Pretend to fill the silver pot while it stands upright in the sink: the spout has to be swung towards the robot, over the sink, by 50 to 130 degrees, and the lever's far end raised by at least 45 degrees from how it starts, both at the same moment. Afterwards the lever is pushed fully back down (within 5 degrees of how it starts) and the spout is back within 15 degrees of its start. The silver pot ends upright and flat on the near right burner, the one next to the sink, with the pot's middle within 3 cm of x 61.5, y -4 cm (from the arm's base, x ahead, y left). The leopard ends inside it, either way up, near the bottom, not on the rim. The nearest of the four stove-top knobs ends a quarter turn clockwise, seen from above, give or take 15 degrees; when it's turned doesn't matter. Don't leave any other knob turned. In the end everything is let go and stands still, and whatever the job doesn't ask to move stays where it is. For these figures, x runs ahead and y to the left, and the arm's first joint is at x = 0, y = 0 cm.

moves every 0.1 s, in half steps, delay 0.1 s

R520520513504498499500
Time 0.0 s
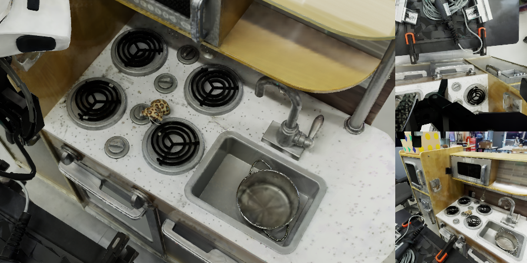C563 R438631321475597503420478556088e382544226

R539538525508496497500
R547546529511494495500
R556558534511494495500
R559562538513492496500
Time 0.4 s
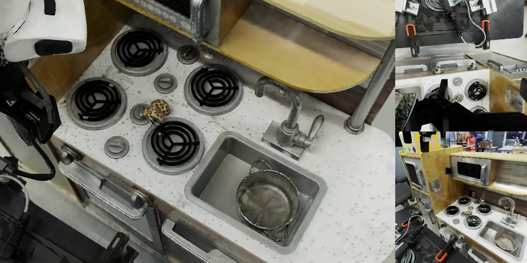C563 R444637324478597506419478554088e385543229

R563564543515492496500
R548550535512494498500
R549550537512494498500
R553550540513492496500
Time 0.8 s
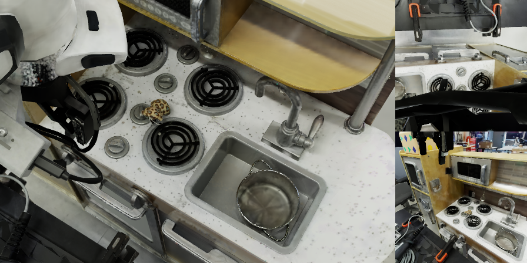C563 R451645328480597511417478551088e389541235

R561556545515492496500
R547546537512492498500
R551548539512492498500
R559550544513492496500
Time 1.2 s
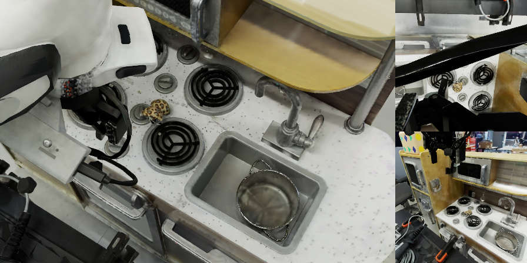C563 R459653333482597516415477546088e395540242

R568554552515492494500
R557544542513494494500
R559548542513494494500
R563550545513496492500
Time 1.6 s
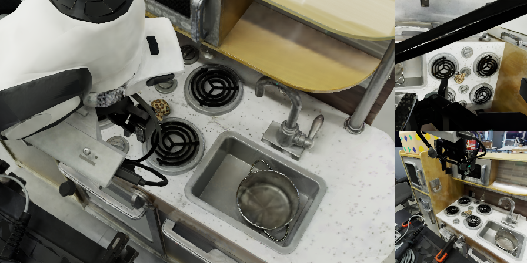C563 R466660338484596521413476543088e400540250

R570554550515496490500
R559544540513496492500
R561550541514496490494
R567552545516496486494
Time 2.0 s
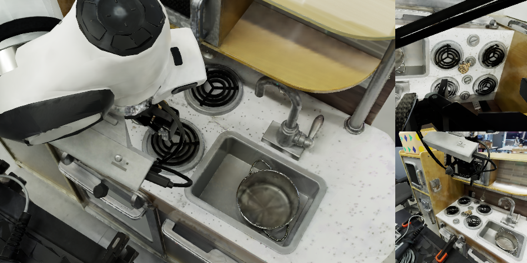C563 R473667343487595528412476540088e406542258

R574558548518498484494
R561546539514498488500
R563550539514498486494
R569552544517500482494
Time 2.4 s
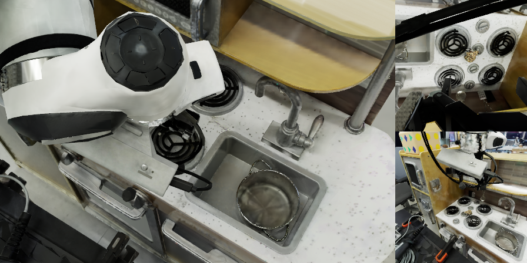C563 R481676348493593536410478538081e411545269

R574556550519500478500
R563548541514500484500
R567552539515502482492
R573554542519504478492
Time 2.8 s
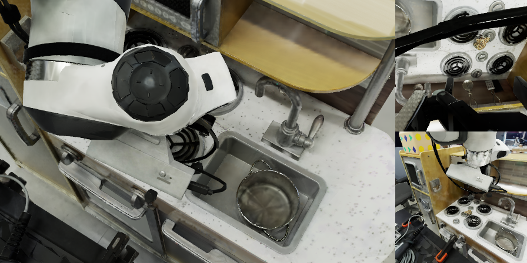C563 R489683354500590544409482537075e416549278

R581558545524504475494
R566548535517502480500
R570550536517504480492
R575552540519506476492
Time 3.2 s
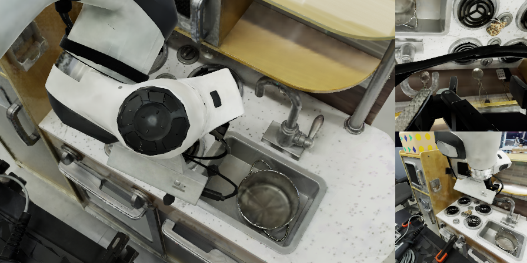C563 R495690358508585553409486538068e422554285

R579552545522508473491
R583560544522508471491
R581560543522508473492
R577556543522506475493
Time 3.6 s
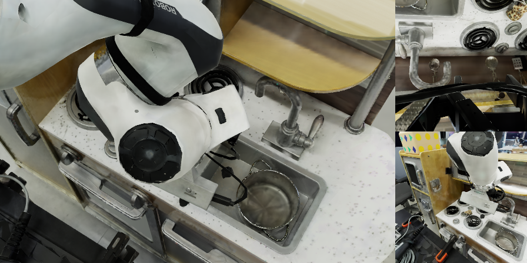C563 R504697363520576561409491541054e428561291

R568544535517504478500
R560534530515504482493
R553526527512504484493
R545518524510502485494
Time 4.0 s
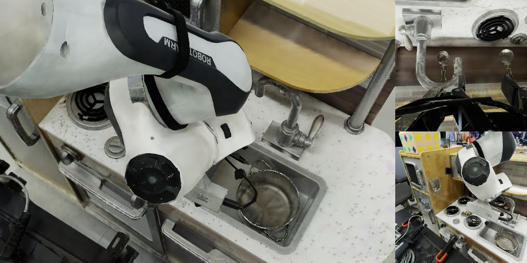C563 R512705368529568567410495543044e434569296

R540514520508502487500
R534512517508502489500
R530510516508502489500
R528510516506502489500e497524526
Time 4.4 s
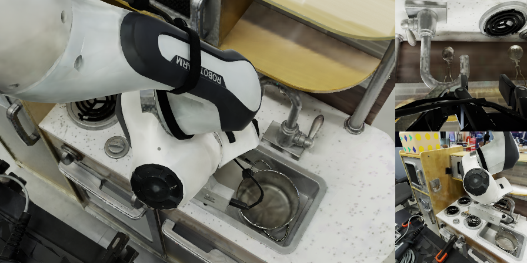C563 R515707370532565569410497544044e435573299

R526510514505502491500e492524529
R522508513503500490500
R516504512503500492500
R515500510503500494500
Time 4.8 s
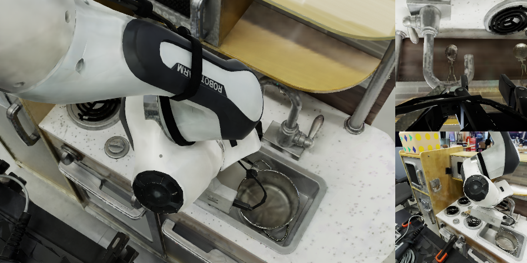C563 R517709371535562570411498545044e435575301

R515498508
R515496506
R514496504
R510498503
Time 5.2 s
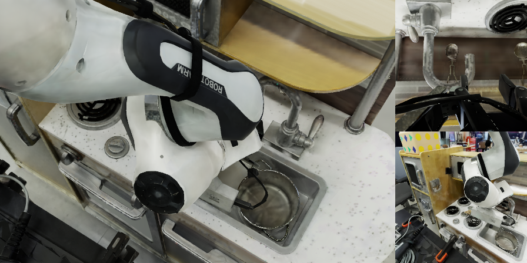C563 R518709371535561571411499545044e435576302

R506500503
hold
hold
hold
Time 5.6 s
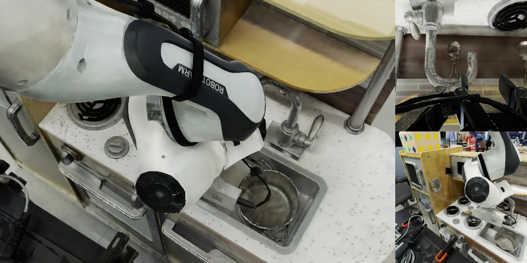C563 R519709372536560571411500545044e435577303

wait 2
R510516517
R521534537
R531552555
R536566565
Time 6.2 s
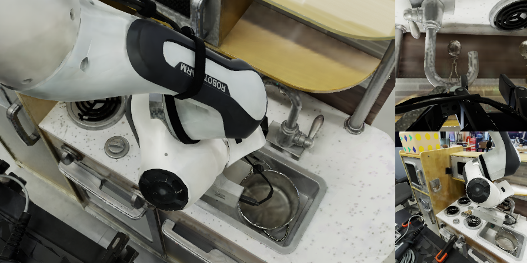C563 R521711375536559572410501545044e436581305

R537574570e513600550
R541578570e514606548
R538570562497504504500
R537560553495504503500
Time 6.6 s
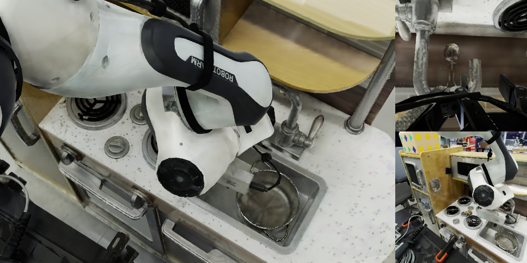C563 R525719384535559573410501543044e438591309

R535548543495506503500
R531540537495506503500
R525526524497506504500
R516518512497504504500
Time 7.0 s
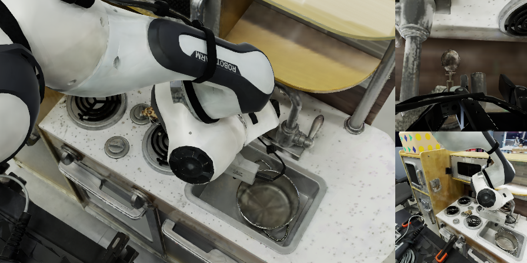C563 R528726391536559573410501543044e439601313

R512510502497504504460
R510506497497504504460
R509502495497506506460
R507502495497506506467
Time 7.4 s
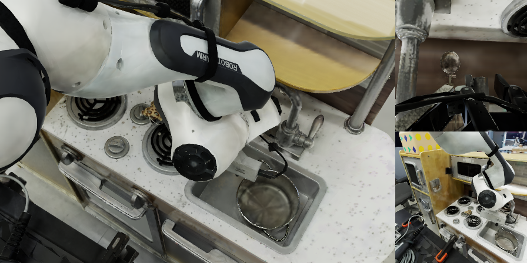C563 R530727392536559572410502544024e439604313

R502502498497502504476
R498502500497502504480
R498502500499500504480
R498502500500500502480
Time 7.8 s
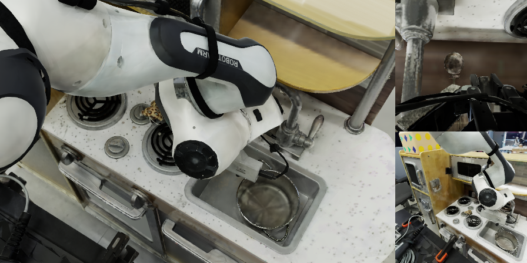C563 R530727392536560571411501545021e439604314

hold
hold
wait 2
R493502491500488502490
R488500484500476502490
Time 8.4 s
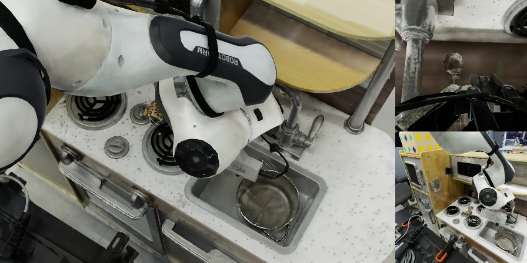C563 R530727392536561571411501545021e440604313

R481498473502462502490
R477498465502452502490
R474496456502448502490
R474496450502446502490
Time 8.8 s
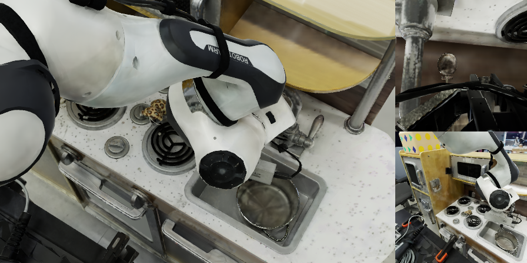C563 R528727390522561576404499528021e443603311

R477496446502446502490
R481496445502446502490
R485496446500448502490
R489496448500448502490
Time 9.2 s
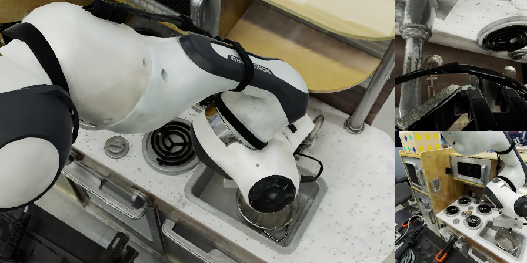C563 R525727384496561579400498496021e449604306

R493496449500448502490
R497496451501446504490
R501496452501446504490
R502496454501446504490
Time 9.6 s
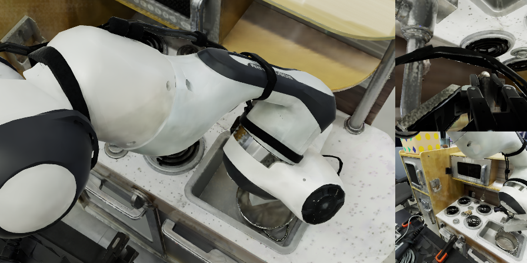C563 R524727377475561575405498470021e453609302

R503496464501460504490
R504496468501464504490
R506498471499466504490
R506498471499466504490
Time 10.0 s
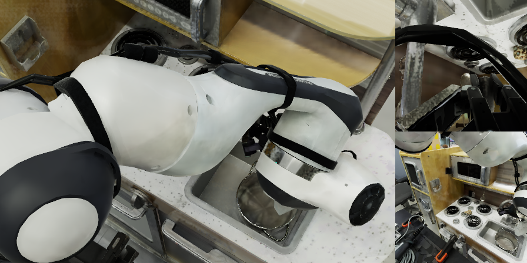C563 R524726373461561569412497453021e458616298

R505498475499470504490
R507498475499472504490
R507498475499470504490
R509498475499470504490
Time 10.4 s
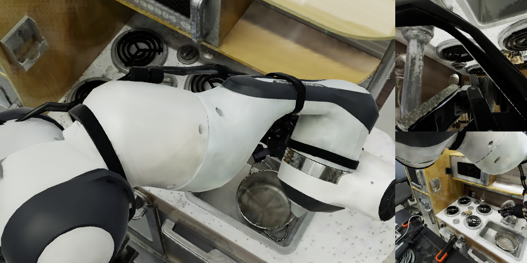C563 R525726371453561564418497443021e460623294

R507498481500478502490
R504498486500486502490e512554467
R503498490498492500490
R503498492
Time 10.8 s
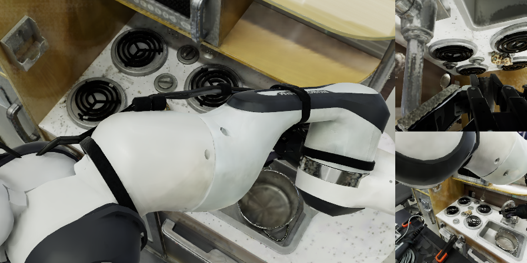C563 R526726369447560560423496436021e463631290

R501498492
R501498494
R501498494e503512492
R501498494
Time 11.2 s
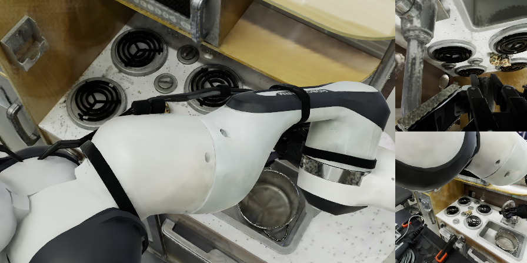C563 R526726369446560559424496435021e463633289

R501498494
R501498494
R501498494
R501498496
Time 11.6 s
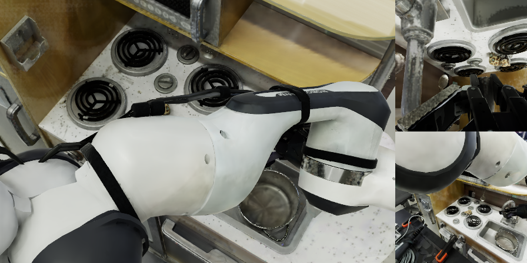C563 R526726369446561558425496434021e463633289

R501498496
R501498496500500502526
R501498496500500502526
R501498496502500502526
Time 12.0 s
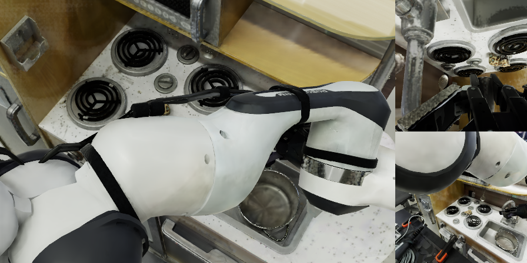C563 R526726368446561558425496434028e463634288

R495496503502500502518
R492496511504498501510
R492496515
R492496515
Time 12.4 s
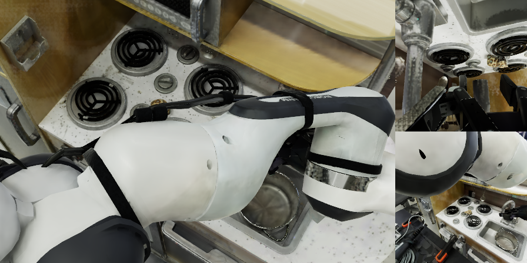C563 R527726366445561558425495434047e463634288

R494498511
R497500508
hold
hold
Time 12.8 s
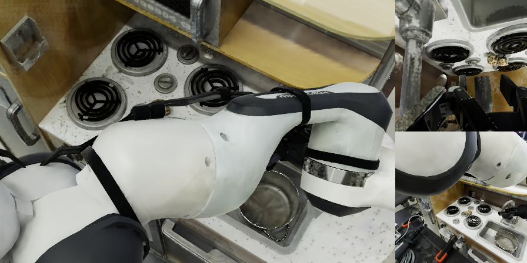C563 R526726368445560558425495434047e464634288

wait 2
R518484484
R535466468
R552462461500512502495
R559462455497524506495
R555476463494536511490
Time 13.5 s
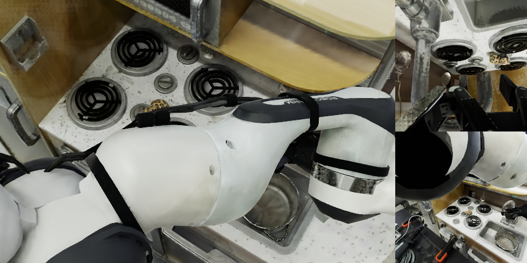C563 R532723364448560561422497437041e465633286

R550488476494546513494
R544498486492550515489
R538500491492554515494
R533500494492554515489
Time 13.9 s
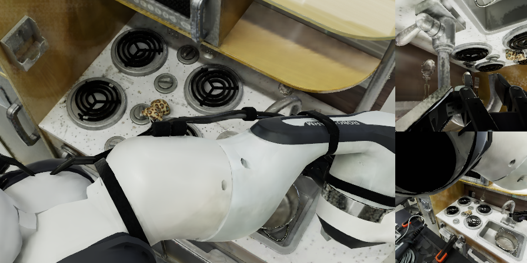C563 R541723361459558571411491456030e466630285

R531498494492556515494
R529498494492556517488
R528498490494556517494e489420519
R528498488494556517489e490424517
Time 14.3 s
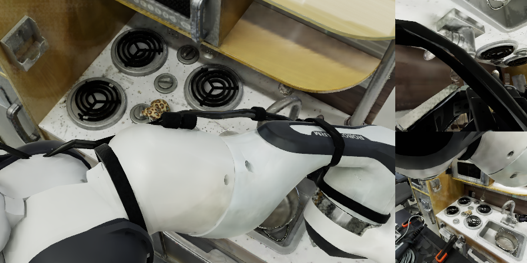C563 R547725361474558577404486478020e465625287

R526498487494556517494
R526496487494556517488
R526498485494554517492
R523504493492554515490
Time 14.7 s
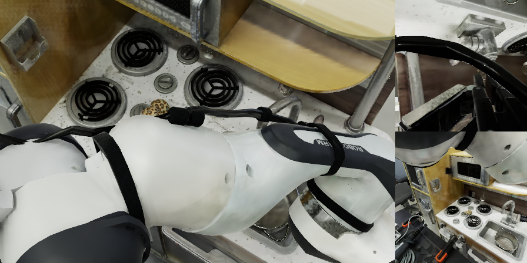C563 R555727360492558581402479505008e464620288

R522512501492554515500
R516522514492554517500
R513532526492554517500
R512540534492554517500
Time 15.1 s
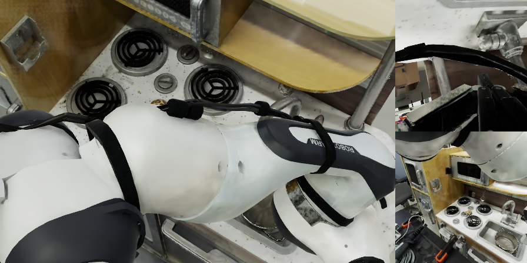C563 R561730361510559580409474531001e463619291

R513550538492554517500
R516558543492548515500
R520560545494542511500
R521552539495532507500
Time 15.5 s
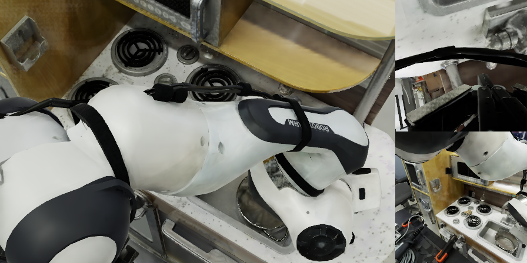C563 R563737368526563573423468555001e459623296

R521546535497522504500
R520538531498514502500
R520530529498508500500
R517524523498506500500
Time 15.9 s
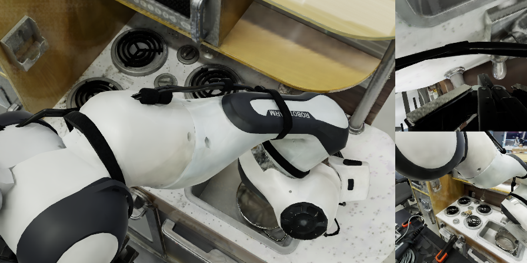C563 R565742373531564571429466562001e457633298

R514522518
R512520516
R510518515494500499500
R508518515494500497500
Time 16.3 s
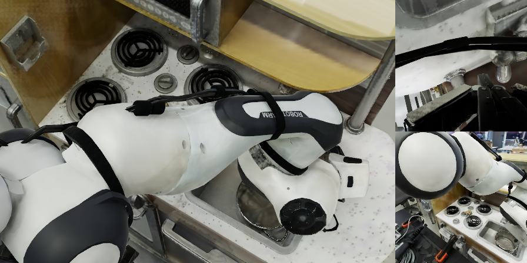C563 R566744375531563571430464562001e456639297

R508518515492500497500
R506518513492502497500
R505516511492502499500
R503512506494500499500
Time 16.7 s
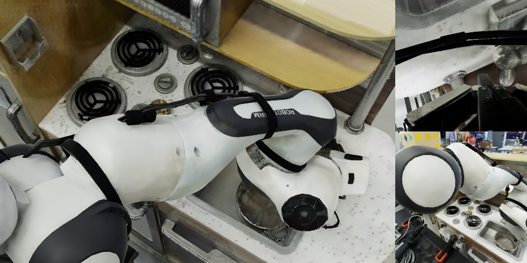C563 R567746377531563571430465562001e455646295

R502508502494500497500
R502504500494500497500
R504504499494502497500
R505502497494502497500
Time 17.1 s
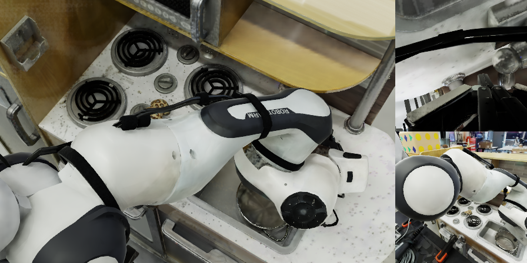C563 R567747378531563571430465562001e455649295

R502504498
R498504498
R498504500
hold
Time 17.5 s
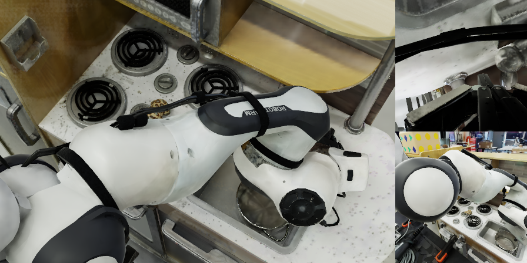C563 R567747378532564570430467563001e454649295

hold
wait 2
R492500503
R485500508
R481500509
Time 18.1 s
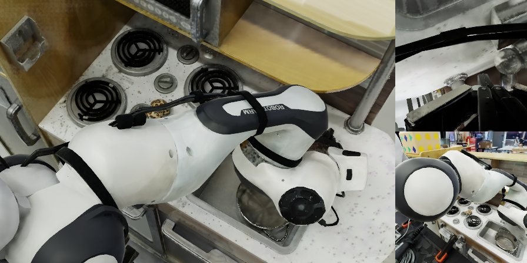C563 R567747378532565569430467563001e454649295

R481500507
R481498507
R476496511
R472494514
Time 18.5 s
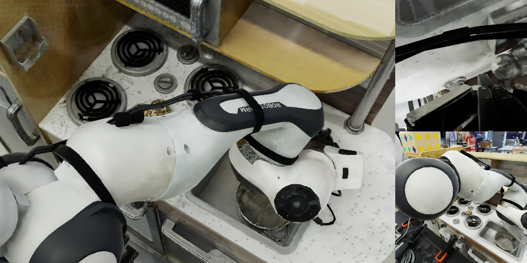C563 R566748378533565568430468564001e454649296

R467494518
R467494520
R469494520
R469494520504494503500
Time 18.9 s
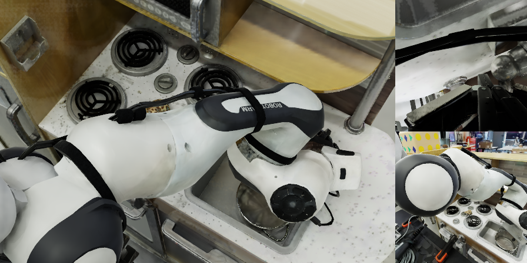C563 R566748378534565568431469565001e454648296

R469496520504494503500
R469496520504494503500
R469496522503494505500
R469496522503496505500
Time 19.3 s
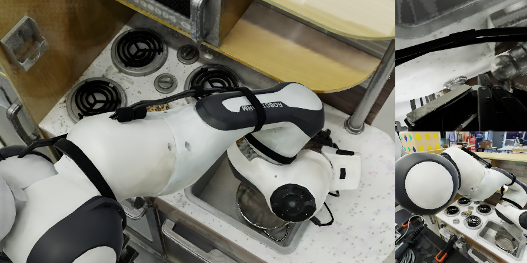C563 R566748378534565568431469565001e454647297

R469496522503496505500
R469496522504494503500
R467488520504494503500
R466480516504494503500
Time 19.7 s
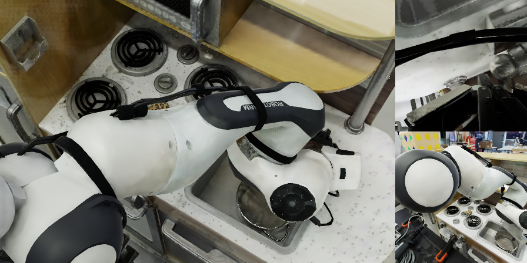C563 R565748378535565568431469565001e454646297

R464474511503494505500
R460470509503494505500
R459470505503494505500
R456470500503494505500
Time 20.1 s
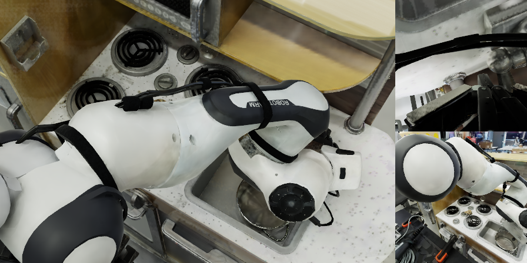C563 R565745377535565567431469566001e455641299

R456474498503494505500
R456476498503494505500
R456478500505494505500
R457482504505492505500
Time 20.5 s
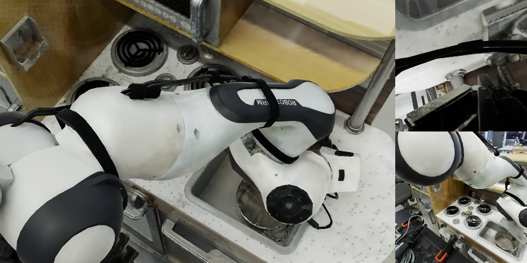C563 R564743374535566567431470566001e455633300

R460484509505492505500
R464486513506492503500
R465490517506494503500
R465490517506494503500
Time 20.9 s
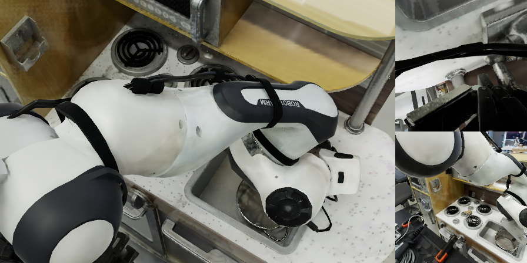C563 R563742373535566566431470566001e456630300

R465492519506494503500
R465492519506492503500
R467492520506492503500
R467492520505494505500
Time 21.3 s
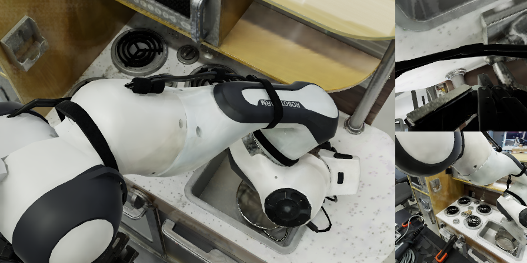C563 R563742373535566566431470566001e456630300

R472496528503494496500
R479502537499496490500
R482510546497496490500
R487520553499498490500
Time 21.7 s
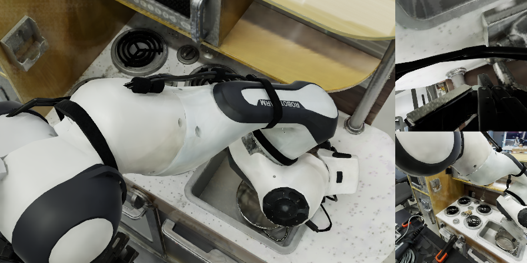C563 R563742373537566566431472566001e455631301

R487530555501496494500
R485542552503494496500
R482548546504494501500
R479554537504494503500
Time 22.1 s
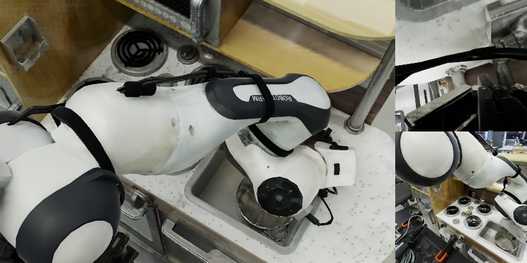C563 R565743376540565565430476567001e454637301

R474548531502494502500
R472550525
R471548522499494504500
R471548520501494504500
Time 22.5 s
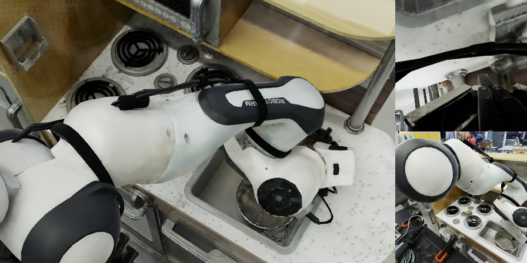C563 R566746377541564565430476567001e453644299

R469548518501494504500
R469550518501494504500
R471548518501494504500
R471542518501494504500
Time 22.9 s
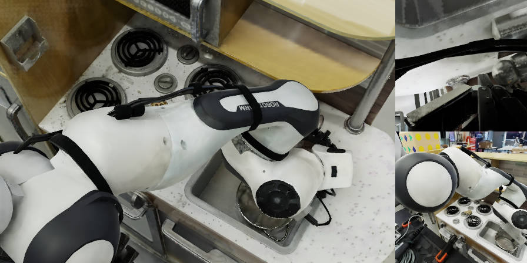C563 R566749378541564565430476567001e452648298

R470540516501494504500
R468540514501494504500
R468540512499494504500
R468540512499494504500
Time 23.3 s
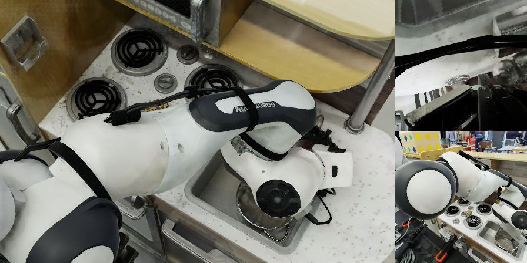C563 R566749378541564565430476567001e452651297

R466540512499494504500
R466540512499494504500
R466540510499494506500
R482532500499494506500
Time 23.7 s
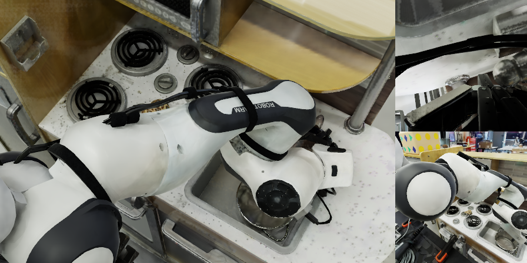C563 R566749378541563565430476567001e452651297

R497522490499494506500
R502506474499494504500
R507488461499494504500
R500460443500494502500
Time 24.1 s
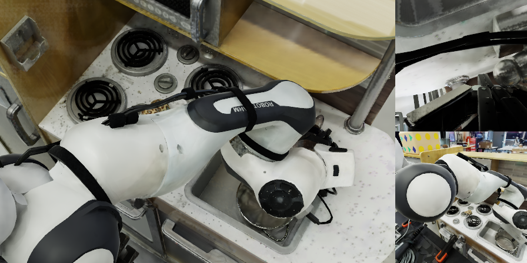C563 R566749378540564566430476567001e452650296

R489434430500492502500
R474426436502478500514
R457426446502464498500
R446440452502456498500
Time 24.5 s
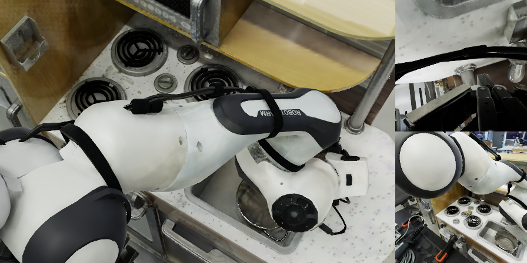C563 R568741371536563569424477561011e457635297

R439456455503450496496
R439466457503448496495
R443468456503446494500
R449468457503446492506
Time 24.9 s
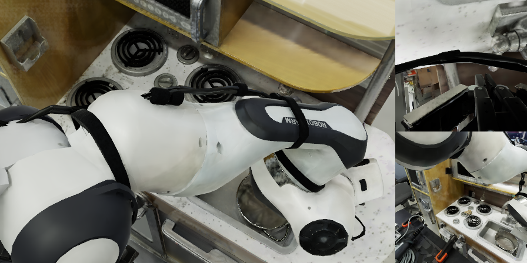C563 R563735368521561576412478542008e460624295

R455466458503446492500
R459464460503448492506
R461464460503448490500
R463464463505446491506e522488461
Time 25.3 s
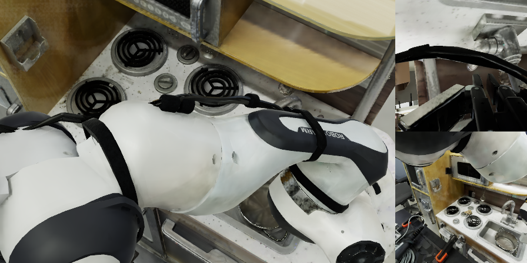C563 R557731364500560580403482514016e463621291

R462466467505446491500e522498461
R463468473507446491508
R463472479507446491505
R457478488507446491510
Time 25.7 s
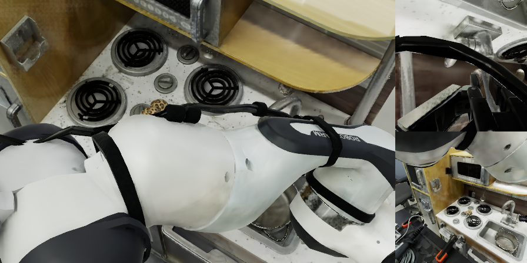C563 R551725360481560578402485488024e465621287

R455488492507446491506
R450498493505446491511
R450502493505444491506
R450502493506444489511
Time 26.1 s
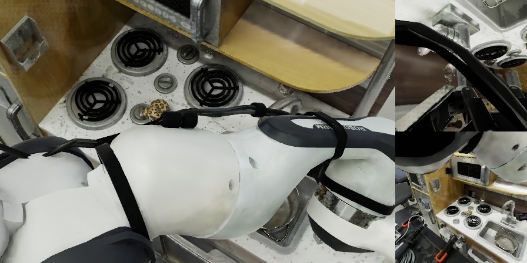C563 R543722361464559572408489463036e466625285

R450502493506444489505
R447508501505448491509
R447514505505452493500e495614461
R459516503505464495505
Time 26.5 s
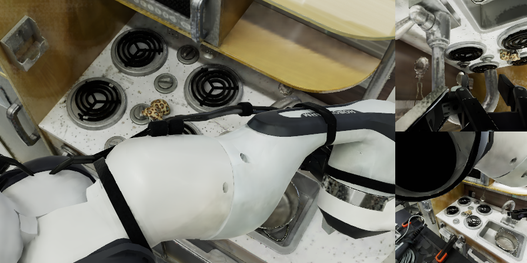C563 R534721363449561561420493441045e466633283

R469520506506478497500e495566479
R477518505506490499500e496520497
R485512506506498501500e497494510
R491508509e496482516
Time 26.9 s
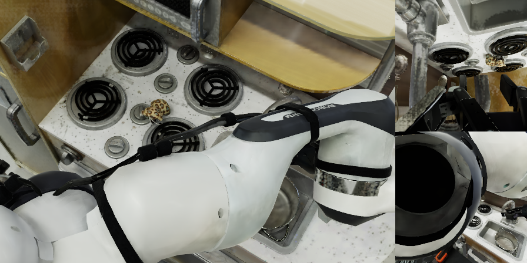C563 R529725365444561557426494433047e465640282

R491508507
R485508504
R488506502
R490506501
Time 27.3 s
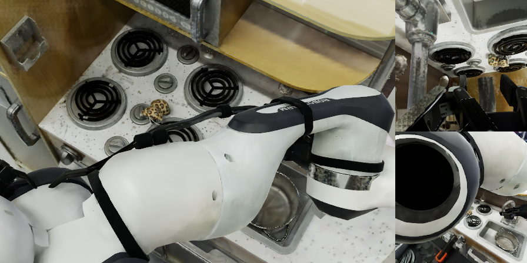C563 R527726368444561557426494433047e464640284

R492504501
R494502499
hold
R501496494
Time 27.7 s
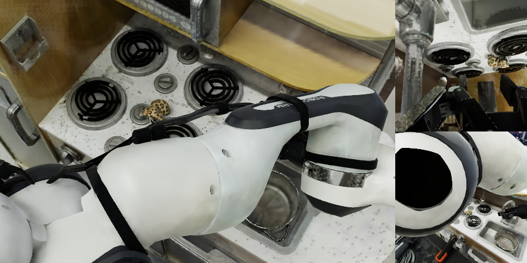C563 R525728369444561557426494433047e464639285

R503494492504500499460
R505494493504500499460
R503496490502500500460
R499500492502500500465
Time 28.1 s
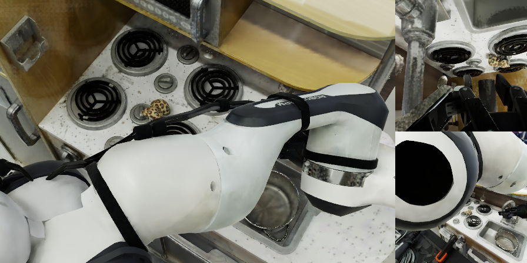C563 R526727369445560557426496433031e464638285

R497504495500500502474e502488502
R500504500500502500480
R500504498500500500480e500494500
R500504498500500500480
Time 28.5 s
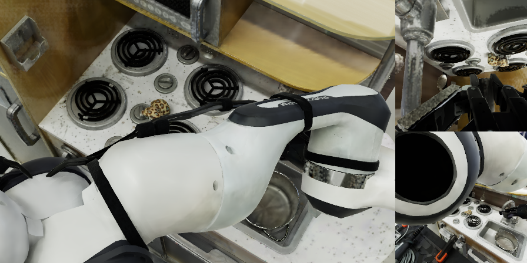C563 R526727368445560558426496433021e464636285

R500504498
R500504498
R500504498
R500504498
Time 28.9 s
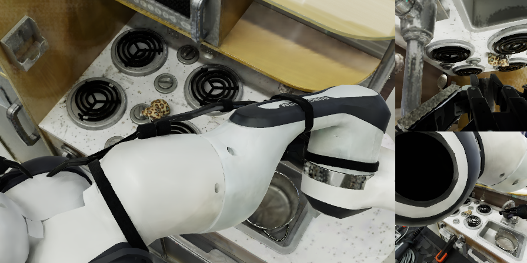C563 R526726369445560558426496433021e464636285

R500504498
R500504498
R500504498
R500504498
R500504498
R500504498
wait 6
R497502506498512500490
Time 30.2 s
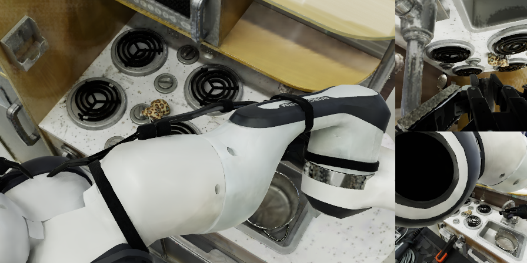C563 R526727368445560558426496433021e464634286

R496500512500522500490
R493498519498536498490
R490498527498548498490
R491498533499558496490
R491498537497562494490
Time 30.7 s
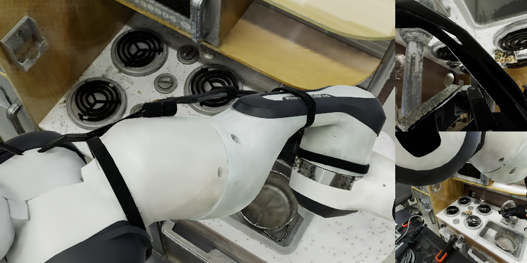C563 R525727371452558566417495444021e463624290

R495498540497564492490
R497498538495564491490
R501498534495564491490
R504496527495562491490
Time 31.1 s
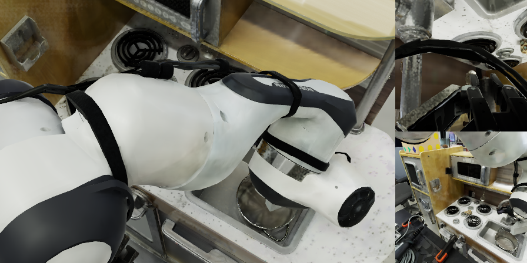C563 R524727379472559576405495469021e459610295

R507496521495560491490
R508496517495558493490
R508496515497558494490
R508496513497556495490
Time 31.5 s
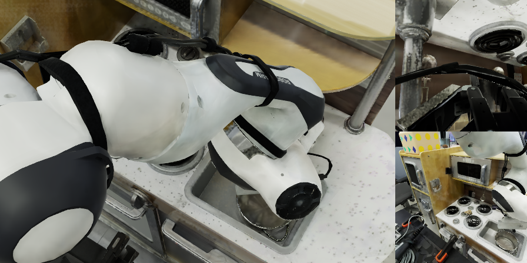C563 R525727385493559580400497494021e455604298

R511496512497554495490
R509496509494552497490
R504496501494538497490
R505496497496534499490
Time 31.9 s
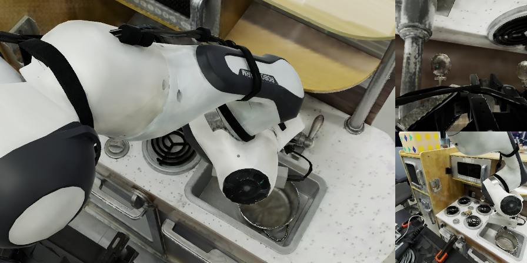C563 R528727390517560578402499522021e452603302

R503496496496532499490
R504496499498534500490
R502496498498528500490
R504496501498528502490
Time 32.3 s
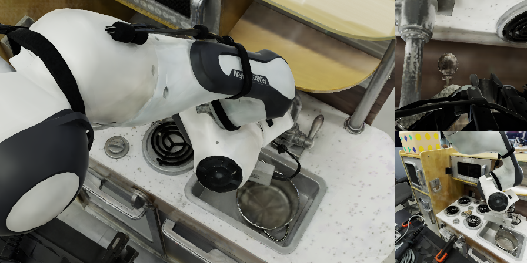C563 R529727391528559575406500535021e450603304

R506496503498530502490
R506496503498528502490e463500535
R502496500498520502490e468498530
R498496498496514501490
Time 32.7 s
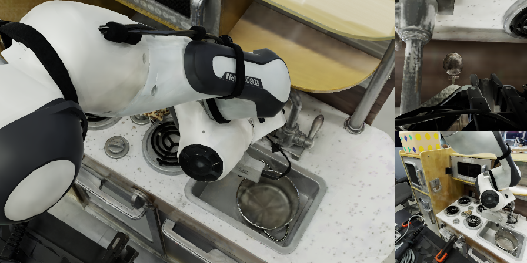C563 R530728392536559572410501544021e448604306

R499496496498510502490
R497496495498508502490
R497496495500508502490
R497496495500508502490
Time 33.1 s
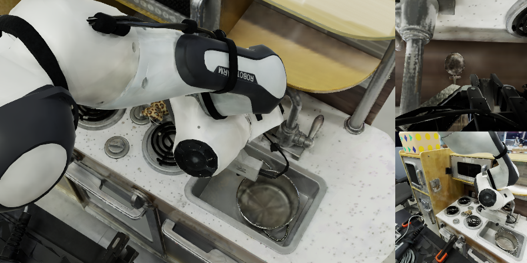C563 R531728392537560571411501546021e446604308

R497496495499506504490
R497496494
R497496495
R497496495
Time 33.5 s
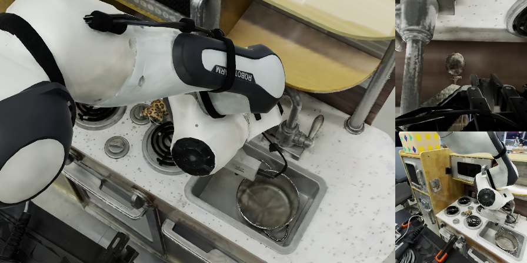C563 R531728392538560570412501547021e446604309

R497496495500502502526
R497496495500502502526
R497496495500502502526
R496492499500500500518
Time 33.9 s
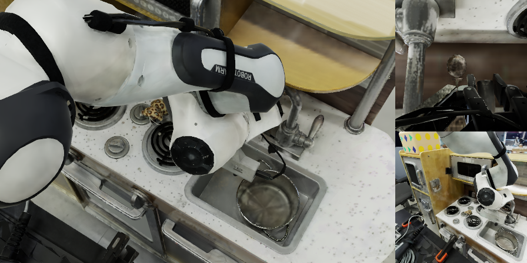C563 R531728391539561569413500549032e446604309

R495490503502498498510
R495492503
R497494504
R499496504
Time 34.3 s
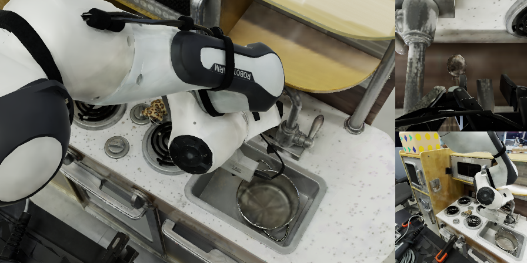C563 R530727391539561569413500549047e445603309

hold
hold
hold
hold
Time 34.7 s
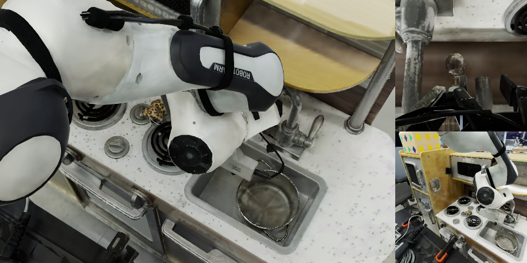C563 R530727392539561570413500549047e445603309

hold
R491484479
R478466457
R453460443494490503500
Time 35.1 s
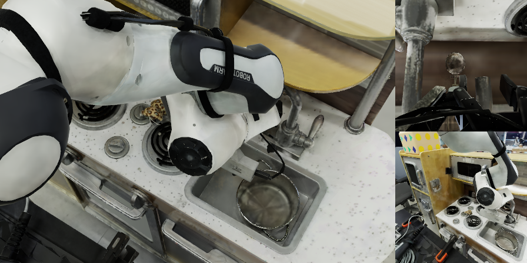C563 R530727391539560570412500548047e445601308

R432458438489482507500e470406484
R434464453491480507500e469422488
R421476461488474511500
R405490469484466516500
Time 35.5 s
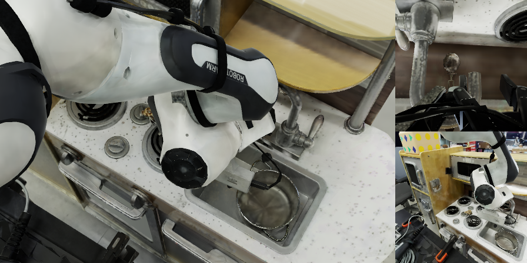C563 R522722382532564570408502540047e442591306

R424496480486474514500
R420498481484472516500
R414500480482468516500
R404502479480460515500
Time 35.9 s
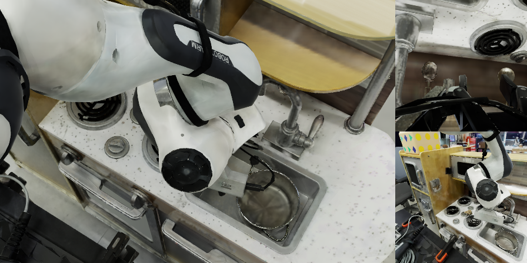C563 R511723379517572568403500524047e440585305

R400502478480458515500
R404502481480456511500
R410504482479456509500
R417506485479454505500
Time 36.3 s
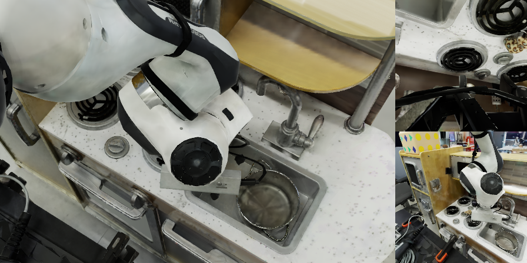C563 R496724375497579562400496501047e438582304

R425506488482454502500
R435508489482454498500
R443510492484454496500
R452512494485452494500
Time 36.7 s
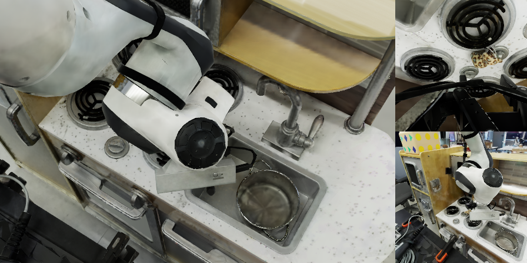C563 R484727373483583553403496476047e435580305

R460512497487452490500
R466514499489450488500
R469516502490450486500
R471520502490448485495
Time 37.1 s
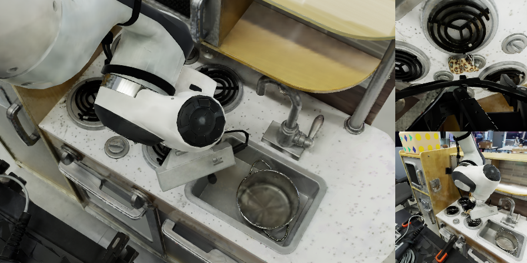C563 R477728372475587543412498453047e432580307

R473524502490448485495
R473526502490448485495
R475530503490448485500
R477532503490448485500
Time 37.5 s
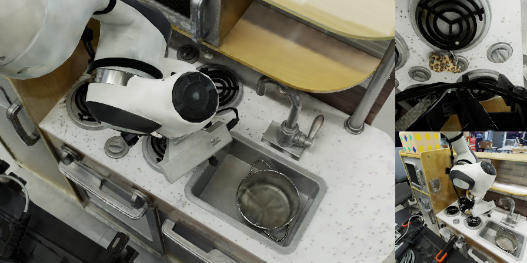C563 R471730371471590534425501434041e429580309

R479532505492448485500
R481532507492448485500
R481532509492446483500
R482532512492446483500
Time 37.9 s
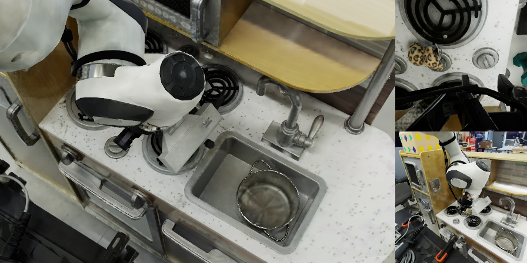C563 R465733370470593523444502417041e426581312

R482532514490446483500
R484534516490448483500
R484536516492448483500e483530524
R487552518494458483500e495540524
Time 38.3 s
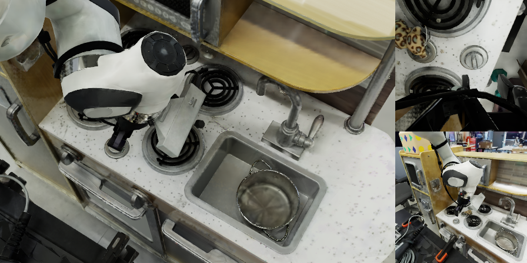C563 R458736369471595511468501405041e422583315

R493562521496468485500
R499566522500478488500
R507566525501486490500
R512558528501492492500
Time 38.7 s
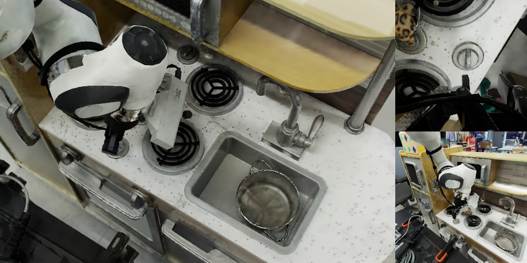C563 R453743368473596503484499401041e420586317

R514550530503496492500
R516542530503498492500e527540508
R516534530503498494500e530534502
R514532530503500494500
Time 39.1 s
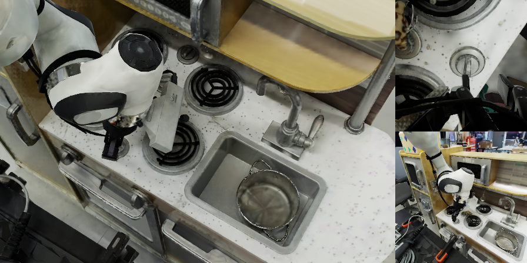C563 R453747367474597502486498401041e421590319

R516530530503502496500
R516532532503504494500
R514532532503504494500
R516528530503504494500
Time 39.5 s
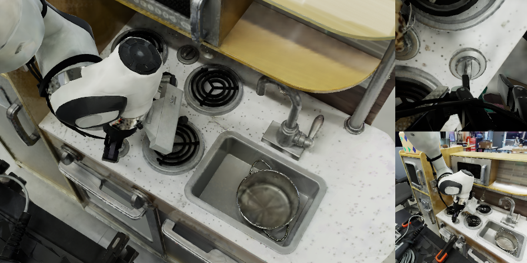C563 R452750368474597502487498401041e423591319

R516524530503504494500e522526501
R518518531503504494500
R518514531503504496500
R518514531503504496500
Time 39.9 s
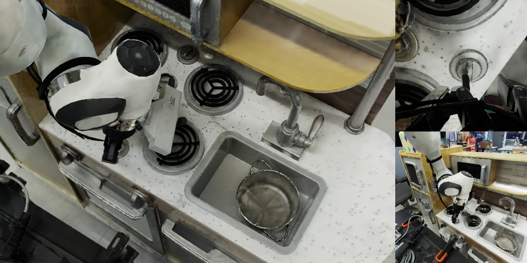C563 R452751368474597502487498401041e423593319

R518514529503504496500
R515514524
R508512515
R505508509
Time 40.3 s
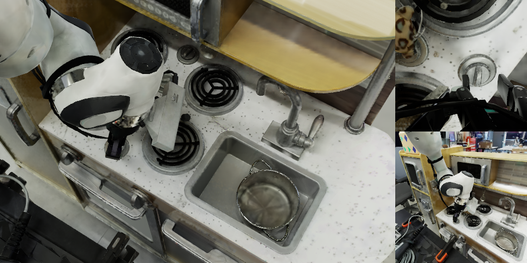C563 R454752371476597503486500401041e425594319

R501504504
hold
R498496498
R498496498
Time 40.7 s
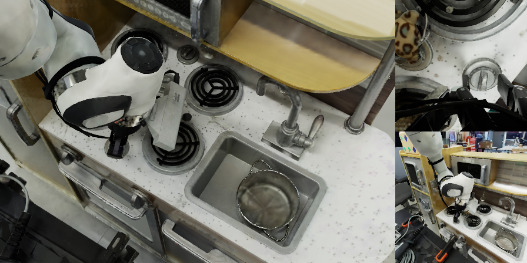C563 R454753372476597503485500401041e426596319

R499496496
R499496496
R498496498
R499496496
R499496496
R499496496
R499496496
R499496496
R499496496
R498496498
R498494498
R500494500
R500496500
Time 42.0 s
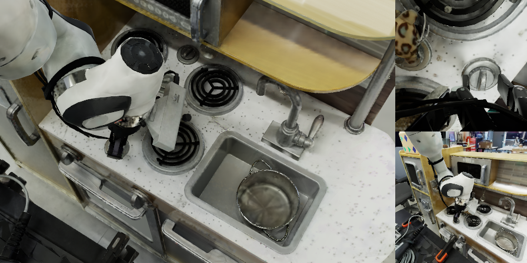C563 R454753371476597503485500401041e426595319

hold
hold
hold
hold
R500500500500500500460
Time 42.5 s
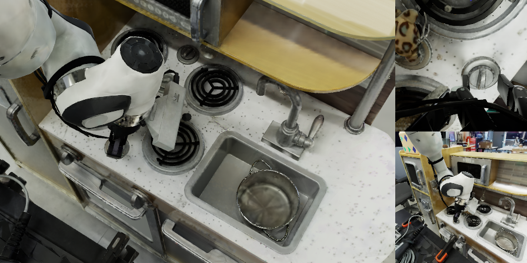C563 R454753371476597503485500401041e426595319

R500500500500500500460
R500500500500500500462
R500500500500500500471
R500500500500500500480
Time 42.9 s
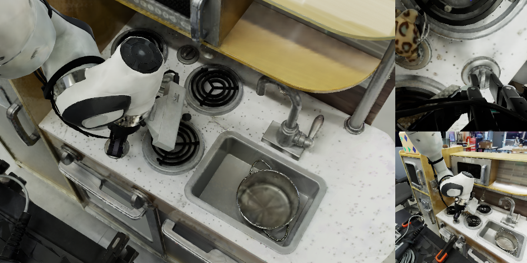C563 R454753371476597503485500401016e426595319

R500500500500500500489
R500500498500500500491
R500500498500500500491
R500500498500500500491
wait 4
R500500498500512500491
R500500498500524500491
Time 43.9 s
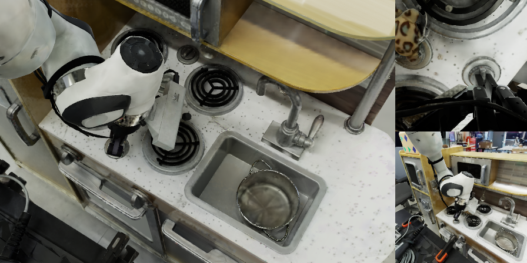C563 R454753372476597504485500401010e425595319

R500500498500540500491
R500500498500550500491
R500500498500556498491
R500498498500558498491
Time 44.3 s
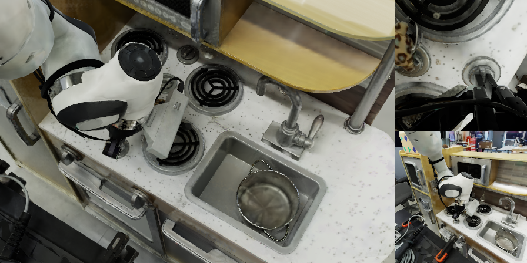C563 R454753372477597509465500406010e425594319

R500498498500558500491
R500498498500558500491
R500498498500560500491
R500496498500560500491
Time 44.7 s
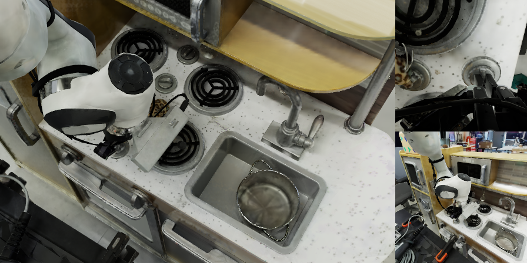C563 R454753372481597515441501419010e425593318

R500496498500560502491
R500496498500560502491
R500496500500560502491
R500494498500560502491
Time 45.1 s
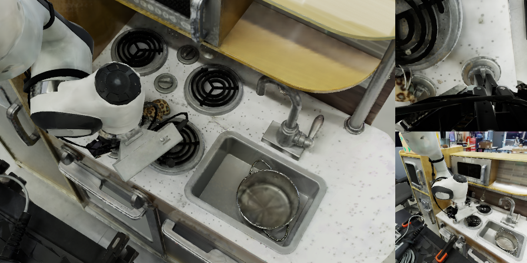C563 R454753372486597519421501439010e424593318

R500494500500560502491e515496492
R500494500500560502491e517496490
R500494500502562502491
R500492500502562502491
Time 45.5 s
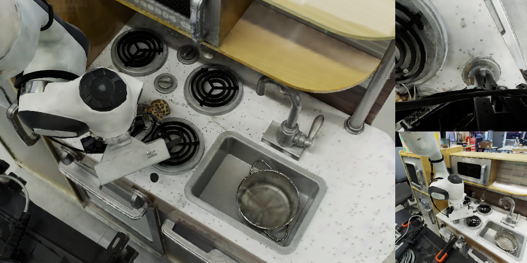C563 R454753372492597521408501460010e425593318

R500492500502562502491
R502492500502562502491
R502492500502562502491
R502490500502562502491
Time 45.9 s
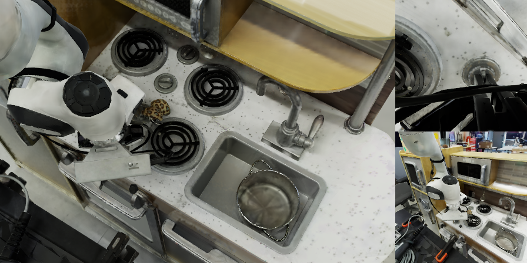C563 R454753372499597524400501491009e426594318

R502490500500558500491
R502490500500554500491
R502490500500538500491
R502490500500524500491
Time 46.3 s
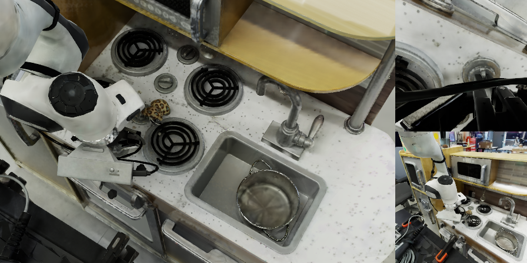C563 R455753372503597523401500515009e426595319

R502490500500516500491
R502490500500512498491
R502490500500510498491
R502490500500508498491
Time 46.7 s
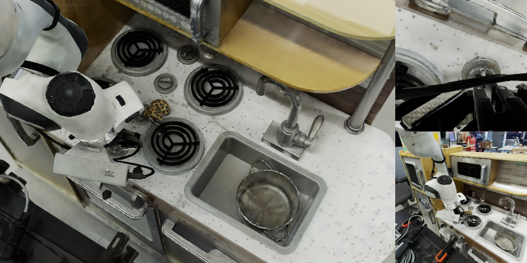C563 R455753372504597523402500518009e426596319

R502490500500506498491
R502490500500506498491
R502490500500506498521
R502490500500506498521
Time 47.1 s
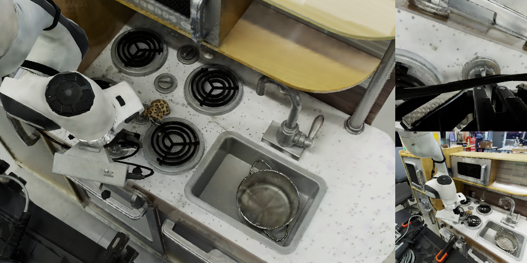C563 R455753372504597523402500519009e426596319

R502490500500506498521
R499492504502504500513
R499494506
R501498504
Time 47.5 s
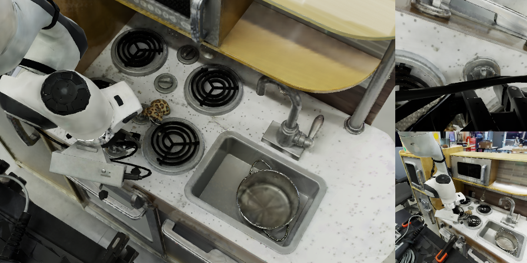C563 R454751371506597523402501521031e426595319

R501500504
R502502502
R499504504
R499504504
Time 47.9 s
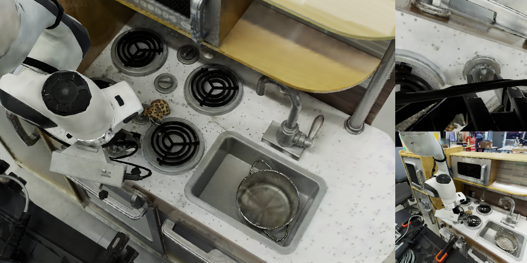C563 R455751371505597523402500521031e427595318

R499504504
R501504504
R501474496
R499444490
R513424496504514503508
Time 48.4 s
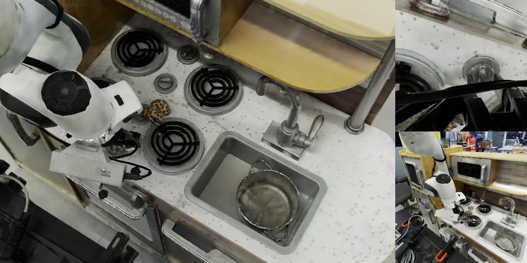C563 R455750372505597524402500521031e426593317

R526410502507528507508
R537422513511540512516
R542438520514546514509
R541456524514548516518
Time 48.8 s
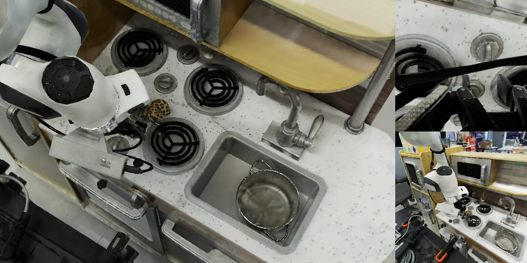C563 R461738375508596528407497537048e426586315

R541468528514548516509
R529482522510536514508
R529484524511534512509
R527486526511532512509
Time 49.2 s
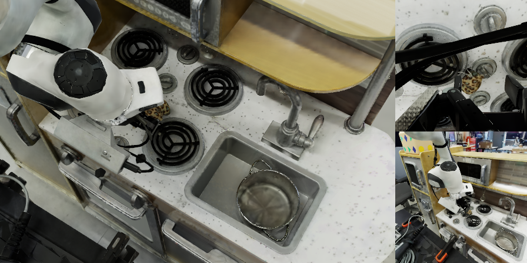C563 R467734378509594532416490554058e426584313

R527486526511530512509
R523490523509526511500
R522492519507522509508
R518494517507518509508
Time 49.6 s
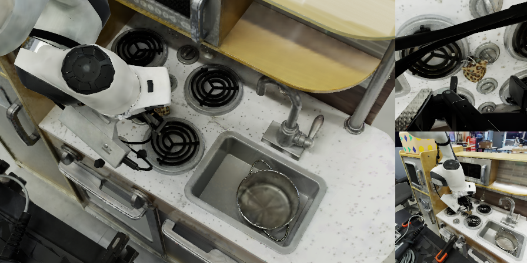C563 R471732381510593535424485564068e427584313

R514496516505516507507
R514496514505516507500
R514498514505516507500
R514498514505516507500
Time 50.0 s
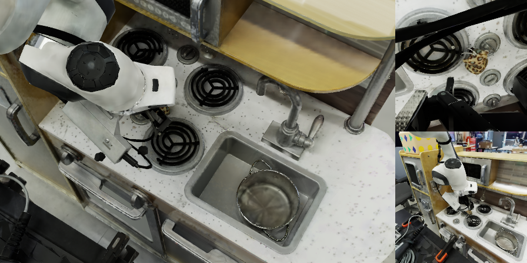C563 R474730383511593536429482568075e427584313

R511500512503512506500
R505504507503508506500
R501506504501506506500
R499508504501504504500
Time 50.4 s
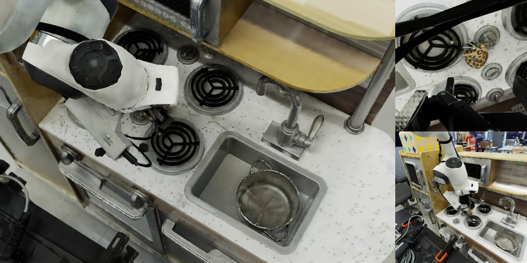C563 R475729384512592537432480571075e427584313

R499508504
R499506504
R499506504
R502506502
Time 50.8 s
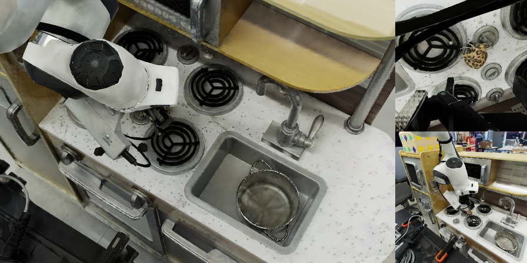C563 R475729384511592537433479571075e427584313

R502506500
R502506500
R500506500
hold
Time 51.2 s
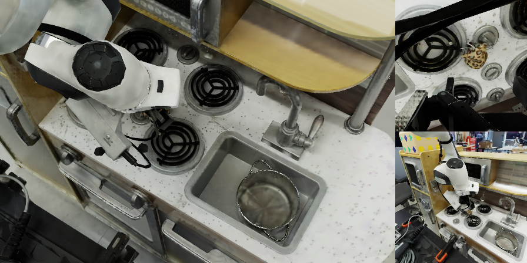C563 R475730384511592538434478572075e427584313

hold
hold
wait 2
R499512508497490494500
R500526516493482489500
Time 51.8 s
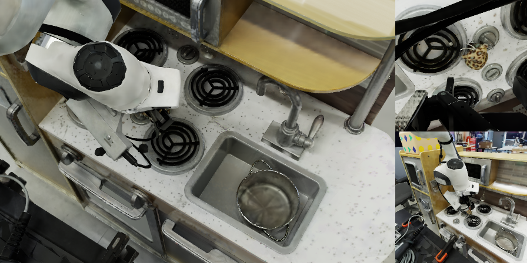C563 R475730385511592537433479571075e427586314

R499546524491472481495
R500560528487466476495
R508574531489472476494
R516582532491476479500
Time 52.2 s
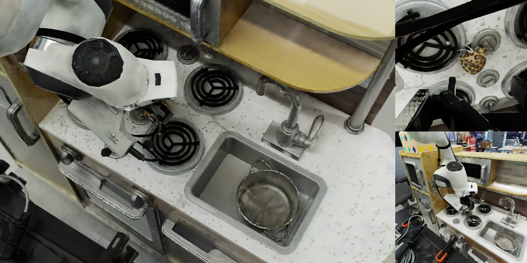C563 R473737389512593535422487561070e426591317

R520580531494486485500
R527574528497492490500
R527562524499496492500
R523550523
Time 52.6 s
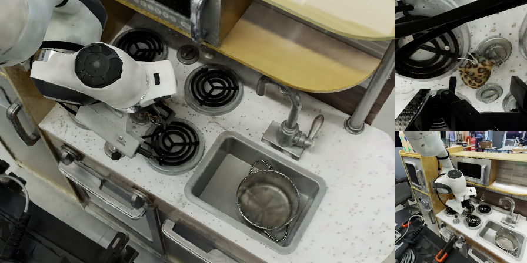C563 R474748392514593534418492556069e425602321

R520532517
R513516512
R509506509500502498460
R505500507500502498460
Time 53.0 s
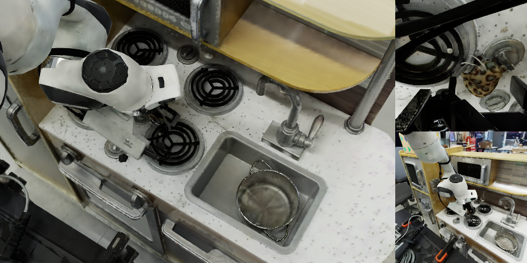C563 R476752394515593534417493556068e425607323

R503500505500502500460
R502500502500502500460
R502502498500502500460
R502502498500502500460
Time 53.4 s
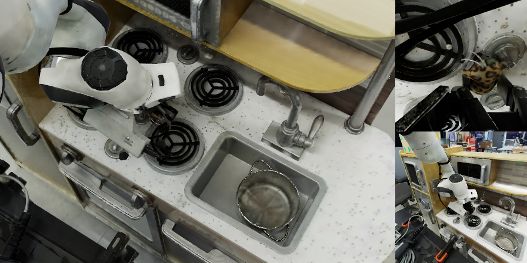C563 R477752395516593534418494556031e424608323

R500502498500500500469
R500502498500500500478
R500502500500500500477
R500500500500500500477
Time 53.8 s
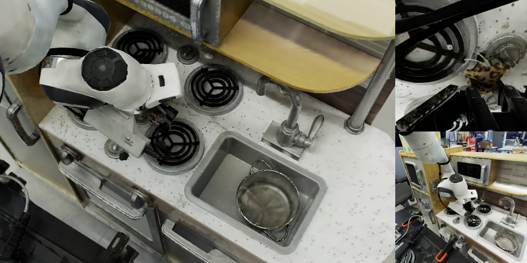C563 R477752394516593534418494557023e424607323

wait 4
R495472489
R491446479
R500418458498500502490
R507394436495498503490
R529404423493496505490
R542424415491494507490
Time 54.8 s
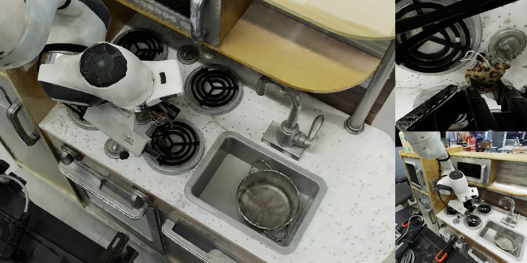C563 R479745392518593533418495557023e424602322

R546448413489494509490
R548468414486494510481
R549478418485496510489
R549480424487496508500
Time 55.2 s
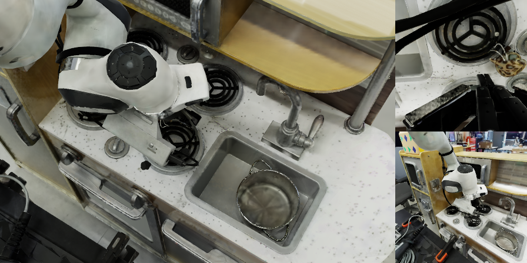C563 R490739381515595529417496555002e425594318

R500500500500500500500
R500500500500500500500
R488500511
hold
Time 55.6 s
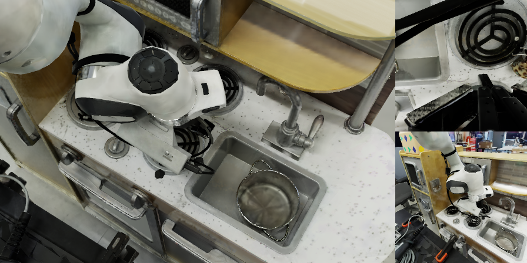C563 R494739378513596526416496554000e426593318

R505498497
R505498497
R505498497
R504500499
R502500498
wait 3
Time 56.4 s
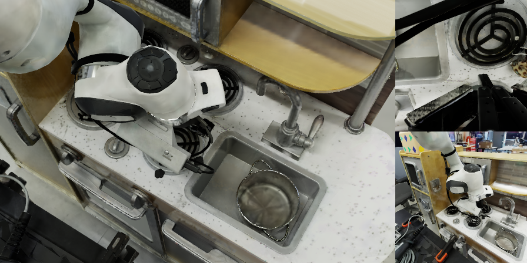C563 R494739377514596526416497554000e426593318

hold
hold
R477500519505496497520
R455500536507490493520
R439500548509486491540
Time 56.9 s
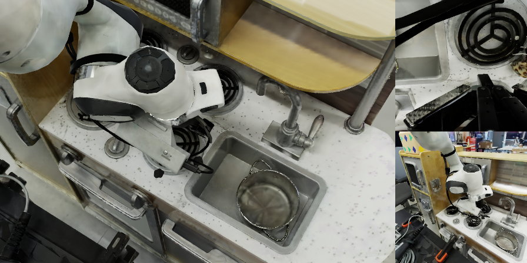C563 R493739378514595527416497555006e426593318

R437500550507484491531
R448498543507486491522
R468498530505488493514
R479500523505490495525
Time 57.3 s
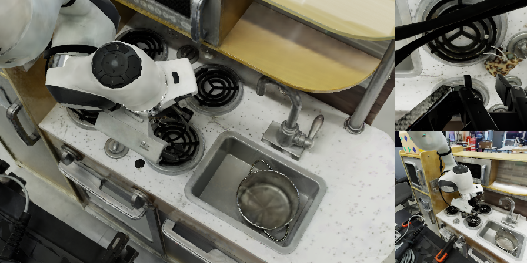C563 R482739386517593532413499549042e426594318

R485502518505490495520
R487502518505492495520
R487502518505492497514
R490502517503492496506
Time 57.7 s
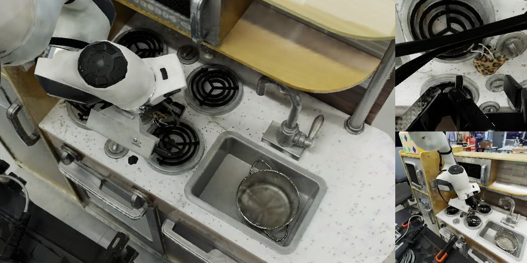C563 R480739388518592534412500547062e429595317

R488504516503492496500
R486504516503492494500e538520485
R486504516503492496500
R492504511503494496500e534518486
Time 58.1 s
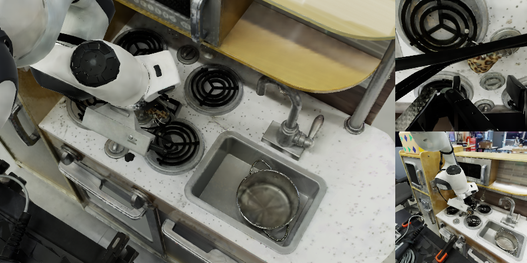C563 R477738391519591536411501546061e433596315

R499506504500494498500
R494506499e500508502
R487506494
R490500497
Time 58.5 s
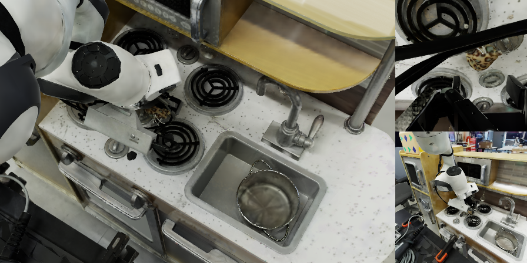C563 R478739391519591536411500545061e437598313

R494498501
R496498501
hold
hold
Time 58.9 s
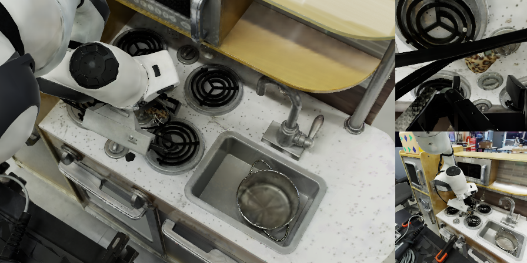C563 R477739391519591536410501544061e437598313

hold
hold
hold
hold
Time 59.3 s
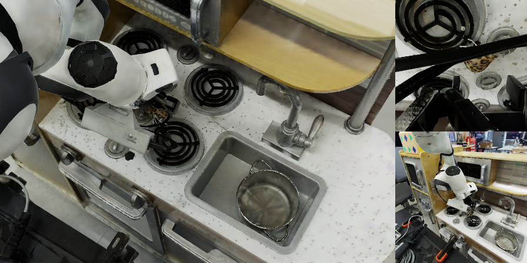C563 R477739391519591536410501543061e437598314

hold
hold
hold
hold
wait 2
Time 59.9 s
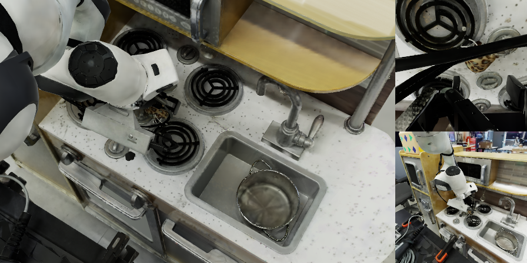C563 R477739391519591536410502544061e436598314

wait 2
R503520508
R506542517
R509558523
R509568525
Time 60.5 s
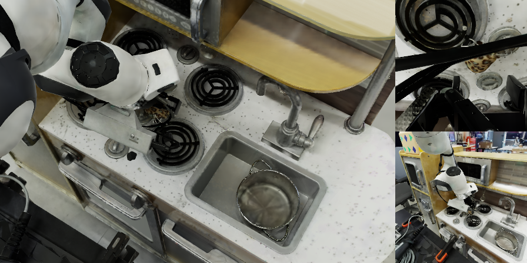C563 R478741392518591536409502542061e435600315

R509568525
R507554519
R508546517
R508540515
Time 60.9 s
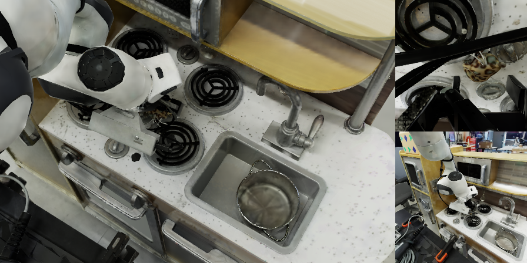C563 R478747394519591536409502542061e433605318

R508538515
R507534511
R507534511
R505534511
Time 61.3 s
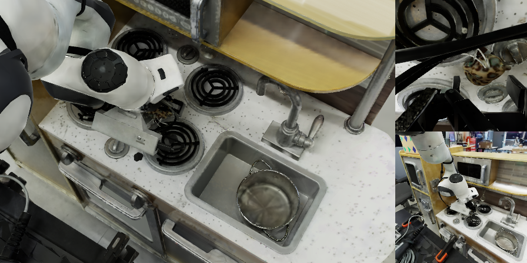C563 R479750396519591536409502542061e431608320

R505536511
R503534508
R503530505
R504526503
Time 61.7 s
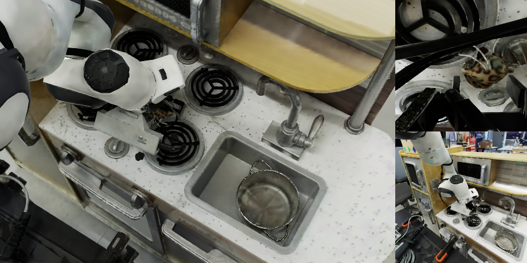C563 R479752397519591536409502542061e430611321

R504522501500504502460
R502520500500504502460
R500518500500502502460
R498518500500502502460
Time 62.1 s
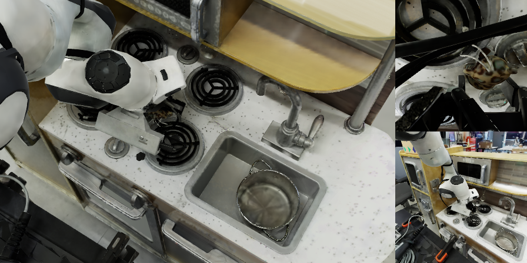C563 R480753397519591536410502543046e429612321

R500518500500502502460
R500514500500502500464
R500510500500500500465
R500510498500500500465
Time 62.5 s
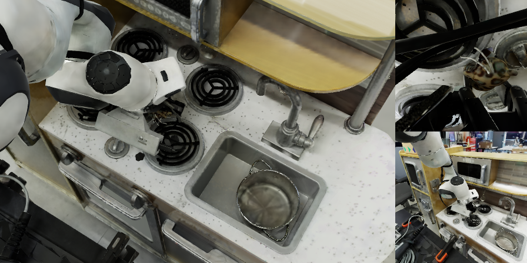C563 R480754398519591536410501544036e429613321

R499510496
R499508496
R499508496
R499508496
R499510496
R499510496
R499510496
R499510496
R499510496
R499510496
R499510496
R499510496
R497504494
R497498492
R495494489
R494488487
R494484485
R492480483
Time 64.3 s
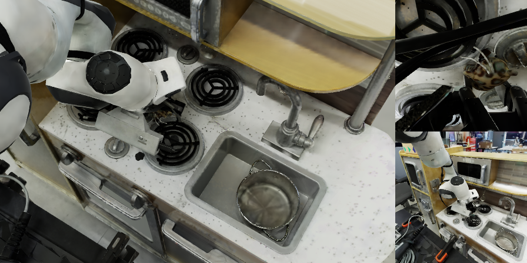C563 R480754398519591537410501544036e430613321

R492480483
R494480483
R494480483
R494480483
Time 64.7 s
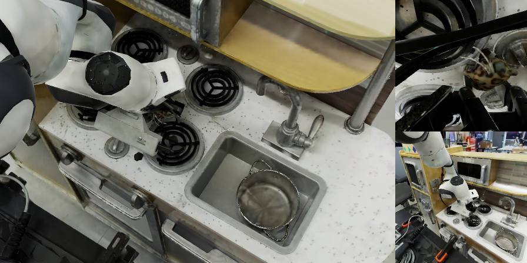C563 R480754398519591537411500545036e431613320

R494480483
R494480485
R496482487
R497482490
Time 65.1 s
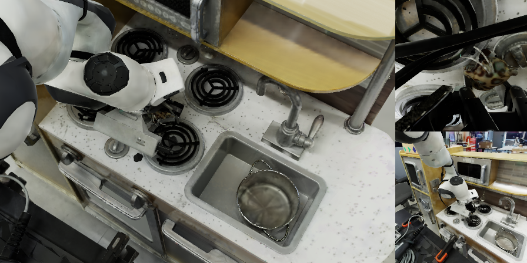C563 R479753397519591536410501544036e432612320

R497486494
R498492498
hold
hold
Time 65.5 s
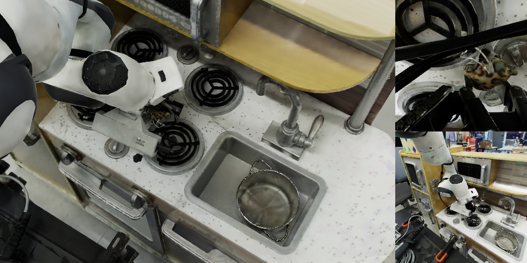C563 R479751396519591536410501543036e432609319

R500504502
R502504502
R501504504
R501504504
R501504504
R501504504
R501504504
R501502504
R501502504
R501502504
R501504504
R502504502
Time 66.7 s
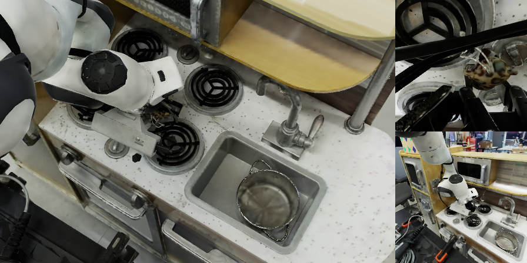C563 R479751396519591536410501544035e432609319

R502504500
R504504501
R504504499
hold
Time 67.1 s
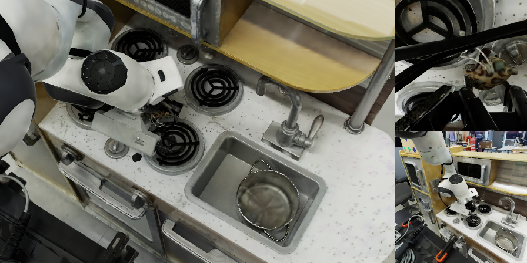C563 R479751396519591536410502544035e432610319

hold
hold
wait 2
R493474489
R489448480
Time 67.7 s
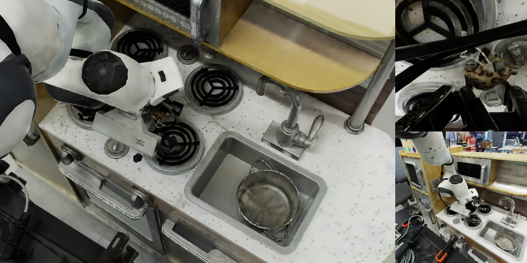C563 R479751396519591536410502544035e433609319

R498424457
R509406437497500504490
R531416419495500505490e518392456
R546432411493498505490
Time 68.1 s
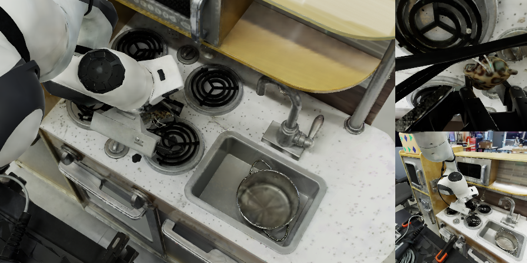C563 R482744391521591536411502545035e436604316

R544452415493498507490
R544468415491498509490
R546476415491498509490
R545480421491500507490e501454480
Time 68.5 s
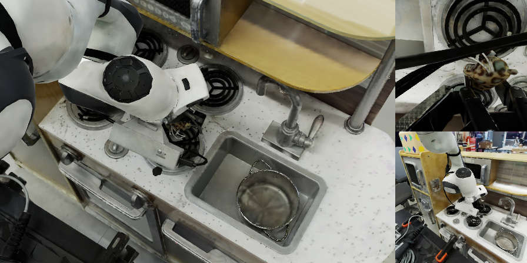C563 R492740382519592534410502544035e437596313

R544482425491502507490
R546486428491502509490
R548488430491502509490
R552492430491502509490
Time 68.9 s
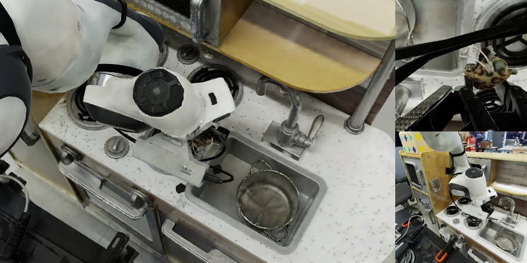C563 R504739371518594530410503544035e438594311

R554496433491502509490
R553498439491504509490
R558504445493504509490
R563510450493504507490
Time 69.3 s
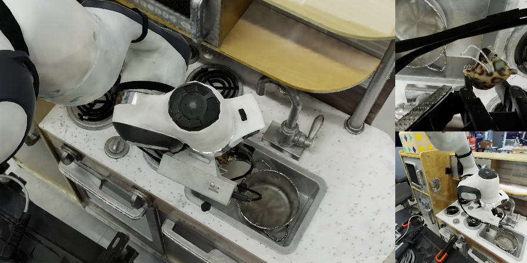C563 R514739362516595526410503544035e440594310

R565516452491504507490
R569526451491504507490
R569530453491504507490
R564530458493506507490
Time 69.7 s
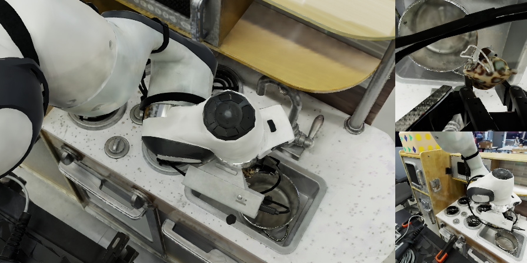C563 R523740356514596523410503544035e442596309

R553528465493506507490
R544526472493506505490
R535522477495504505490
R527520479495504505490e524522485
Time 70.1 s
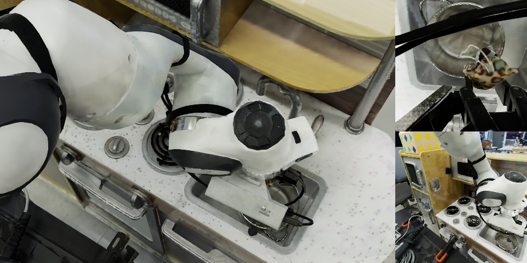C563 R532742351514597520411503545035e445601308

R523518479495504505490
R519516478497504506490
R517514482497504506490
R514514484497506506490
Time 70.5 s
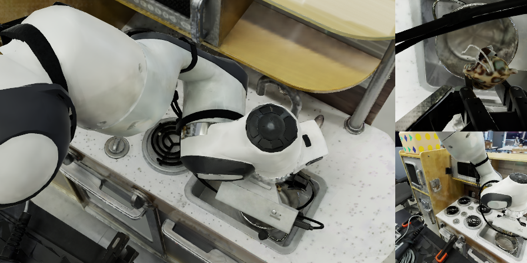C563 R536743349514597518411504545035e447603307

R514514484497506506490
R510514483497504506490
R506512485497504506490
R502512486497504506490
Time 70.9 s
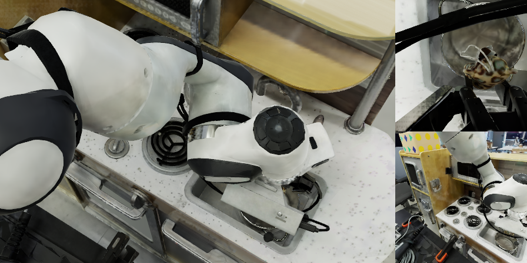C563 R538744348513597518411504545034e448605307

R500510486497504506490
R500510488497504506490
R498508488497506506490
R500508488499504504490
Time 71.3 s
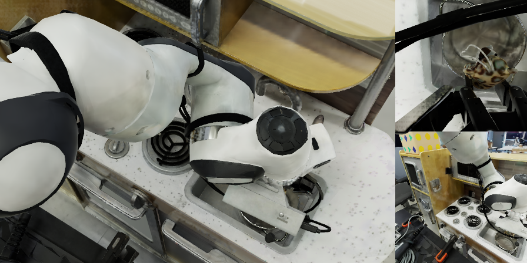C563 R538744347512598517411503546034e448605307

R499506492
hold
R497500504
R497498506
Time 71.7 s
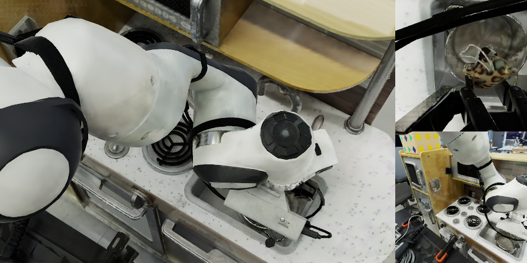C563 R538745346511598517412502547034e449606306

R497498506
hold
hold
hold
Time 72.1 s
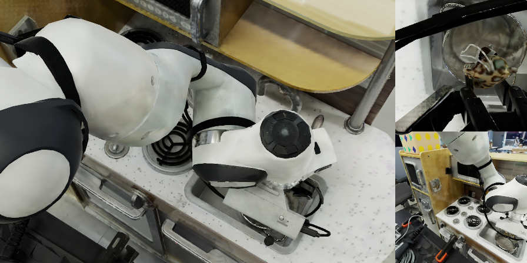C563 R538745347511598517411502547034e449606306

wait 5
R498524502
R495548503
R498574502
R502592500
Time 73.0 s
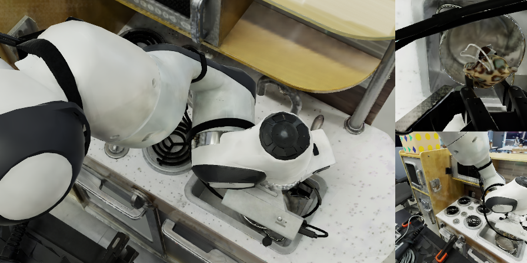C563 R536747347510598517412500547033e450607306

R508600499
R512602502
R516588504
R517576506
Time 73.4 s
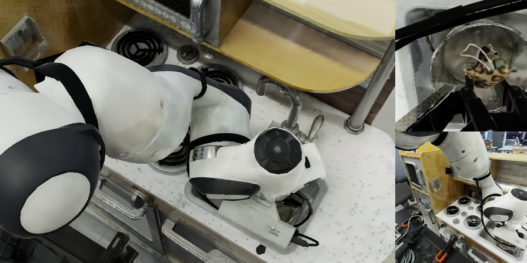C563 R535762346509598517411500546033e451618305

R517550506
R517530508
R515516508501502494517
R513508506501502496517
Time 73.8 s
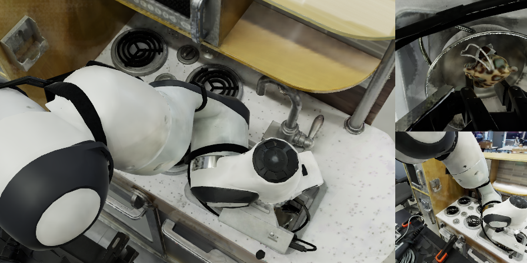C563 R536767347509598517411501546033e452624305

R510506503501502496518
R508508501499502496512
R506510499
R502508498
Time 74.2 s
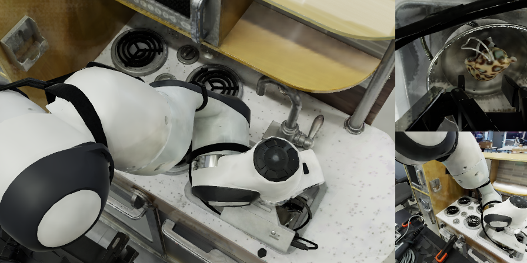C563 R537767347510598517411501546051e452625305

R502506498
hold
hold
hold
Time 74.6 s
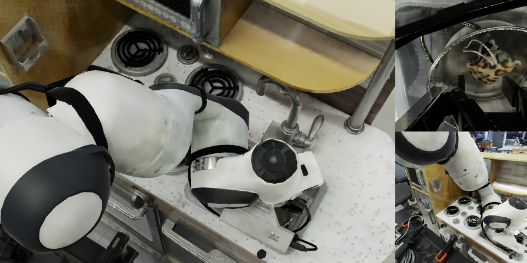C563 R537768347511598517412502547051e452626305

hold
hold
R493468493
R490440486
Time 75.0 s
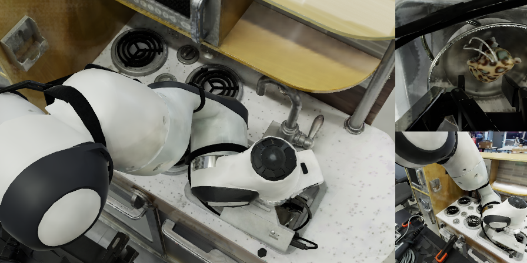C563 R538768347512598516412503547051e451625305

R482406481
R470378480
R443386492489498507490
R419406503481498507490
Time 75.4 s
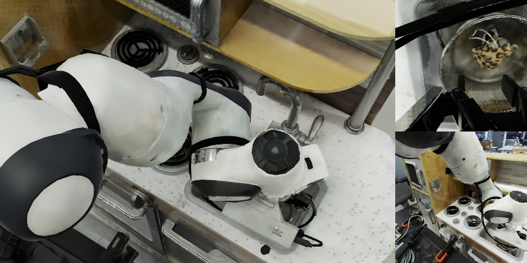C563 R539756347514598516412505548049e449618308

R406434509477498509491
R408458508477500509500e436438540
R421474499479500509492
R437482489481500509492
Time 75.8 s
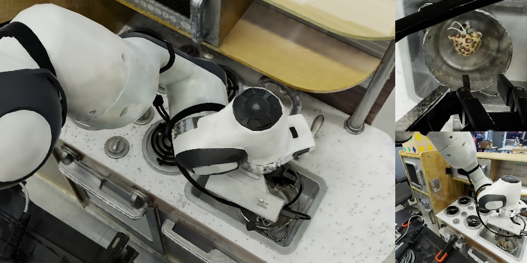C563 R529749352514599506412509547039e441609314

R450482483485500510493
R458482484486500510500
R461482487489500509500
R463482489489500509500
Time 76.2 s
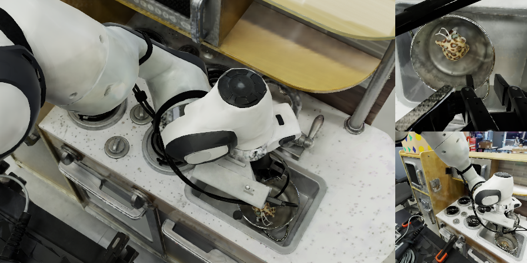C563 R525749353513599500412511546032e436608317

R461484491489500509500
R461484491489500509500
R465486487491500509500
R472488484493500507500
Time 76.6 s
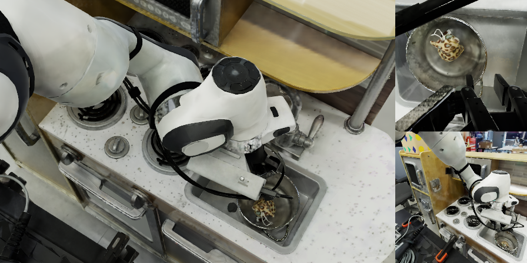C563 R522747354512599497412512546032e434608318

R476490481495500507500
R481492479495500507500
R481492479495500507500
R480490481495500507500
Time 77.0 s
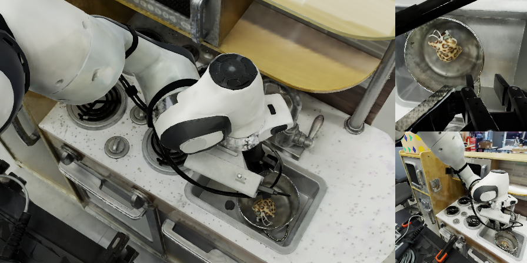C563 R522748353512599496412513546032e433608319

R482490485497500508500
R485490492
R490492497
R496496499
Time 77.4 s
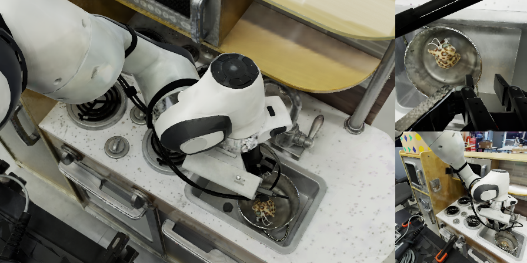C563 R520747352510599494412511546032e433606318

hold
R499504504
R499506504
R501504504
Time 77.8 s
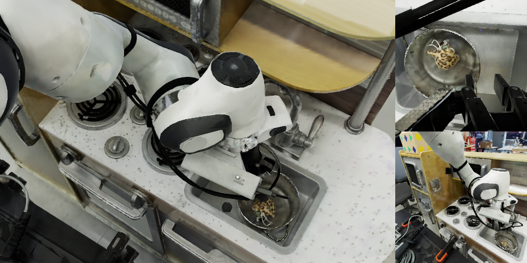C563 R519746351509599494412511546032e432605318

R504504503
R506502501
R506502501
R506502503
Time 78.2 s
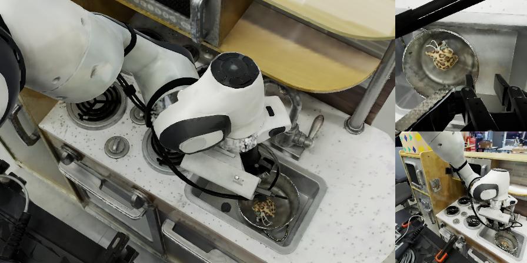C563 R519746351508599494412510546032e433605318

R503502505
R503500505
R503500505
R504502503
R504502503
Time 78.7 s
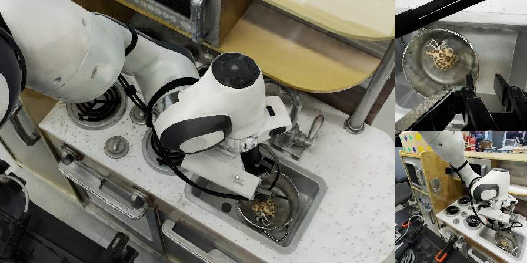C563 R519746352508599494412510546032e433605318

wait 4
R504528499
R506554497
R509576495
R513592494
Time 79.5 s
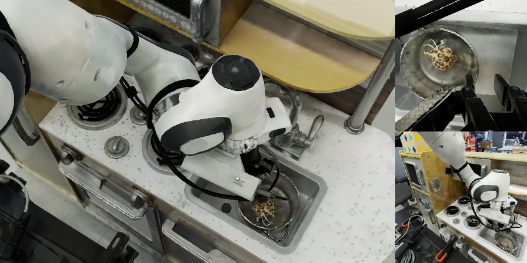C563 R519750351508600494412509546032e434608318

R515584496
R514572500
R514558504
R513550508
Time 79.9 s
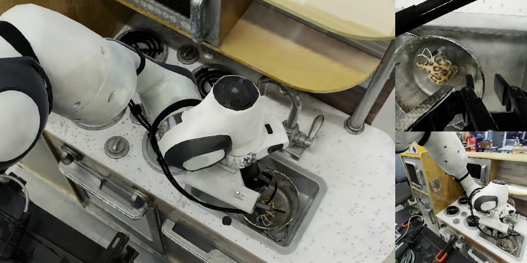C563 R520761350508599494411510545032e437617317

R511534508
R509522507
R507512507502504498468
R505506507502504498468
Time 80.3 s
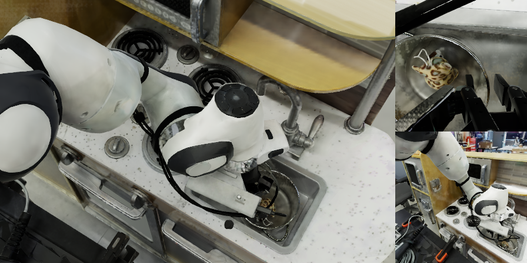C563 R521765350508599494411510545031e438621317

R503504506502504498470
R501504504502504498479
R500504502500502498488
R498504500500502498495
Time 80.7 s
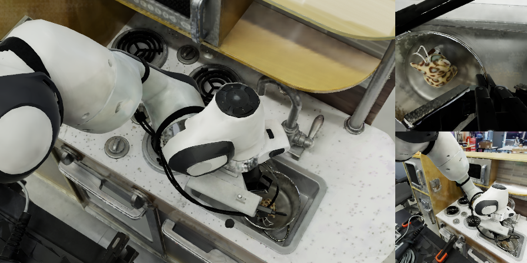C563 R521765351509599495412510546006e438622317

R498504500500502498495
R498504500500500500495
R496504497
R496504497
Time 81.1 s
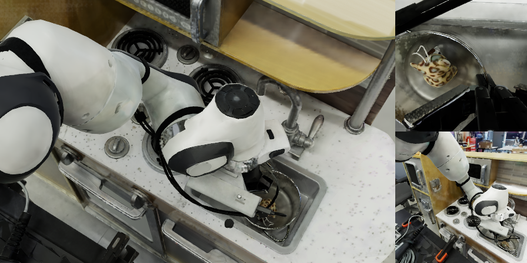C563 R522765351509599495412510547006e438621317

R496504497
R496504497
R496470497
R496436497
R496398497
R495362495
R489336494
R477328489
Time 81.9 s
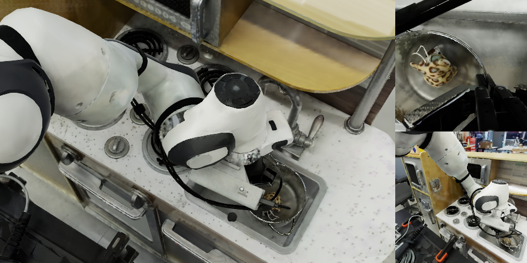C563 R524757353512599495412513546006e436616318

R442356482497492508495
R412388476497484508495
R397420472495482509495e456376482
R389444471495478507495e456390480
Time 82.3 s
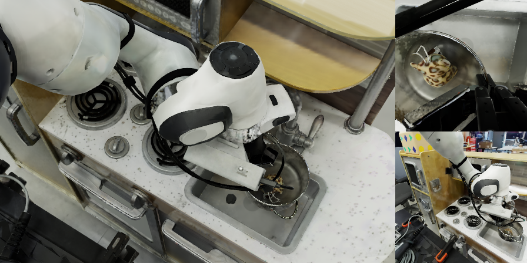C563 R518739354511599496411512544006e430600318

R386456474497476506495
R386460476497474504495
R385462486499472504495
R386460495499470504495
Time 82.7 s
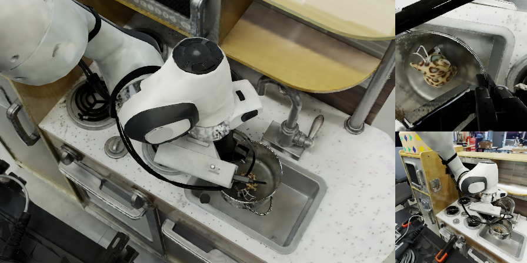C563 R504738353511599496407512535006e424592318

R391460501499470504495
R397462512500468502495
R402466523500468502495
R412468526500470502495
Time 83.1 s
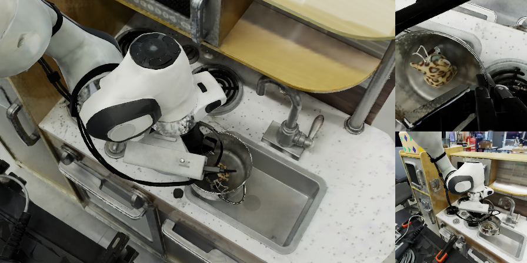C563 R490737357511599497403512522006e418588319

R419472535499470504495
R428474537500470502495
R441476536500472502495
R456476526500478502495
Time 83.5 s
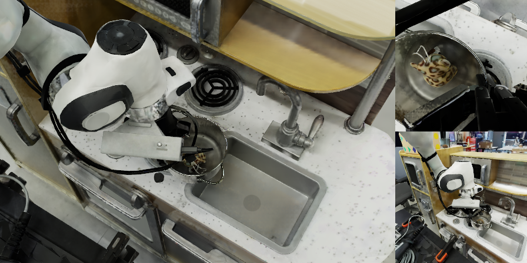C563 R480738364511599498401512512006e413587320

R465476521500480502495
R471476520500482502495
R475476519500484502495
R479476519500486502495e504476486
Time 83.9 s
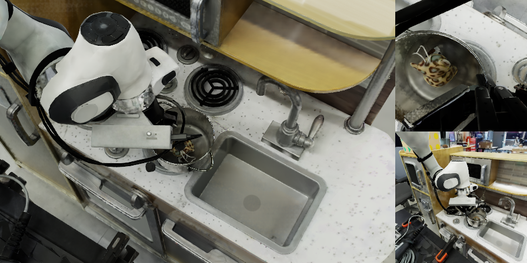C563 R474738368511599499401511504006e411587320

R482478516500486502495e504478486
R484478514502488502495
R484478514502492502495
R486478514502492502495
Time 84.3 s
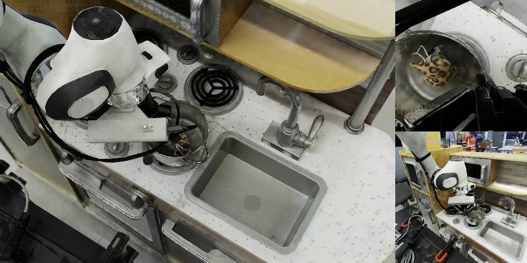C563 R472738370511599499401511500006e410587321

R488478513502492502495
R493478507500492502495
R495478503500494502495
R498478502
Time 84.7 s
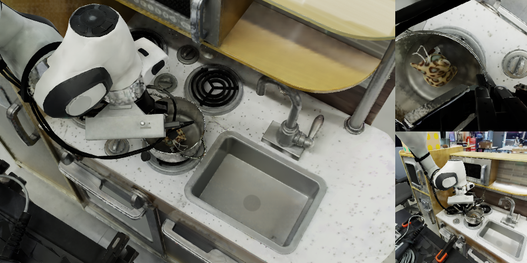C563 R471738372511599500401511498006e410587321

R498478500
R496480499
R496480497
R497482495
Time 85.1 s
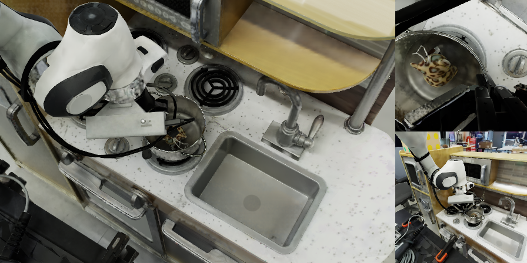C563 R471737373512599500401512496006e410586320

R495486493
R493492491
R491498491
R493500495
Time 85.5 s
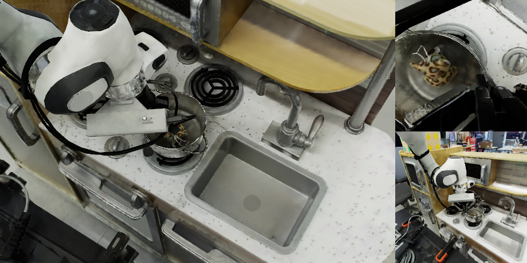C563 R471735373511599500401511496006e410585319

R496502497
hold
hold
hold
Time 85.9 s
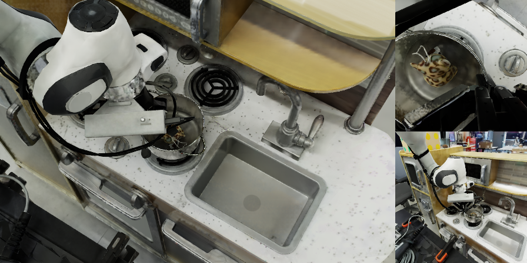C563 R470735372510599500401510496006e411584319

hold
R503520505
R507538509
R507548509
R511556510
R515556512
R516552514
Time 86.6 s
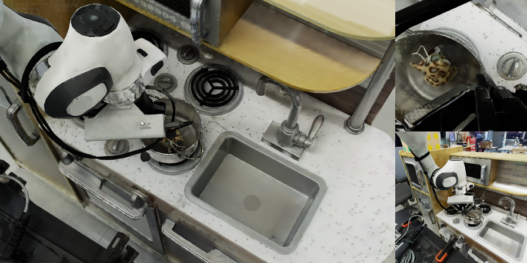C563 R469740371508600498400508496006e412587320

R516540516
R516530516503500494495
R514522516505500495523
R514518516505500495523
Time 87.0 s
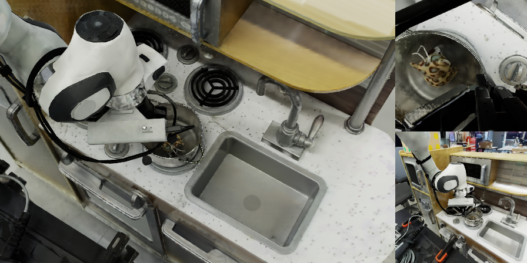C563 R469743371508600498400508496006e413589321

R514518514505500495522
R512518514503500494514
R511518510503500496505
R507516507
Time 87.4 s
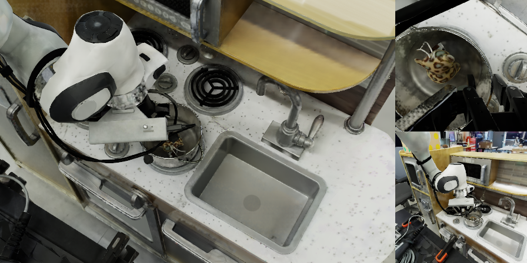C563 R470743373510600499401510496029e413590322

R503510505
R502504502
hold
R498496500
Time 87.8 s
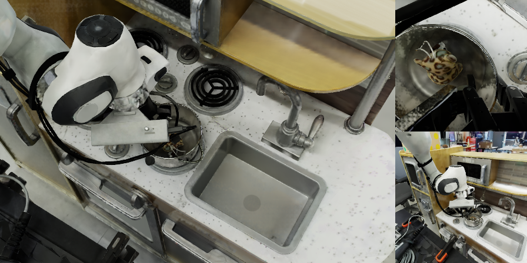C563 R471746373511599500401511496029e413593322

R498494500
R498496498
R494466497
R492438497
R487404494
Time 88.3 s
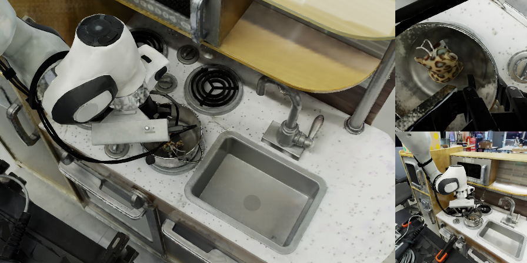C563 R471745374511599500401511496029e412592322

R480378485
R467364461495500503512
R458360440495500503512
R454372423493500505521
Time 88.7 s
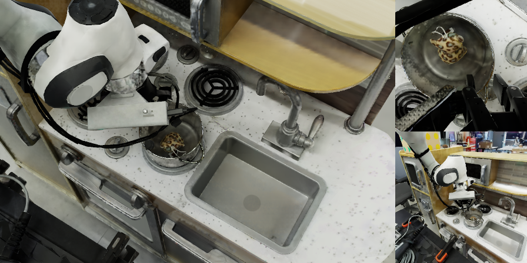C563 R472731376512599503401513496034e409583318

R453386415493500505512
R459422428493502505510
R465452445494502503500
R473474460494502503500
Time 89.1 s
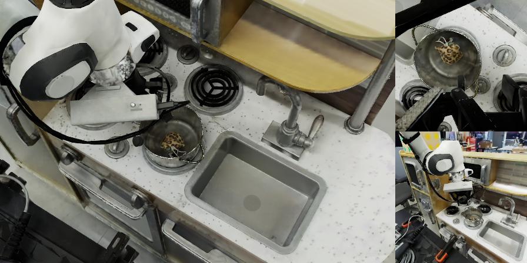C563 R468716369512599503401512496051e405570311

R480488469494502503500e497478479
R485490476494502501500
R487490478494502501500
R488488484
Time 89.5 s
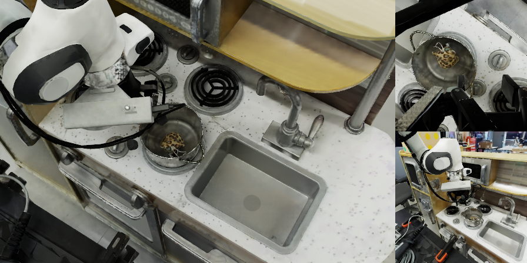C563 R466716366512599501401512495051e404567309

R491488491
R495492495
R498496498
hold
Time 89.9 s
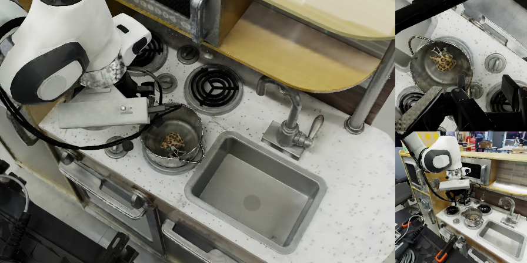C563 R465714365511599500401511496051e404566307

R502504500
R502504502
R502504502
R504504503
R504504503
R504504503
R504504503
R504504503
R504504503
R504504503
R504504503
R504502503
R503502505
R503500505
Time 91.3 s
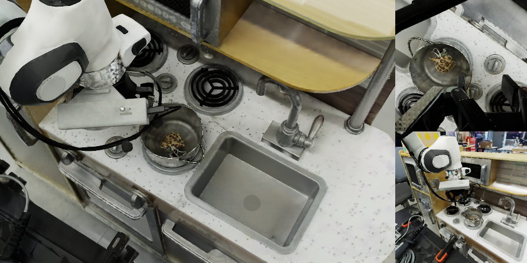C563 R465714365511599499401511496051e404566307

R502500502
hold
hold
hold
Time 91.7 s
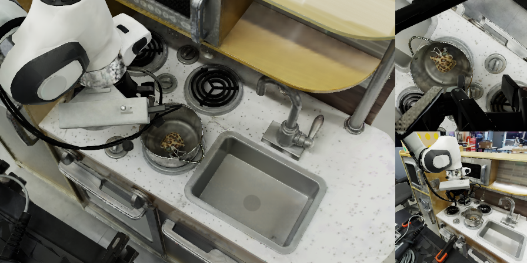C563 R465714365511599499401511495051e404566308

hold
hold
hold
hold
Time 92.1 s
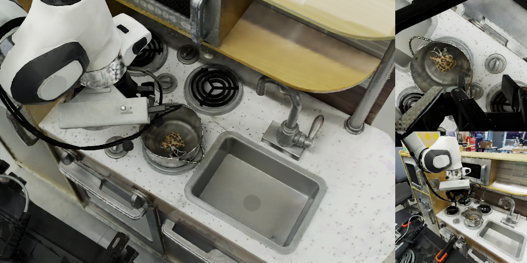C563 R465714365511599499401511495051e404566308

hold
hold
hold
hold
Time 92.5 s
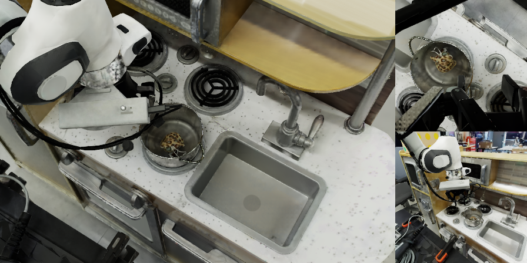C563 R465714365511599499401511495051e404566308

hold
hold
hold
hold
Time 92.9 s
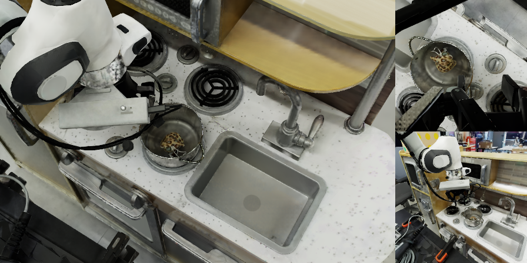C563 R465714365511599499401511495051e404566308

done
